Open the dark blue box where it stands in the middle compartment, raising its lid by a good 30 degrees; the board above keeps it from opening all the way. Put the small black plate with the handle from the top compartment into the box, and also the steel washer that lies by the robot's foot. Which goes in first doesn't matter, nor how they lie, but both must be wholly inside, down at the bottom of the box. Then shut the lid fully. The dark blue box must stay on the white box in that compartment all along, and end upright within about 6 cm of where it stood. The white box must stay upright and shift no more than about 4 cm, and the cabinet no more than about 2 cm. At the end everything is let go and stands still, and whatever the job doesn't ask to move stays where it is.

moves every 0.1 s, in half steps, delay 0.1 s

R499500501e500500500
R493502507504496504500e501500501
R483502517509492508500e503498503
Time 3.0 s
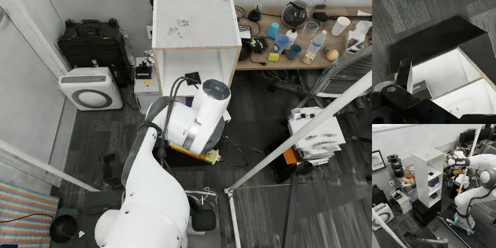C563 R503702330484599498406486531088e469607223

R473502530515486514500e504498504
R462504545522482518500e507496507
R456504556529478520500e509496510
R454504565533476522500e511496512
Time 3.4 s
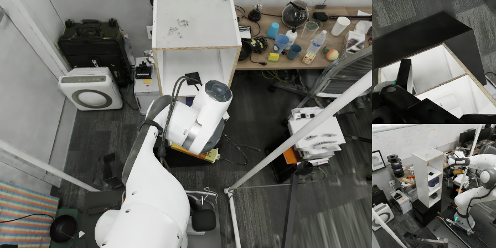C563 R499702335477597504406477523088e469606224

R453502571538474522500e512494513
R455500575544474522500e515494514
R460498578548474521500e516494515
R466496579551476519500e516494515
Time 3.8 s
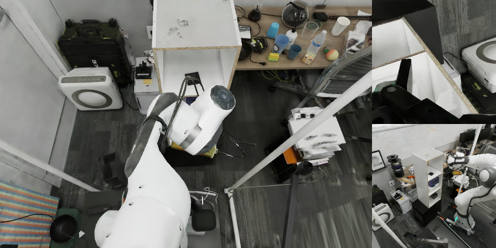C563 R492701345465592519407463506088e471606226

R474494579553480514500e516494518
R484496578555484510500e516494518
R497498575555488505500e516494518
R507502568554490500500e517494519
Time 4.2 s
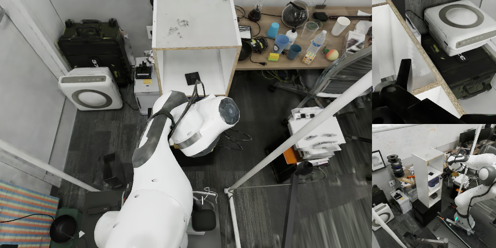C563 R488700357456581539410458487088e472605228

R519506561551494494500e517494519
R530510551547498490500e517494519
R540516542543504486500e516496518
R546524531538506480500e516496518
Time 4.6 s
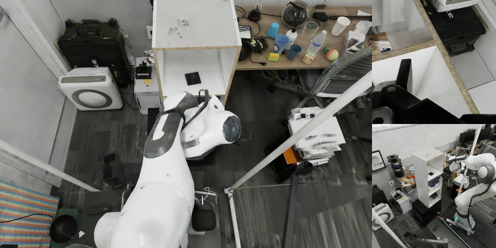C563 R492700365457570557410464477088e474604231

R550532520533508476500e513496518
R552538510526510475500e513496518
R552542499520510474500e513496518
R551544492516510473500e513496515
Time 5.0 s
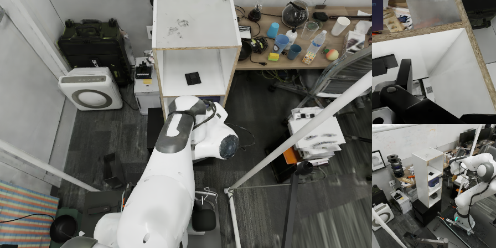C563 R499705367468565569405477477088e476603234

R549544483511510474500e512498513
R544544477507510475500e511498512
R538542474503508476500e509498510
R533538474501506477500e508498509
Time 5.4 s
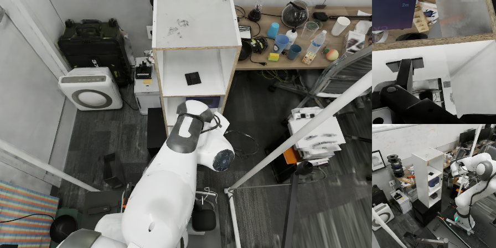C563 R505712364479565573402488482088e477603236

R527532476500506482500e509500508
R521526481499504484500e508500506
R515518487499502487500e507500505
R510510491499502490500e506500500
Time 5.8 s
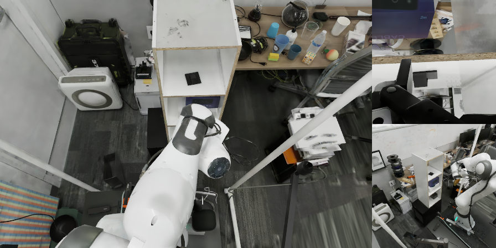C563 R508716361484567573401494484088e477602237

R509504495499502493500
R506502498
R506500498
R506500498
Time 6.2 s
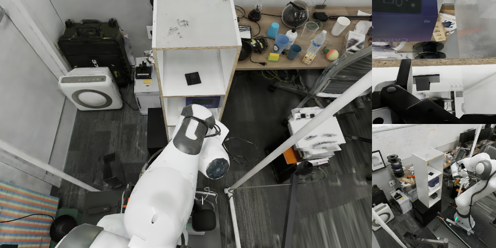C563 R509717361486567573401496485088e477602238

R504500499
hold
hold
hold
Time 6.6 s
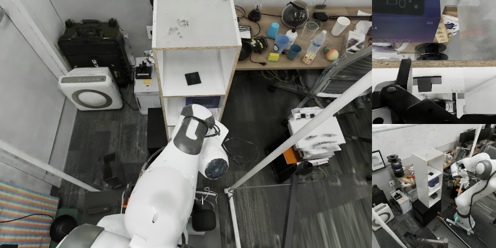C563 R509717361487568573401497485088e478602238

hold
hold
R506520519507500502481
R513544536513500502481
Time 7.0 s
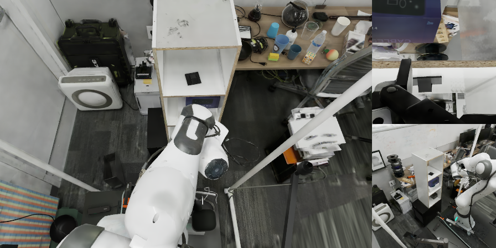C563 R509717361487567573401497485085e478602240

R521566551517500504485
R530582564515498502475
R537590572515498502482
R538594576514498501484
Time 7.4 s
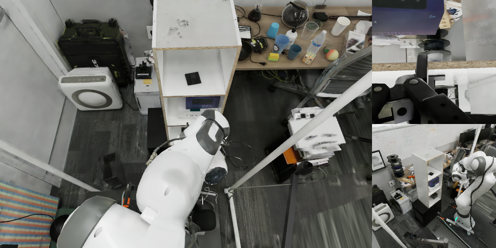C563 R510725366486559580401496486056e480601253

R538598576514498501475
R540600575514498501481
R538600573515498502485
R538602570517498504475
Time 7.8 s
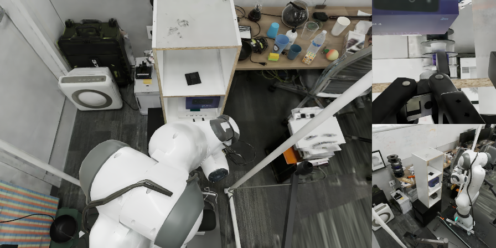C563 R514736376486551585401497485031e481604276

R536602567517500504481
R536602564517500504485
R527598570517498504481
R520594576517498507488e504608649
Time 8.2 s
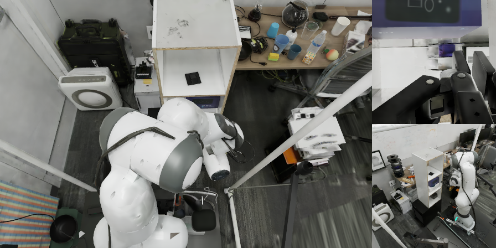C563 R519747385487543589401498486010e482613298

R512590580518498508490e499612637
R505582587518496508500
R496576592518496505500
R492566587517496507500
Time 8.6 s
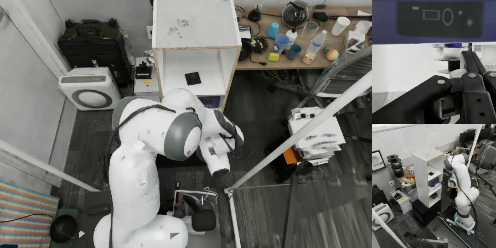C563 R522756396487534593401499487000e481626314

R488554583514496506500e480594577
R489544572512496508500e476582564
R489538560509498508500
R489534548508498509500
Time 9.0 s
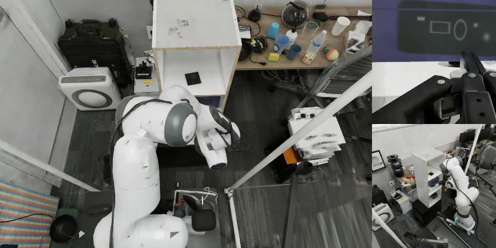C563 R521761408487528595401502486000e479635322

R492528534506498510500
R494522527503498513500e483544529
R495518521502498514500e482538524
R490518519501498513500
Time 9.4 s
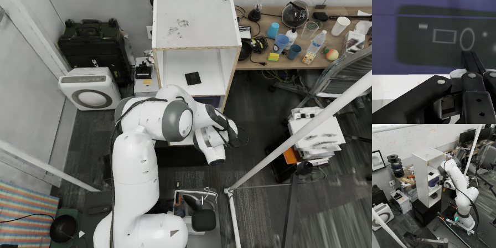C563 R521762413488526596401503486000e477640326

R488518519501498513500
R489518518501498513500
R493518517499498511500
R495518510499498511500e491526514
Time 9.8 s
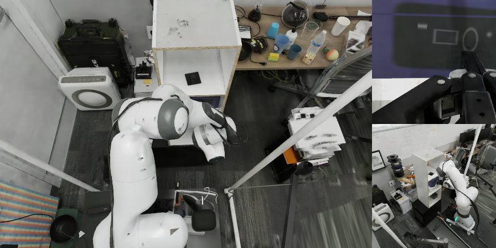C563 R520762416487525596401503486000e474642327

R496518504498498513500e492524512
R493520498498498513500
R490520498498498513500
R492520497498498513500
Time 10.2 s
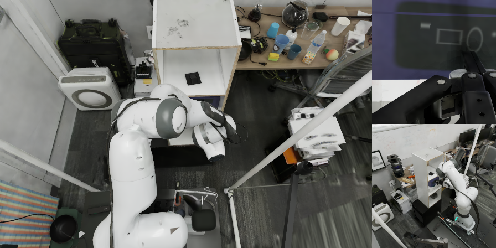C563 R521762417487525596401503486000e473643328

R493518495498498513500
R495516497498498510500
R495512497500498506500
R496506498
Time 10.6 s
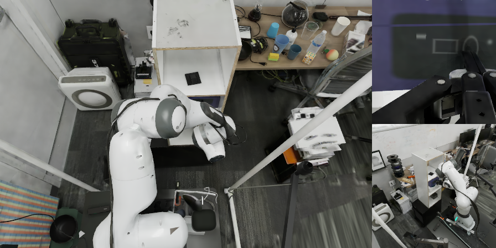C563 R520764417486525596401498486000e473645329

hold
hold
R500496500
R500496500
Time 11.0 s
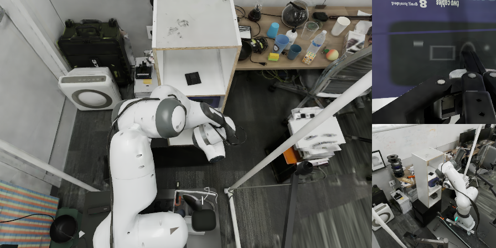C563 R520765417485525596401498485000e473646329

R500496500
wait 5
R500496503
R500496508
R499496514
R499496517
R499494514
R499490511
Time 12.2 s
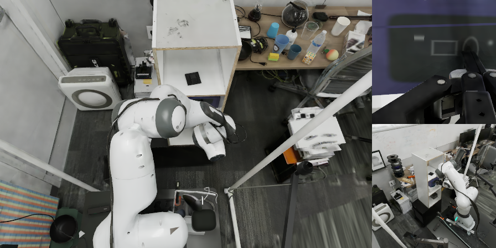C563 R520763419485523596401498485000e473645329

R500484508
R500478508
R499472511e485478489
R499468511e481476488
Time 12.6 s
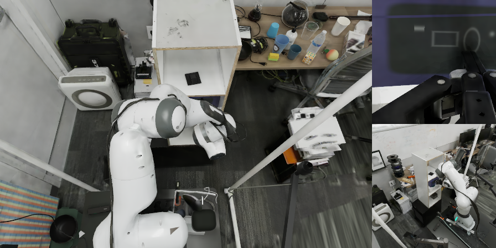C563 R520761420484523596401498484000e473644328

R497468511
R492468509
R492468509
R493468507
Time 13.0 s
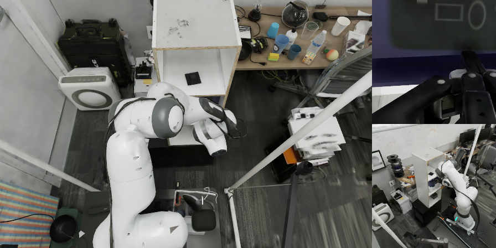C563 R520756422484522596401498484000e471642327

R494478502
R493488498494502502500
R494510490489502502500
R494530481482502500500
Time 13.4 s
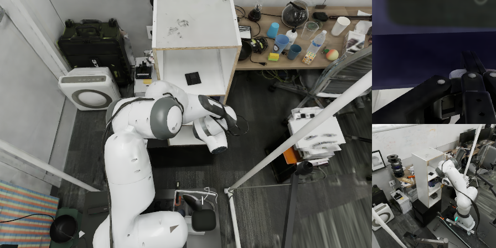C563 R520753424484523596401498484000e471640326

R494528481483502499500
R494520487489502499500
R491506502
R491500514497500500500
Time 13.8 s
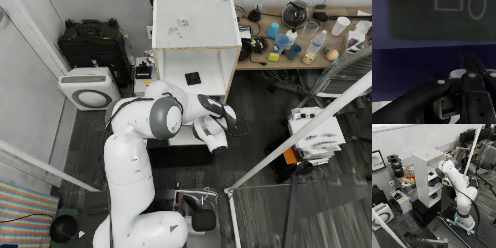C563 R520755422484527595401498485000e471640326

R487494528507500502500
R486488539515498502500
R483474544522498504500
R483466544527498503500
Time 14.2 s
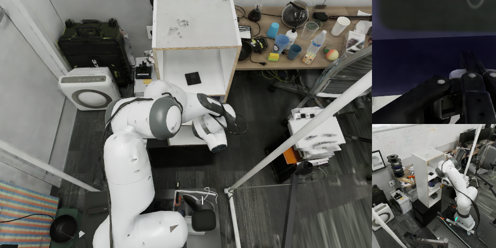C563 R518752426482522596402497482000e471640326

R486462539527500503500
R488460535527500500500
R493468517520502498500
R499476499513502497500
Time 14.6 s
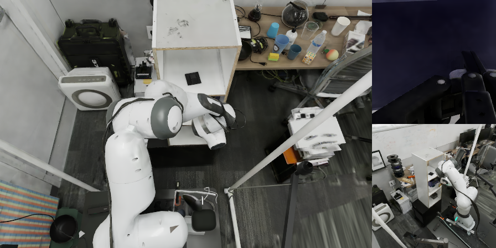C563 R516745430480511597402497480000e471641327

R502480482507504496500
R502476469506504498500
R502482442502504496500
R501488416497504497500
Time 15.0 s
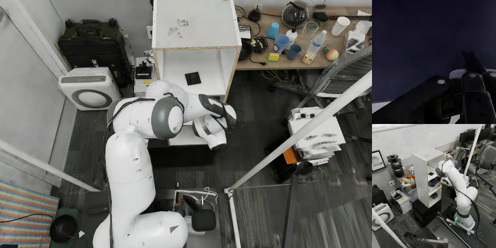C563 R517743429480509598402497480000e472639326

R496494420496502496500
R492496410493500495500
R488496406490500495500
R488496409490500495500
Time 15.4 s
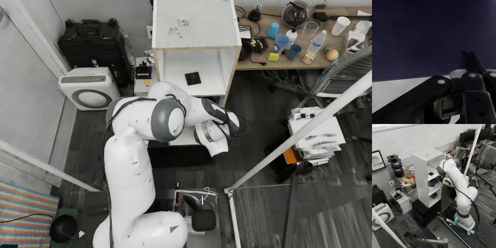C563 R518745417481513597402497481000e472635323

R486482403488500495516
R484470401483498493516e472430445
R483462397479498492513e469420429
R479436398469498490527
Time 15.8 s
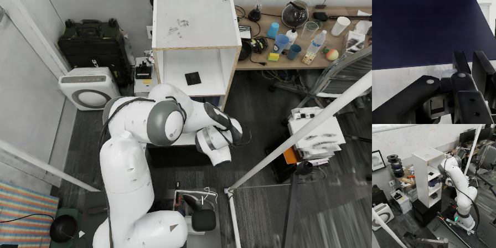C563 R519743404480521596402498480016e471627316

R473414401461500489522
R465378440459500491540
R455350476462500494534
R451370523475500499525
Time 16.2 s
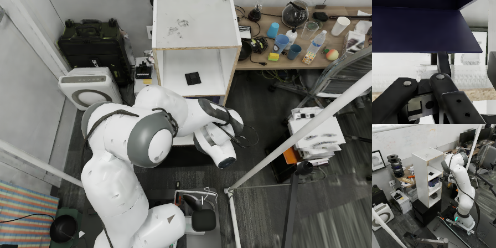C563 R518732395481544588402502478045e469613299

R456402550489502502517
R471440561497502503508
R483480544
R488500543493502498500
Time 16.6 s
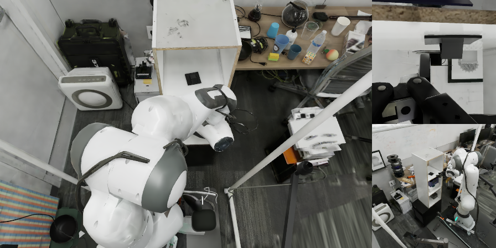C563 R512718401480545587402500478062e473605283

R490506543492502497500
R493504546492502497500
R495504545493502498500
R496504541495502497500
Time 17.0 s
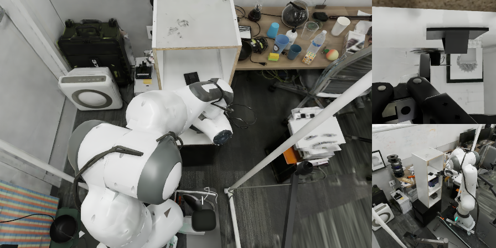C563 R511717406480546586403499477062e471606286

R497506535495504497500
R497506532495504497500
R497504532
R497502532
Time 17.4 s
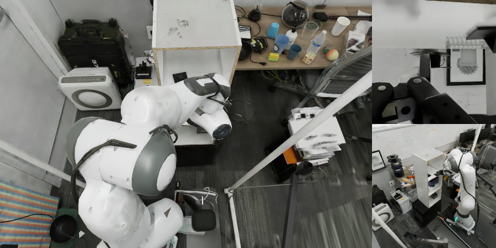C563 R511717409480547586403500477062e468607289

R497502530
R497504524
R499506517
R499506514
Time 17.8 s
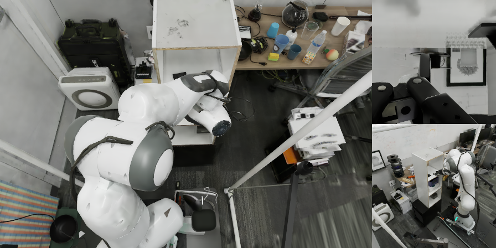C563 R511717411480548585403500477062e467608291

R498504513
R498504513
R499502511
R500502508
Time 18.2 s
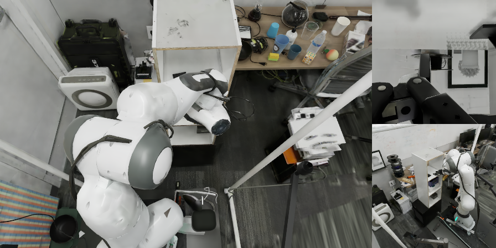C563 R510718412481549585402500478062e466608292

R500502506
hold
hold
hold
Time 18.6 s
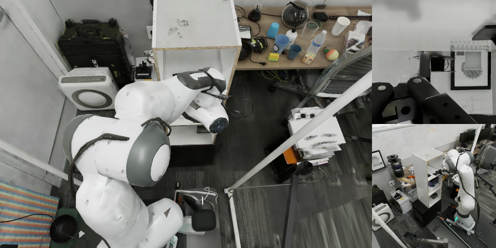C563 R510718413482549585402500479062e466609292

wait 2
R470500500511498503492
R439500504521496505492
R429504502524494506495
R422510505525490504500
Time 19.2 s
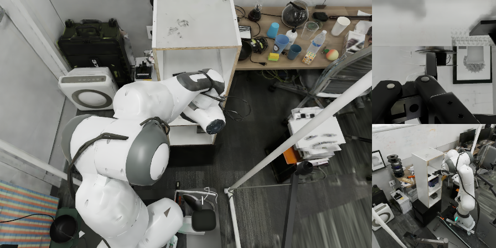C563 R505718415482544588402499480054e465609293

R431512510524490503500
R444510512521492500500
R461514519517494498500
R476514524511494498500
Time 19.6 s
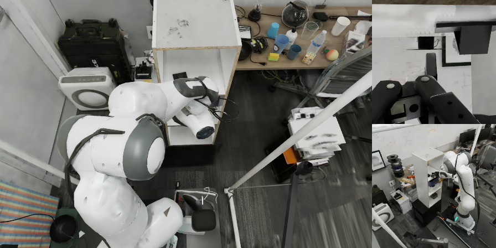C563 R496720417479536591402498478054e462610295

R487512525507496496500
R496508525507496496500
R497504527507496496500
R497502524506496498500
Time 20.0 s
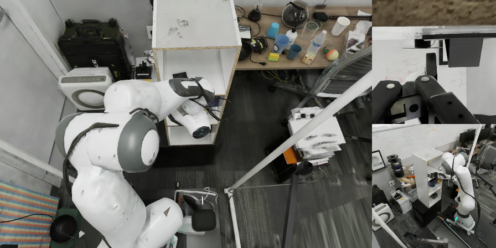C563 R494722420478535591403499477054e459613298

R499502523506496498500
R500500524507496499500
R502500523506498500500
R502500517
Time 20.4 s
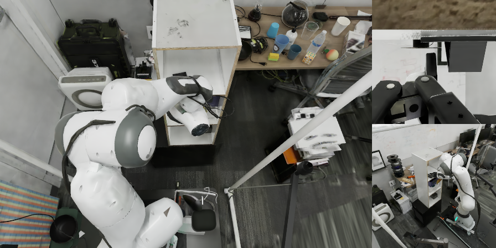C563 R493722423478535591403500477054e458614300

R502500511
R504498507
R504498504
R504498504
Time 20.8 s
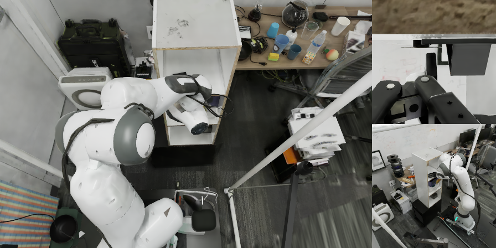C563 R493722424478534591403500477054e457615301

hold
hold
hold
hold
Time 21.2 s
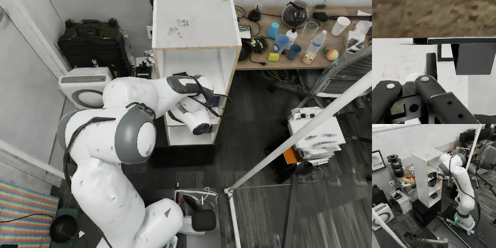C563 R493722425478533592403500476054e457615302

hold
hold
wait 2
R500498497500500500460
R500498497500500500460
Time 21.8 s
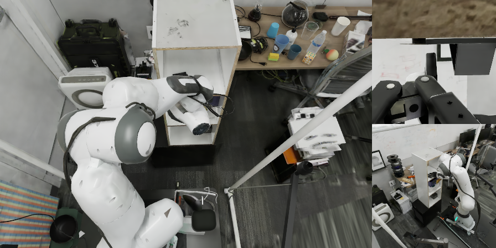C563 R493722425477533592403500476051e457615302

R499498499500500500460
R499498499500500500460
R500498497500500500468
R500500497500500500474
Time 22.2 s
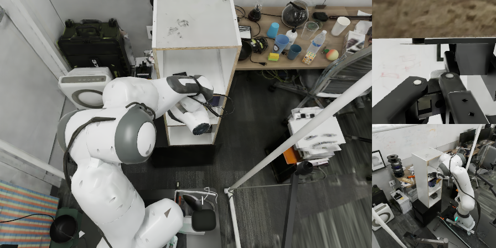C563 R493722425477533592403500476026e457615302

R500500497500500500474
R499500499500500500474
R500500497
R500500497
R500500497
R500500497
R500484497
R500468494
R503468465497502500490
R504472435493502498490
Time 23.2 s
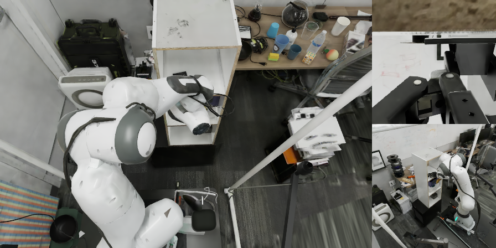C563 R494721425478532592403500477026e458614300

R503480404490504498490
R499484412492502497490
R496484405493502498490
R494486401493500498490
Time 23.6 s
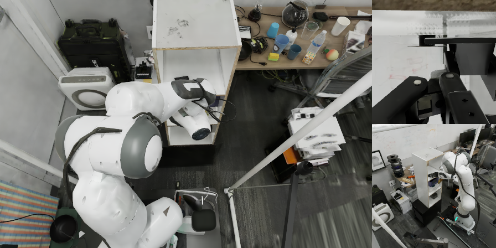C563 R496720415481536591402499480026e464609292

R496488391490500498490
R494486409493500498490
R495484408494500500490
R496484405494500500490
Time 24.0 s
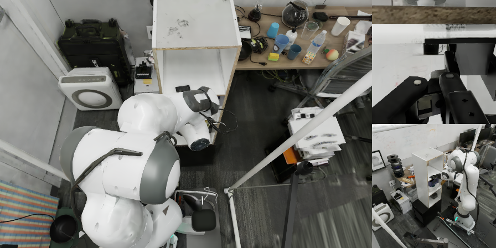C563 R497720402484540590401499483026e473604280

R498486395493500498490
R498484413
R518502436497498500490
R539524457496498501490e509500489
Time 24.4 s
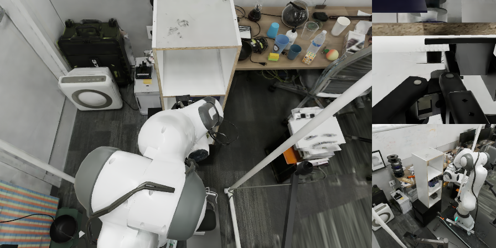C563 R497720391485543589401497485025e482602270

R556546469493498498490e477502537
R564564488492498500490
R562578504490498501490
R560586513489496502490
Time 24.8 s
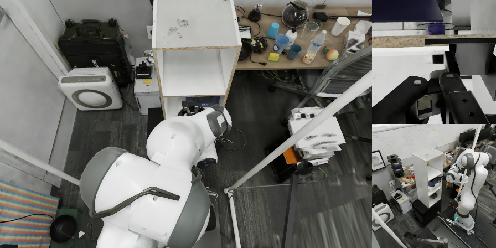C563 R506725387486543589401497486025e481603273

R549578518487496501490
R548572521486496499490
R543564521487496501490
R540554521490496501490e449546602
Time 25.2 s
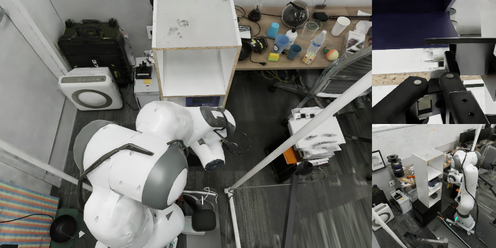C563 R512734388485546588401496486025e473607287

R536548516490496501490e460544587
R532542515490496501490
R528534513493496501490
R525526513493498501490
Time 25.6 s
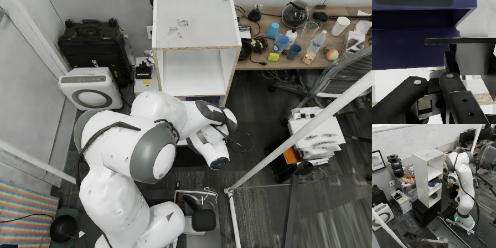C563 R516739390485548586401496485025e468611297

R522522510494498502490
R519522510494498502490
R518520511
R515518511
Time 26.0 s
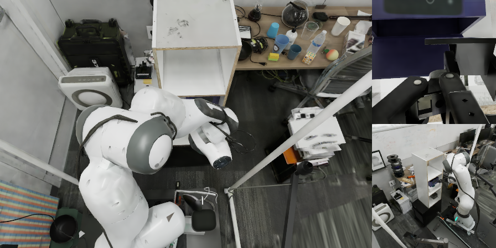C563 R519742390485549586401495486025e467614301

R511514509
R507510507
R504508507
R504506507
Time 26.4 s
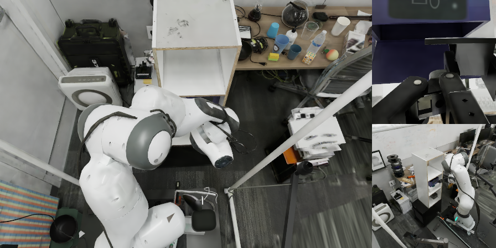C563 R519743391485550586401495486025e466615303

R504504504
R503504503
hold
hold
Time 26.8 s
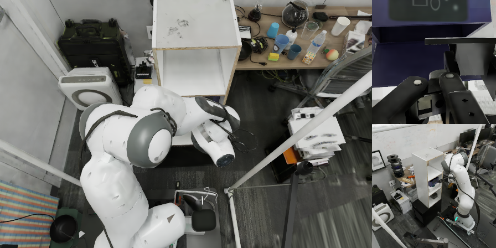C563 R520743391484550585401494485025e467616304

hold
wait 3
R496504528508500500490
R490512557514502501490
R492514558514502498490
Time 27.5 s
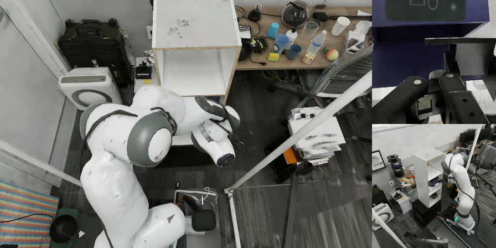C563 R519743394482548586402493484025e466617306

R493524570516504497490
R494528578519504494490
R499524565516504494490
R502526571517504493490
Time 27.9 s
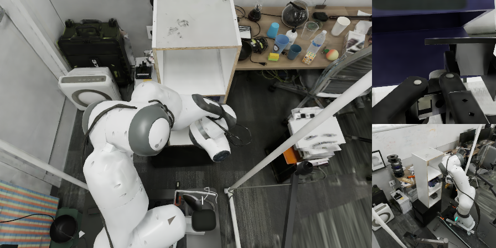C563 R515745404482541590402492484025e465623312

R501526579520506493490
R505518565519506491490
R502522571516506491490
R504522577513506491490
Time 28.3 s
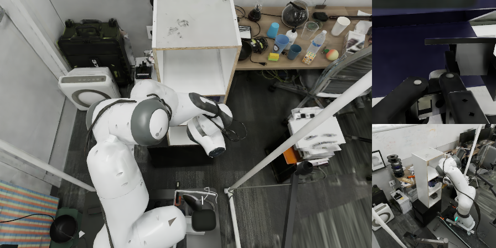C563 R514748413483534593401493485025e463630319

R505516587508506491490
R505516590505506490490
R510514566500506492490
R512518559496508493490
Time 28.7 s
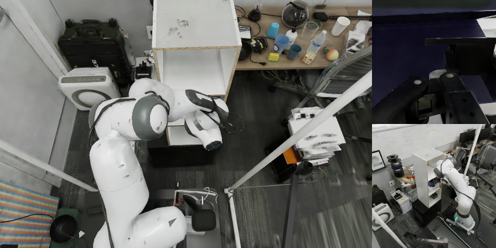C563 R512750425483531594401496484025e462635323

R514522552495508494490
R514520549493510495490e506520513
R512528538490510495490e508518512
R513530526489508497490
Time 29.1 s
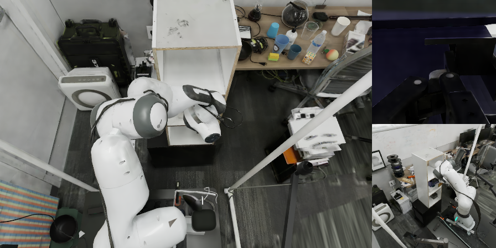C563 R512752431484533593401497485025e462639325

R513530515489508497490
R511526509490506495490
R508526506489506497490
R507526505489504497490
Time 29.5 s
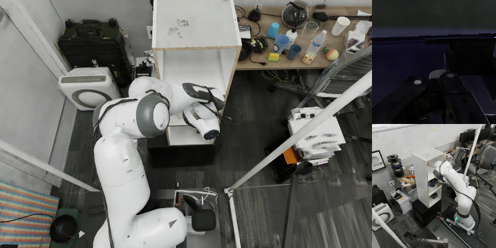C563 R513755433486536592401497487025e463640326

R505528503488504495490e508504503
R504530502486504496490e511504503
R504524502489504497490
R506514500492502497490
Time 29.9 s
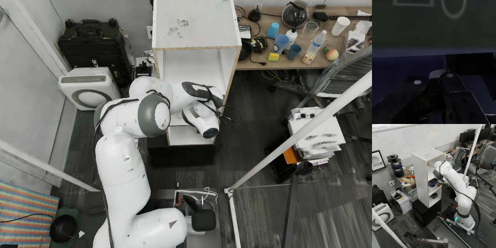C563 R513758434487540591401496487025e463641326

R506510500495502497490
R504508499495502497490
R504508499495502497490
R501508499495502497490
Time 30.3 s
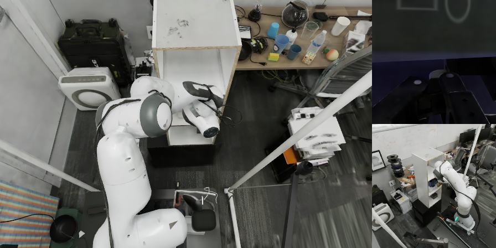C563 R514758434487541590401497487025e464641327

R501506499
R500504500
hold
hold
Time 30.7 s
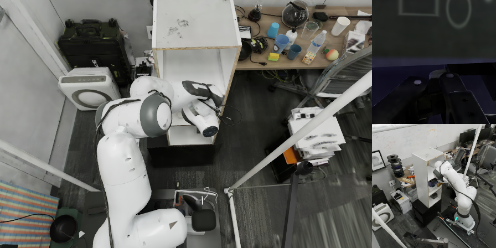C563 R514759434488543590401497488025e464641327

hold
hold
R500500500500500500516
R500500500500500500516
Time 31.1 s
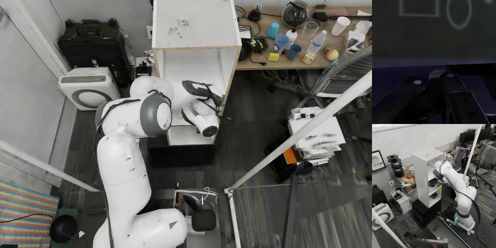C563 R514759434488543590401497488025e464641327

R500500500500500500516
R500500500500500500510
hold
hold
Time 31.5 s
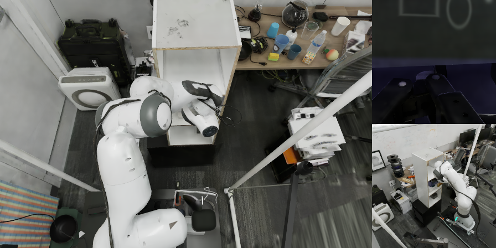C563 R514759434488543590401497488042e464641327

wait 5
R501480486511498501500
R500460470524496503500
R502452442521496503500
R508448413515496502500
R509444399508496500500
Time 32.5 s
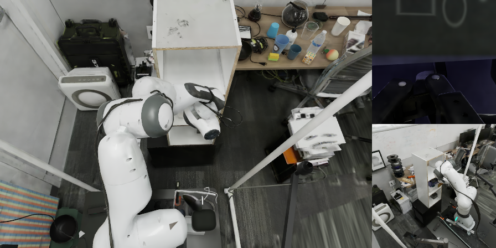C563 R515758430486538591401496486042e465639325

R501442390503494500500
R492442386500492500500
R488442385499492501500
R484450407501494501500
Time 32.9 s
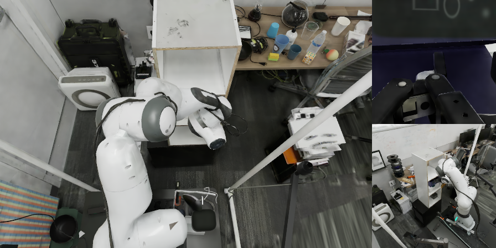C563 R517754416483542589401495484042e467631320

R473450409496492498500
R461450409490490495500
R456450400485488492500
R464454420489492494500
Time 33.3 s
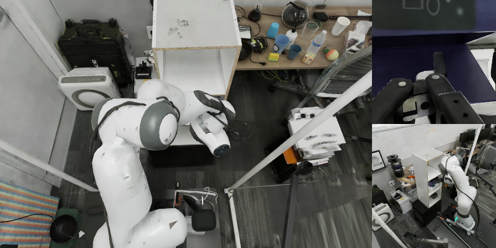C563 R515750404480548585402495480042e468623312

R456452421485492492500
R450452416479490492500
R447454416478490490500
R438448413475490493500
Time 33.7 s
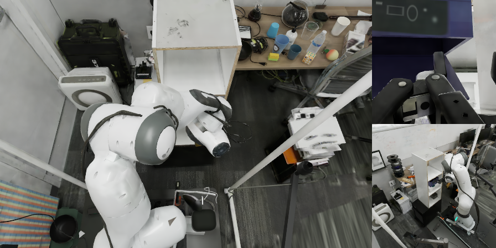C563 R511746394480560578403500475042e469614301

R434448408472490493500
R437452414475490496500
R430452412475490496500
R426458408473488497500
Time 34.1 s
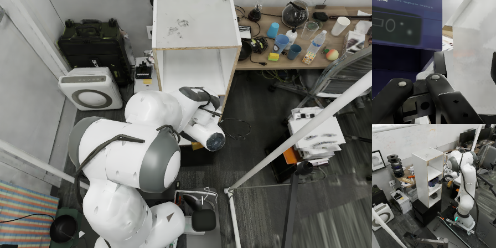C563 R506741384481573566405503469042e472606286

R429466414476490497500
R420470413473490497500
R413476409472488496500
R416484414473490497500
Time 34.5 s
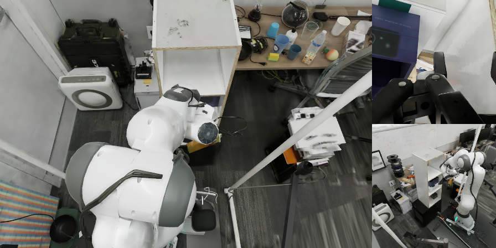C563 R500736374484584552407505463042e478602271

R409490410472490496500
R411496400471490494500
R424502402472492493500
R424510396468492491500
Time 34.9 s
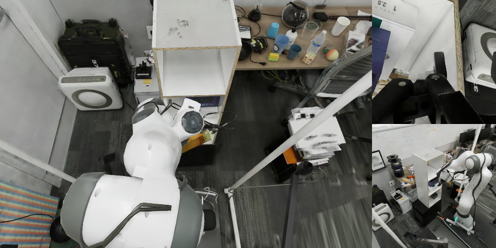C563 R489733367487591540411507456042e478601259

R421518391465492491500
R428522395464492492500
R428522392462492491500
R428524390460492488500
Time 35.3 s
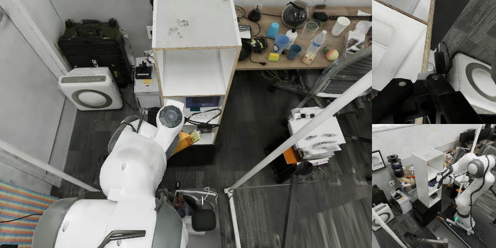C563 R478733358492596528415508449042e471600251

R437522396462494488500
R437522393461494486500
R440522390460494485500
R447520395461494484500
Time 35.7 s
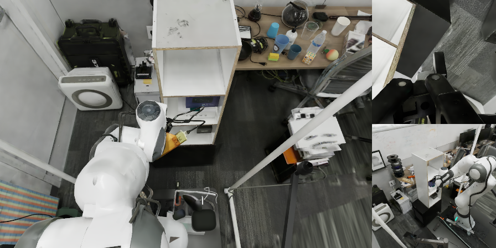C563 R467734349499599514419507442042e465601246

R447520395461492484500
R447518395461492481500
R449516401463492482500
R446514398464488481500
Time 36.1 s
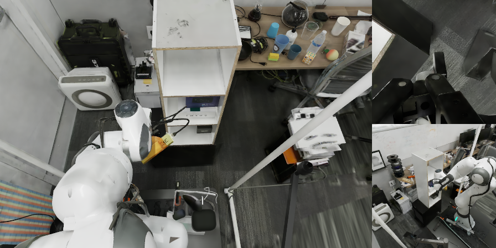C563 R459736338508600500424506435042e462601243

R445514393466486480500
R449512395467486478500
R452512392470482478500
R455512390472480477500
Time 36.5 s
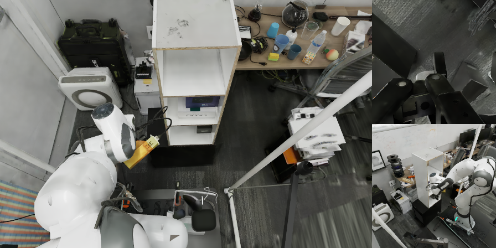C563 R449738328518598490432505427042e460602241

R461512393474480477500
R464512390477478477500
R467512388477474477500
R474512392479476479500
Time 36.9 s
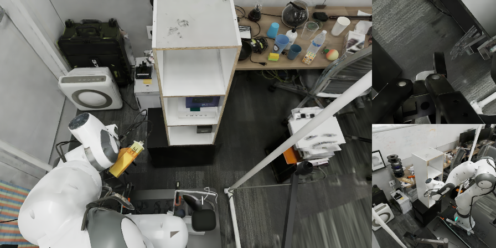C563 R441739317528595486444505417042e460602239

R477514390481474479500
R478516385481474479500
R482516390483478481500
R483520384481476479500
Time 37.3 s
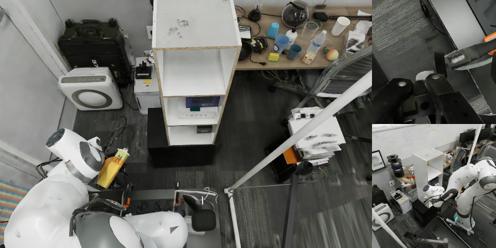C563 R435741306539592489460506409042e460603237

R483522381481476479500
R487522386483478481500
R491528385483478481500
R497532382484476482500
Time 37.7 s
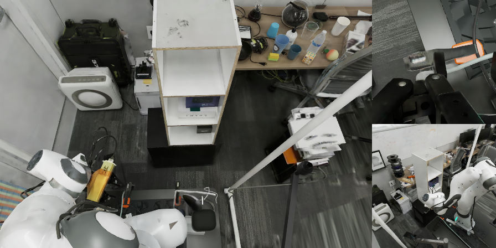C563 R429744295547588494476506403042e460603237

R504534387484478482500
R515542388487478485500
R525550390488476487500
R530556396491476490500
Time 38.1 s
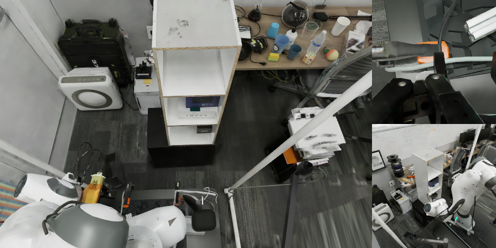C563 R427749283552585500494503400042e459602239

R532546415492484491500
R535542426493488493500
R536538438493492493500
R536536444496492493500
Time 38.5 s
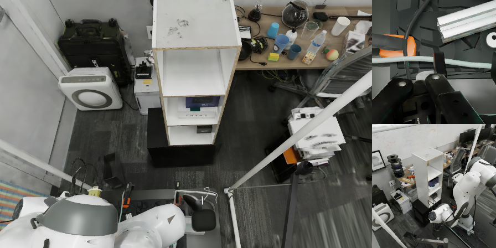C563 R427755273553585505506502400042e457602242

R537532448496494493500
R538526455498494491500
R536522462498496491500
R536520468499496493500
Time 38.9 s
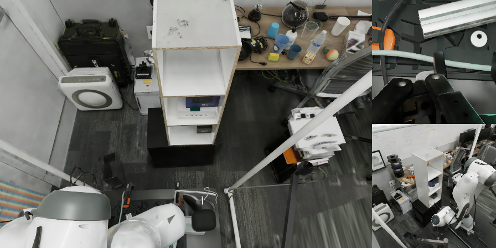C563 R427758268553585507512501401042e455602245

R536518471499498493500
R537518472500498492500
R538516474500498492500
R538512477500500492500e488500519
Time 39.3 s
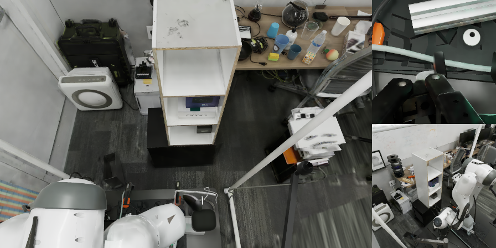C563 R427760265552585509516501401042e453602248

R536510484498504491500
R536506489499504493500
R536504492499506493500e496500504
R534504493500506492500
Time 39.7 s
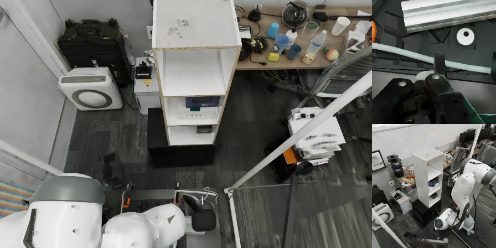C563 R428761264552585509517500401042e452602250

R536504495500504492500
R532502493499504493500e497500500
R523500496500504494500e499500499
R511498498
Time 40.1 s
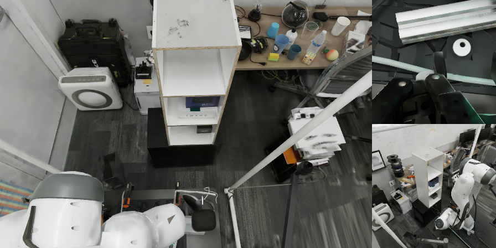C563 R432762264555583509515500401042e452602250

R504498499
hold
R500496497
R500496497
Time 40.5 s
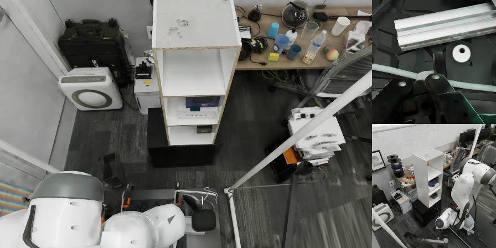C563 R432762264555583508514500401042e452602250

R499496499
R499496499
R497498500
R496498501
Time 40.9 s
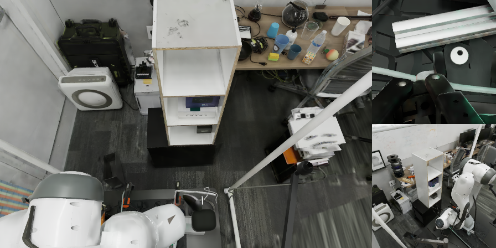C563 R433762263556583508514500401042e452602250

R496498501
R497498503
hold
hold
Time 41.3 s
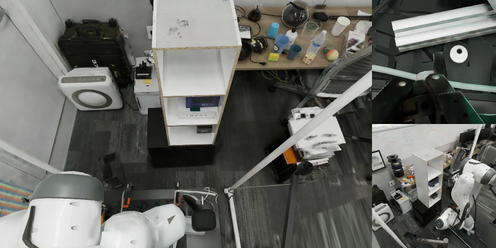C563 R432762263556583508514500401042e452602252

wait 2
R508518503499488499494
R515534502499478499494
R516538497499478499500
R517548477492482500494
R515552468487486501494
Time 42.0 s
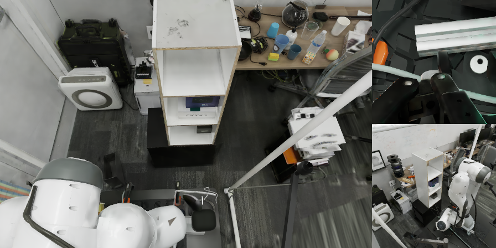C563 R434764267556580519526504404034e448603261

R512550468489486502500
R508548466489488502500
R505540469491490502500
R503536473493494504500
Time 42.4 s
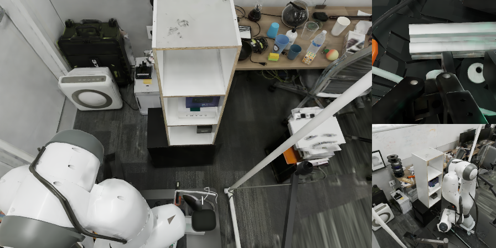C563 R436769266556580521532502405029e443606274

R504532478493496504500
R504532480494498502500
R505532482494498502500
R504532480494500502500
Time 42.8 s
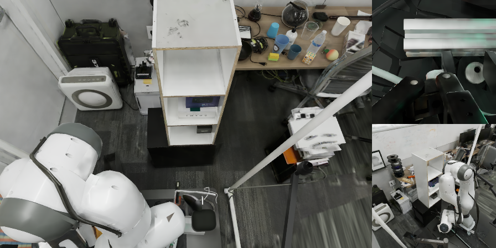C563 R437771266556580521534502406029e440609279

R504528480494500502500
R504522480494500502500
R504518480496498504500
R504516483496498504500
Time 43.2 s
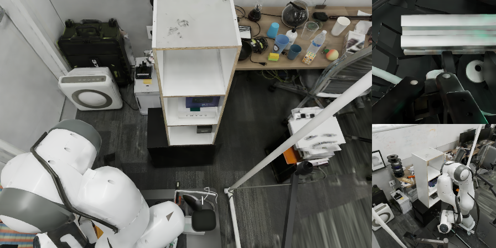C563 R437772266556580520533501406029e438611282

R505516485496498504500e489512521
R505516485496498504500e489512521
R505514482494500502500
R507510483
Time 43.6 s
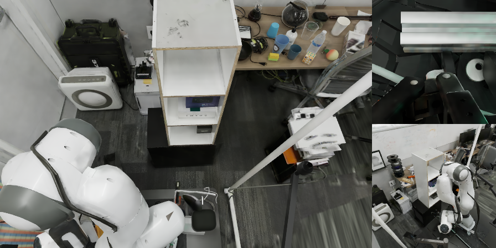C563 R437773265555581521534501406029e438611282

R505508485
R505508485
R505508485
R505508485
R505508485
R505508485
R505508485
R505508485
R505508485
R505508485
R504498483
R504488483
R504488483
R504490486
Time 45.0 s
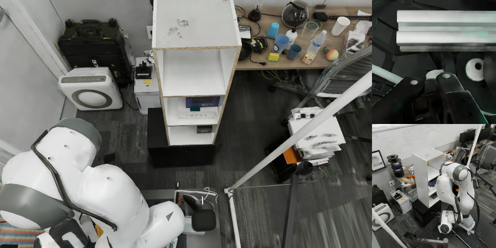C563 R437773264555581520534501406029e437611283

R504496496
R508502500
R508506500
R508512500
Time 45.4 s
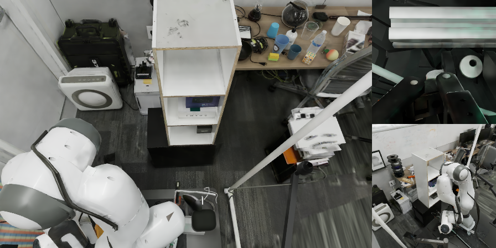C563 R437773264555581520533501406029e437611283

R507510499
R504508496
R502506496
R500504497
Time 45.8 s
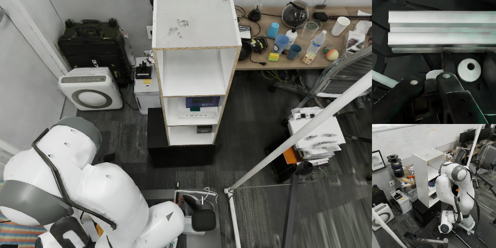C563 R438774264555581519533500406029e437612284

R500504497
R500502497
R500502497
R500502497
R500502497
R500502497
R500502497
R500502497
R500502497
hold
R500500497
R500500497499498501470
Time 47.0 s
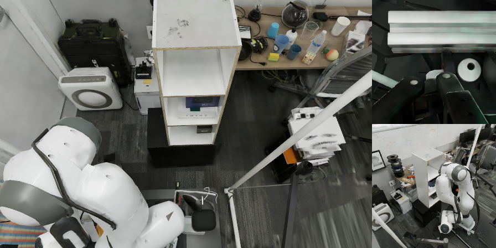C563 R438774264555581520533500406029e437612284

R500500497499498501470
R499502496499498501473
R500500500500500500483
R500500500500500500483
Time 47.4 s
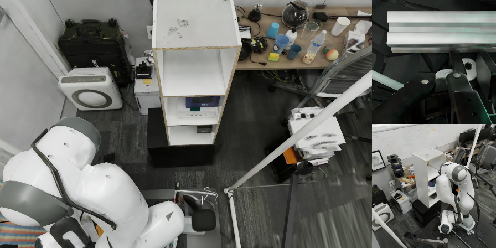C563 R438774264555581520534500406017e438611283

R500500500500500500483
hold
R492476500499502501490
R484452501498506504490
R476424516500520506490
R476404548502530509490
R488404586508538509490e631450169
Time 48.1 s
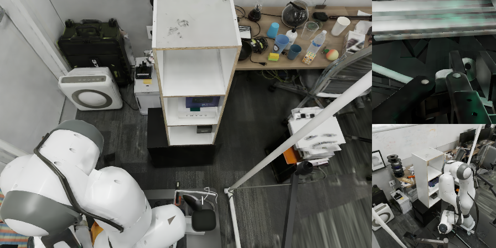C563 R433767258557582509523494403017e444607272

R492404611512544511490e622476195
R491404626515548511490e602496254
R487406627513548512490
R498418612511546509490
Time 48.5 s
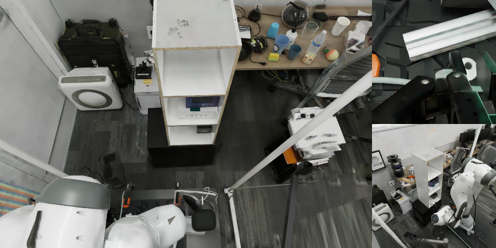C563 R432756272555583499498500400017e455602246

R509430591502548506490
R522442582498550507490
R532448576498552510490
R545458572499550511490
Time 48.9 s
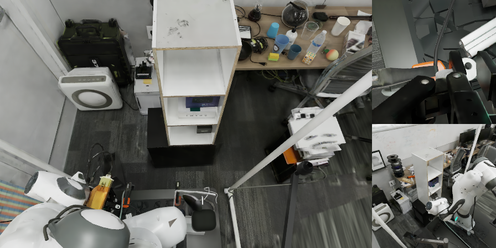C563 R434747287550586489473504404017e460603236

R556462568502546514490
R548472548502534511490
R558476544503532513490
R565480543506532513490
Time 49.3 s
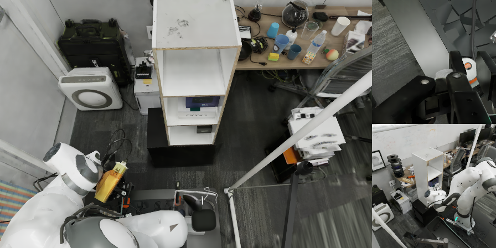C563 R440744297541589482453504412017e460603234

R561484539506528513490
R567486545509528516490
R568488552510530518490
R561492547512526516490
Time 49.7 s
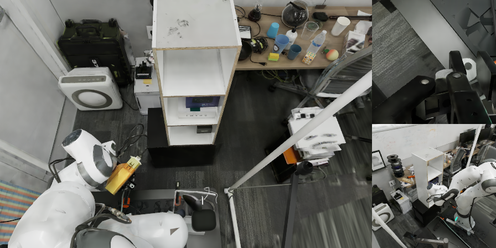C563 R448741304533592479438504421017e459604231

R565492552513528518490e473512479
R569492556513528518490
R564492550513524518490
R565490555516522521490
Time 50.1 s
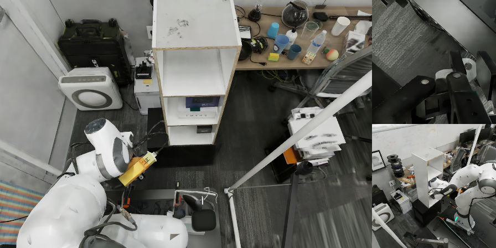C563 R457740313523595480426504432017e458605231

R565490558520520522490
R562492555519518521490
R563492556523516523490
R563492562527512524490
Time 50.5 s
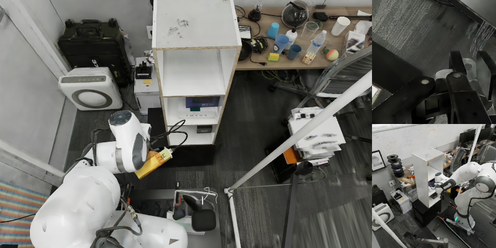C563 R466738322512599488419502441017e457604233

R554494554526510523490
R555496556528506526490
R556496560532504527490
R545500548526500523490
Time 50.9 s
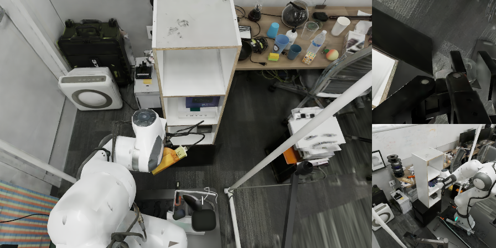C563 R474736332500600502416501446017e460603235

R548500551530498524490
R549500558534496526490
R554498570541494528490e561488547
R558498574544494528490e575488557
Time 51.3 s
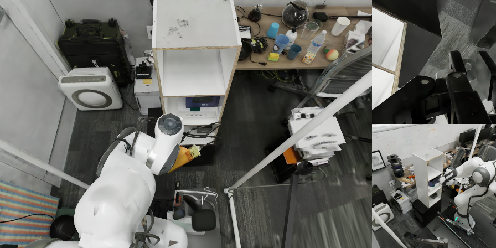C563 R482735341486597520415499447017e467602238

R561500580542494527490
R563500586543496524490
R550502568532498515490
R554506570529502512490
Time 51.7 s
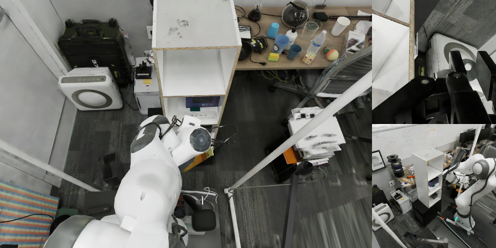C563 R489734351472588540415497447017e477601245

R555508574532504512490
R551506570528504510490
R558508574529506509490
R559510581531510510490
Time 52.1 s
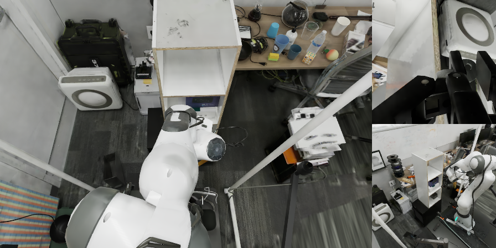C563 R496735359468579552413498451017e483601255

R555508580528510510490
R560516583526516509490
R564520587526520509490
R559522581524520506490
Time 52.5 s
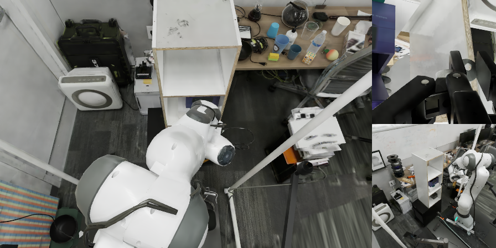C563 R503736369468569565409496459017e482602268

R562528582524522506490
R563528580522524504490
R562526576521522503490
R551520554516516499490
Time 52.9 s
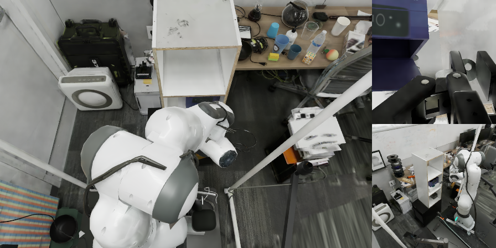C563 R510739379473561575405494470017e478605282

R545516548514514498490
R539510543516512499490
R536506543516512499490
R533506537514512498490
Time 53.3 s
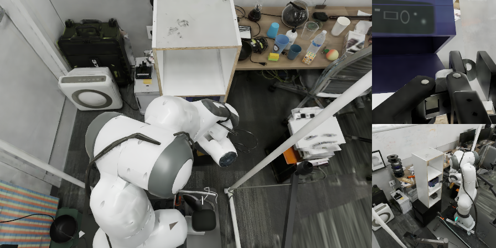C563 R515742384477557579403493477017e477608291

R529506533511510498490
R524506530511508498490
R521504530511506498490
R521504527511508498490
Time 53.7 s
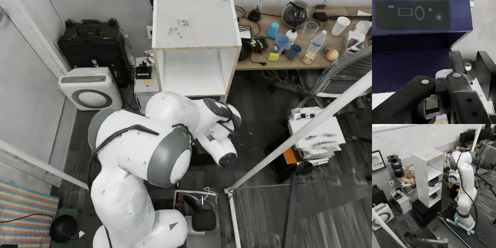C563 R518743387480555581402492481017e476611296

R521502527511508498490
R517502522511506498490
R513500518510502496490
R510498515509502495490
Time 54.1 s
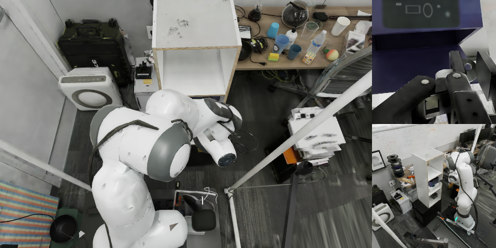C563 R519744389482553583402491484017e476612298

R511496512509502495490
R509494513507502496490
R508494512506500495490
R508496509506500495490
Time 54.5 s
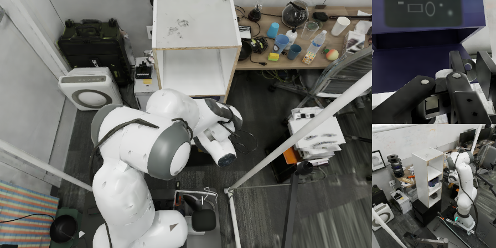C563 R520744390482552584402492484017e476612299

R505498506
hold
hold
hold
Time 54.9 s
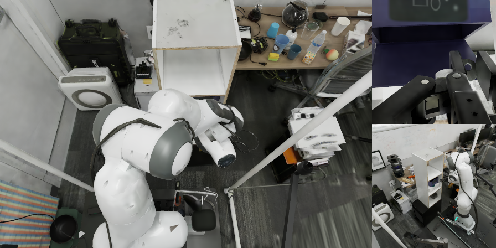C563 R520743391483550585401494484017e477613299

hold
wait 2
R491508526506502500490
R484518554514502501490
R484522554511502501490
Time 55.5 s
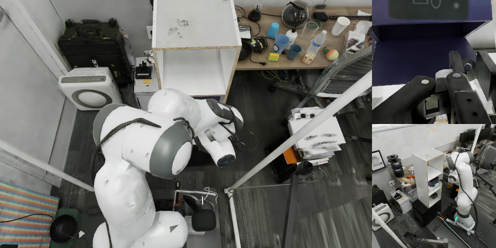C563 R520743394484547587401494485017e476614301

R482534564513500499490
R484538573514502498490
R489530560513500499490
R488534567513500499490e472558565
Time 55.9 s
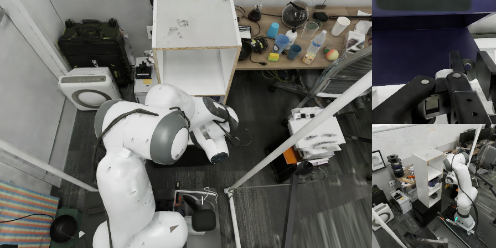C563 R516746404485540591401495486017e474620309

R487532573516502499490e469564568
R491526562513502499490
R483530568509500498490
R483530577507500496490
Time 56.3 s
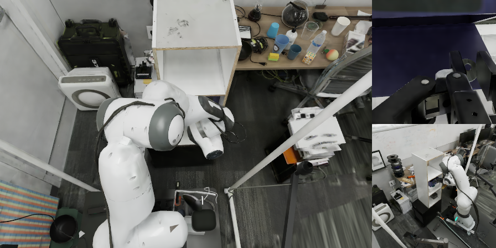C563 R514750413486533593401496487017e472627316

R488520562506500498490
R489518563500500497490
R492516558e470536527
R496512552e470530521
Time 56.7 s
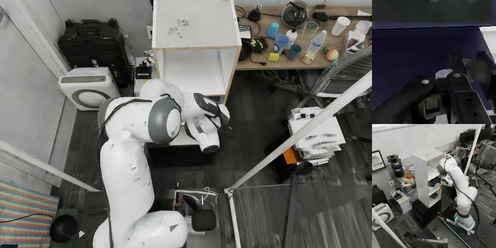C563 R513752422487529595401498487017e469632321

R496518547487502498490
R499522538482502500490
R501522534479504500490
R503518527479504500490
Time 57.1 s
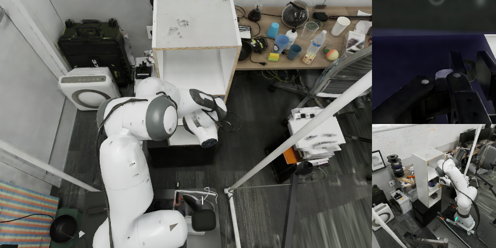C563 R512754428488533594401499487017e467636323

R503520519476502500490
R502524511473502500490
R501526504470500500490
R501526501470500500490
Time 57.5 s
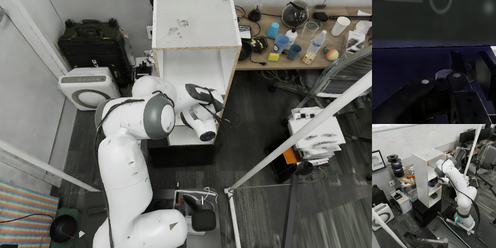C563 R512757431489541591401498489017e466637324

R501520501476500500490
R503512500482500500490
R503508497486500499490
R502506496489500499490
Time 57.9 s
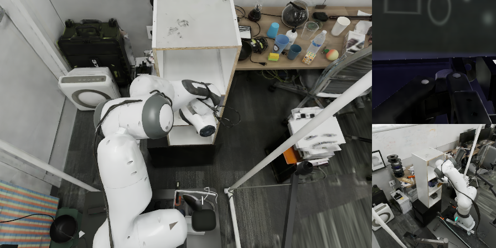C563 R512759431489546588401497489017e465637324

R502504496489500499490
R502504496490498501490
R500502497492500500490
hold
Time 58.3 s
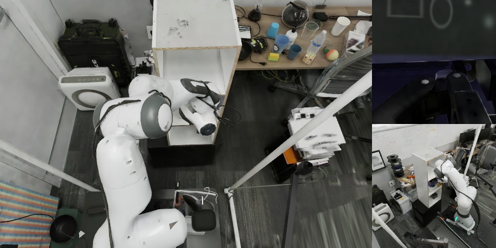C563 R512759431489549586401497489017e464638324

hold
hold
hold
hold
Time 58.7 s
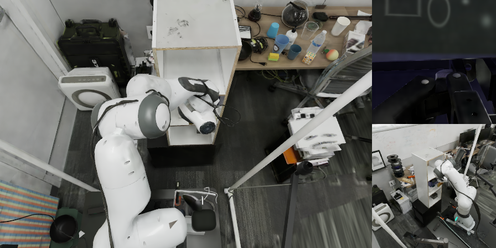C563 R512759431490551585401497489017e463638324

hold
hold
hold
R501498501501498501514
R501498501501498501513
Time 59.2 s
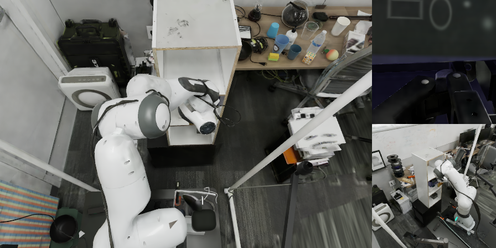C563 R512759431490551585401497489017e463638324

R501498501501500501513
R501498501501500501505
hold
hold
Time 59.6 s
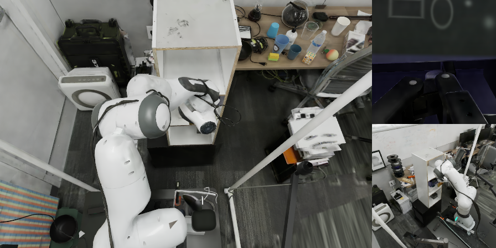C563 R512759431490551585401497489030e463638324

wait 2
R496498501
R496498501
R496500501
R497480487513498502500
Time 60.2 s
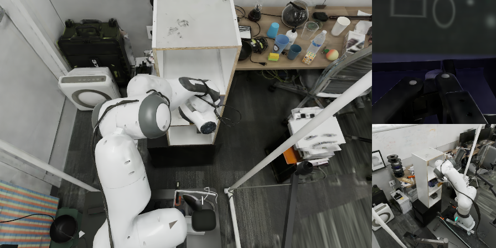C563 R513759431489551586401497489030e464638324

R497462473525496504500
R496454453538494504489
R499448436548494503489
R496446426552496502479
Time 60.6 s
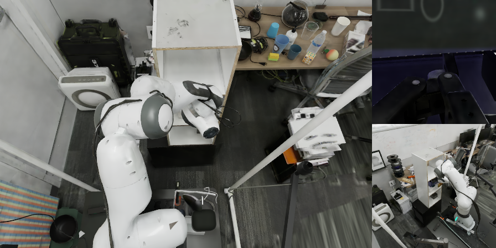C563 R511756428482538591402494483019e466637324

R492448424554496500487
R490444434555498499483
R489440446557500498492
R493432466557504498494e518524514
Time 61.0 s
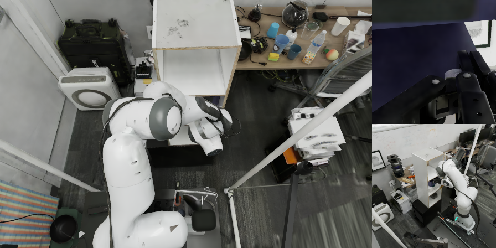C563 R508749419476511596403495476000e471638325

R497426481555506496500e513530518
R499428496551506494500
R498430504550506493500
R503452516534508493500
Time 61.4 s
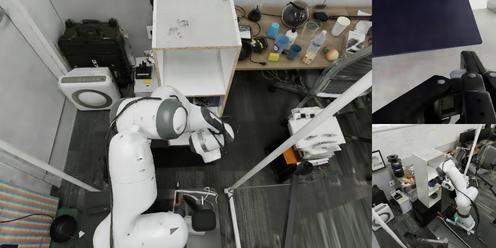C563 R506737417475485596403499474000e474641327

R508474527523508493500
R509490543512508492500
R508496554509508492500
R509502559505508493500
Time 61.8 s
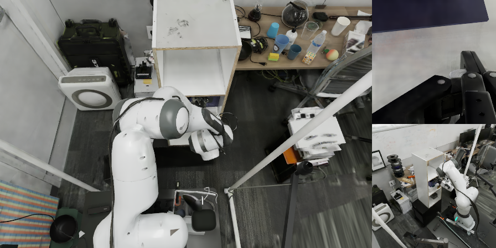C563 R506733422475476594403501474000e475644328

R509510561502508493500
R511520549499508493500
R513532536498508494500e512520508
R516560521483510493500e510512505
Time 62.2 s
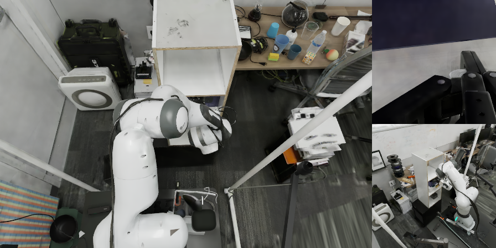C563 R505734428474476594403502474000e475646329

R516580509472508493500
R514568504474506491500
R507562499471506491500
R506558498469504493500
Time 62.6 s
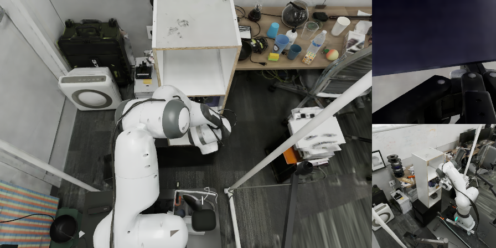C563 R506743429477487596403500476000e475647330

R504554496466504492500
R502536496473504494500
R502526496476504494500
R502520496479504495500
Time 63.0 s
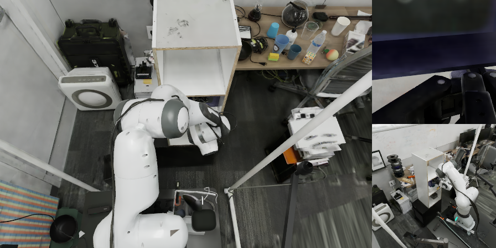C563 R506751428477499597403498477000e475646329

R503520495480504496500
R505518493482502495500
R505514493485502495500
R505514493488502495500
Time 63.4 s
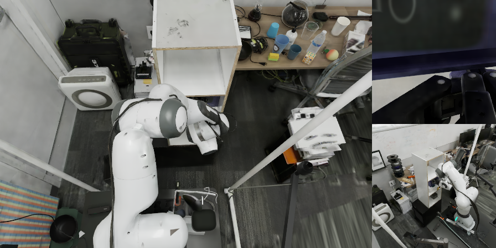C563 R506754428477505597403497478000e474646329

R504514496492502497500e477500502
R503514497493502495500e479504503
R503514497493502495500
R504514496493504495500
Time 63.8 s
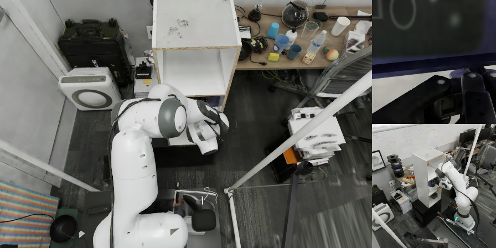C563 R506754428477506597403497477000e473646329

R506512498493504495500
R507510496493504495500
R509510498496504496500
R509510498496504496500
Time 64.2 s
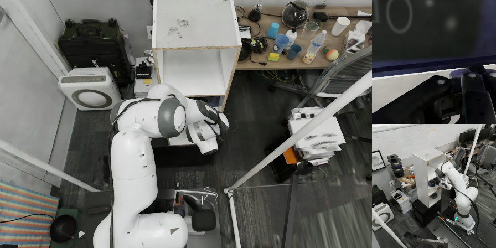C563 R506755428477507597403497477000e472646329

R506508498496504496500
R504506499
R504504499
R503504497
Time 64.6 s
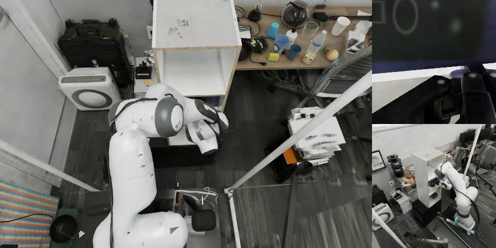C563 R506755428478509597402499478000e471646329

R502504496
R502504496
R502504496
R502504496
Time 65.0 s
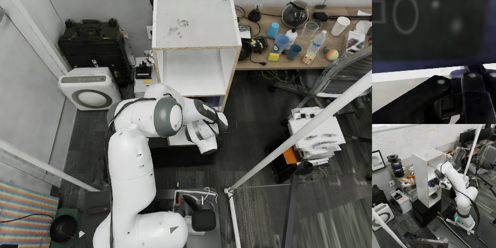C563 R507756428479509597402499479000e470645329

R502504496
R502504496
R502504496
R504484486497500500500
R506464476
R512456447489500499518
R511448426484500501518
R506442420482498500515
R504434414480496502523
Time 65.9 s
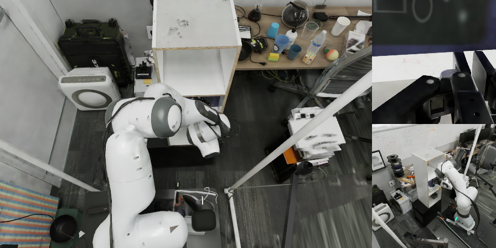C563 R511755419481517597402499481019e470640326

R499432412479496500516e486400427
R498432416479496500513e483404424
R496434415475496499523
R495438413469496495518
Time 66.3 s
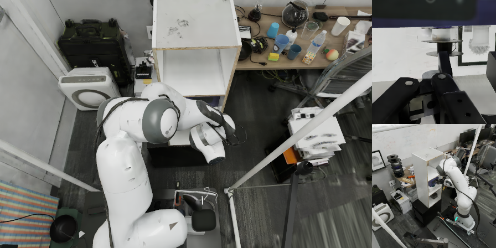C563 R515750406482531593402498482037e468629318

R492444434476494497516
R494440439478494496524
R493444444479494497517
R495448446480494496515
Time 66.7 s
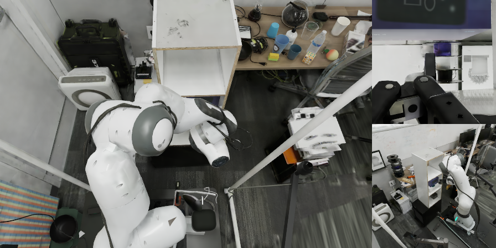C563 R517747394484547587402499482064e467619308

R491450465487496498507
R489452472492494500517e511454431
R487456477492494500517e511460437
R490460480492494500514
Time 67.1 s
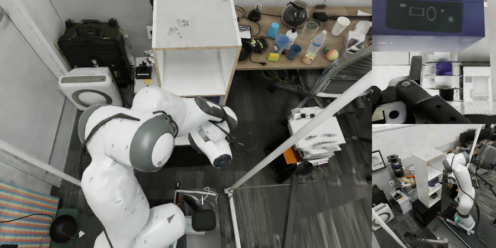C563 R519744387486555582401500483083e468613300

R490464485494494500505
R488464489496494501500
R489464491497494500500
R491464492497494500500
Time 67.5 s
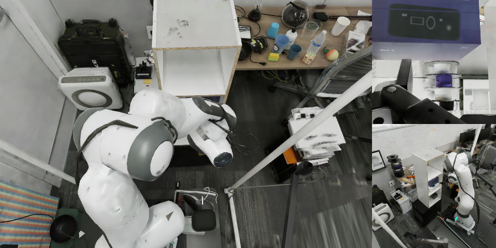C563 R519744383487561578401500483088e468610296

R492462494497494500500
R490464498499494501500
R490464504503494503500
R490468509505494503500
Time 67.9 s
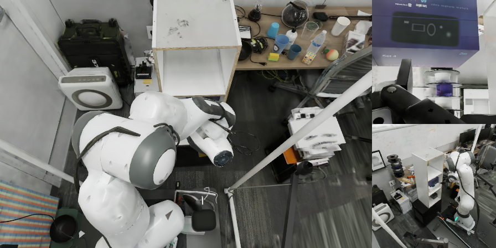C563 R519743381488564576401501483088e469609293

R489470512505492503500
R489472512504492502500
R491472514504492502500
R494474514505496503500
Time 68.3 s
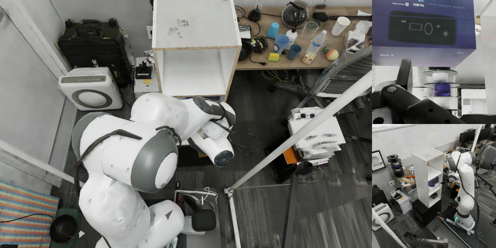C563 R518742381486564576402500481088e470608291

R498478513
R500486508
R501494504
hold
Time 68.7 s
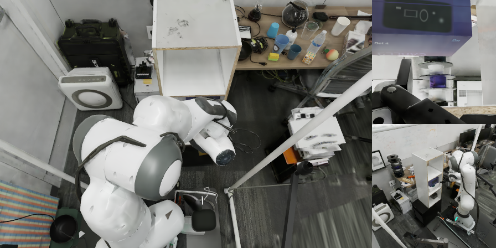C563 R518738382484561577402499481088e472607288

R501504501
R503506500
R503506500
R501506501
R501506501
R501506501
R501506501
R500506500
hold
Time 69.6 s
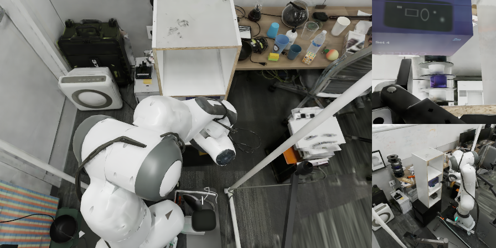C563 R518739382485562577402499481088e472607288

hold
hold
hold
hold
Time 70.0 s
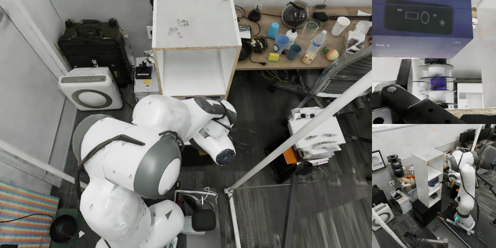C563 R518739382485562577402500481088e471607289

hold
hold
hold
hold
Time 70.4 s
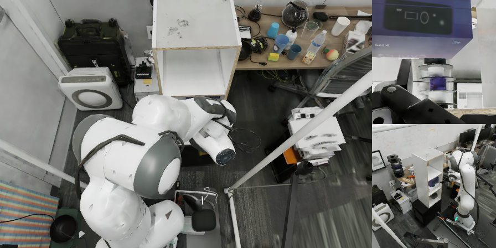C563 R518739382485562577402500481088e471607289

hold
hold
hold
hold
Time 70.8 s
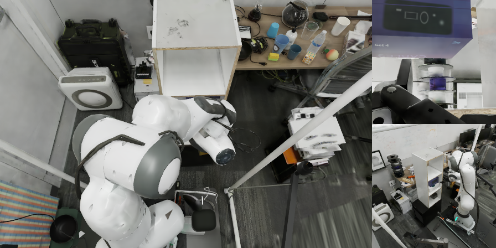C563 R518739382484562577402500481088e471607289

hold
hold
hold
hold
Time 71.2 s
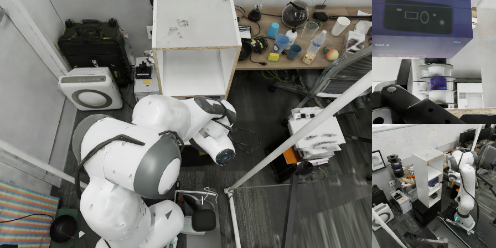C563 R518739382485562577402499481088e471607289

done
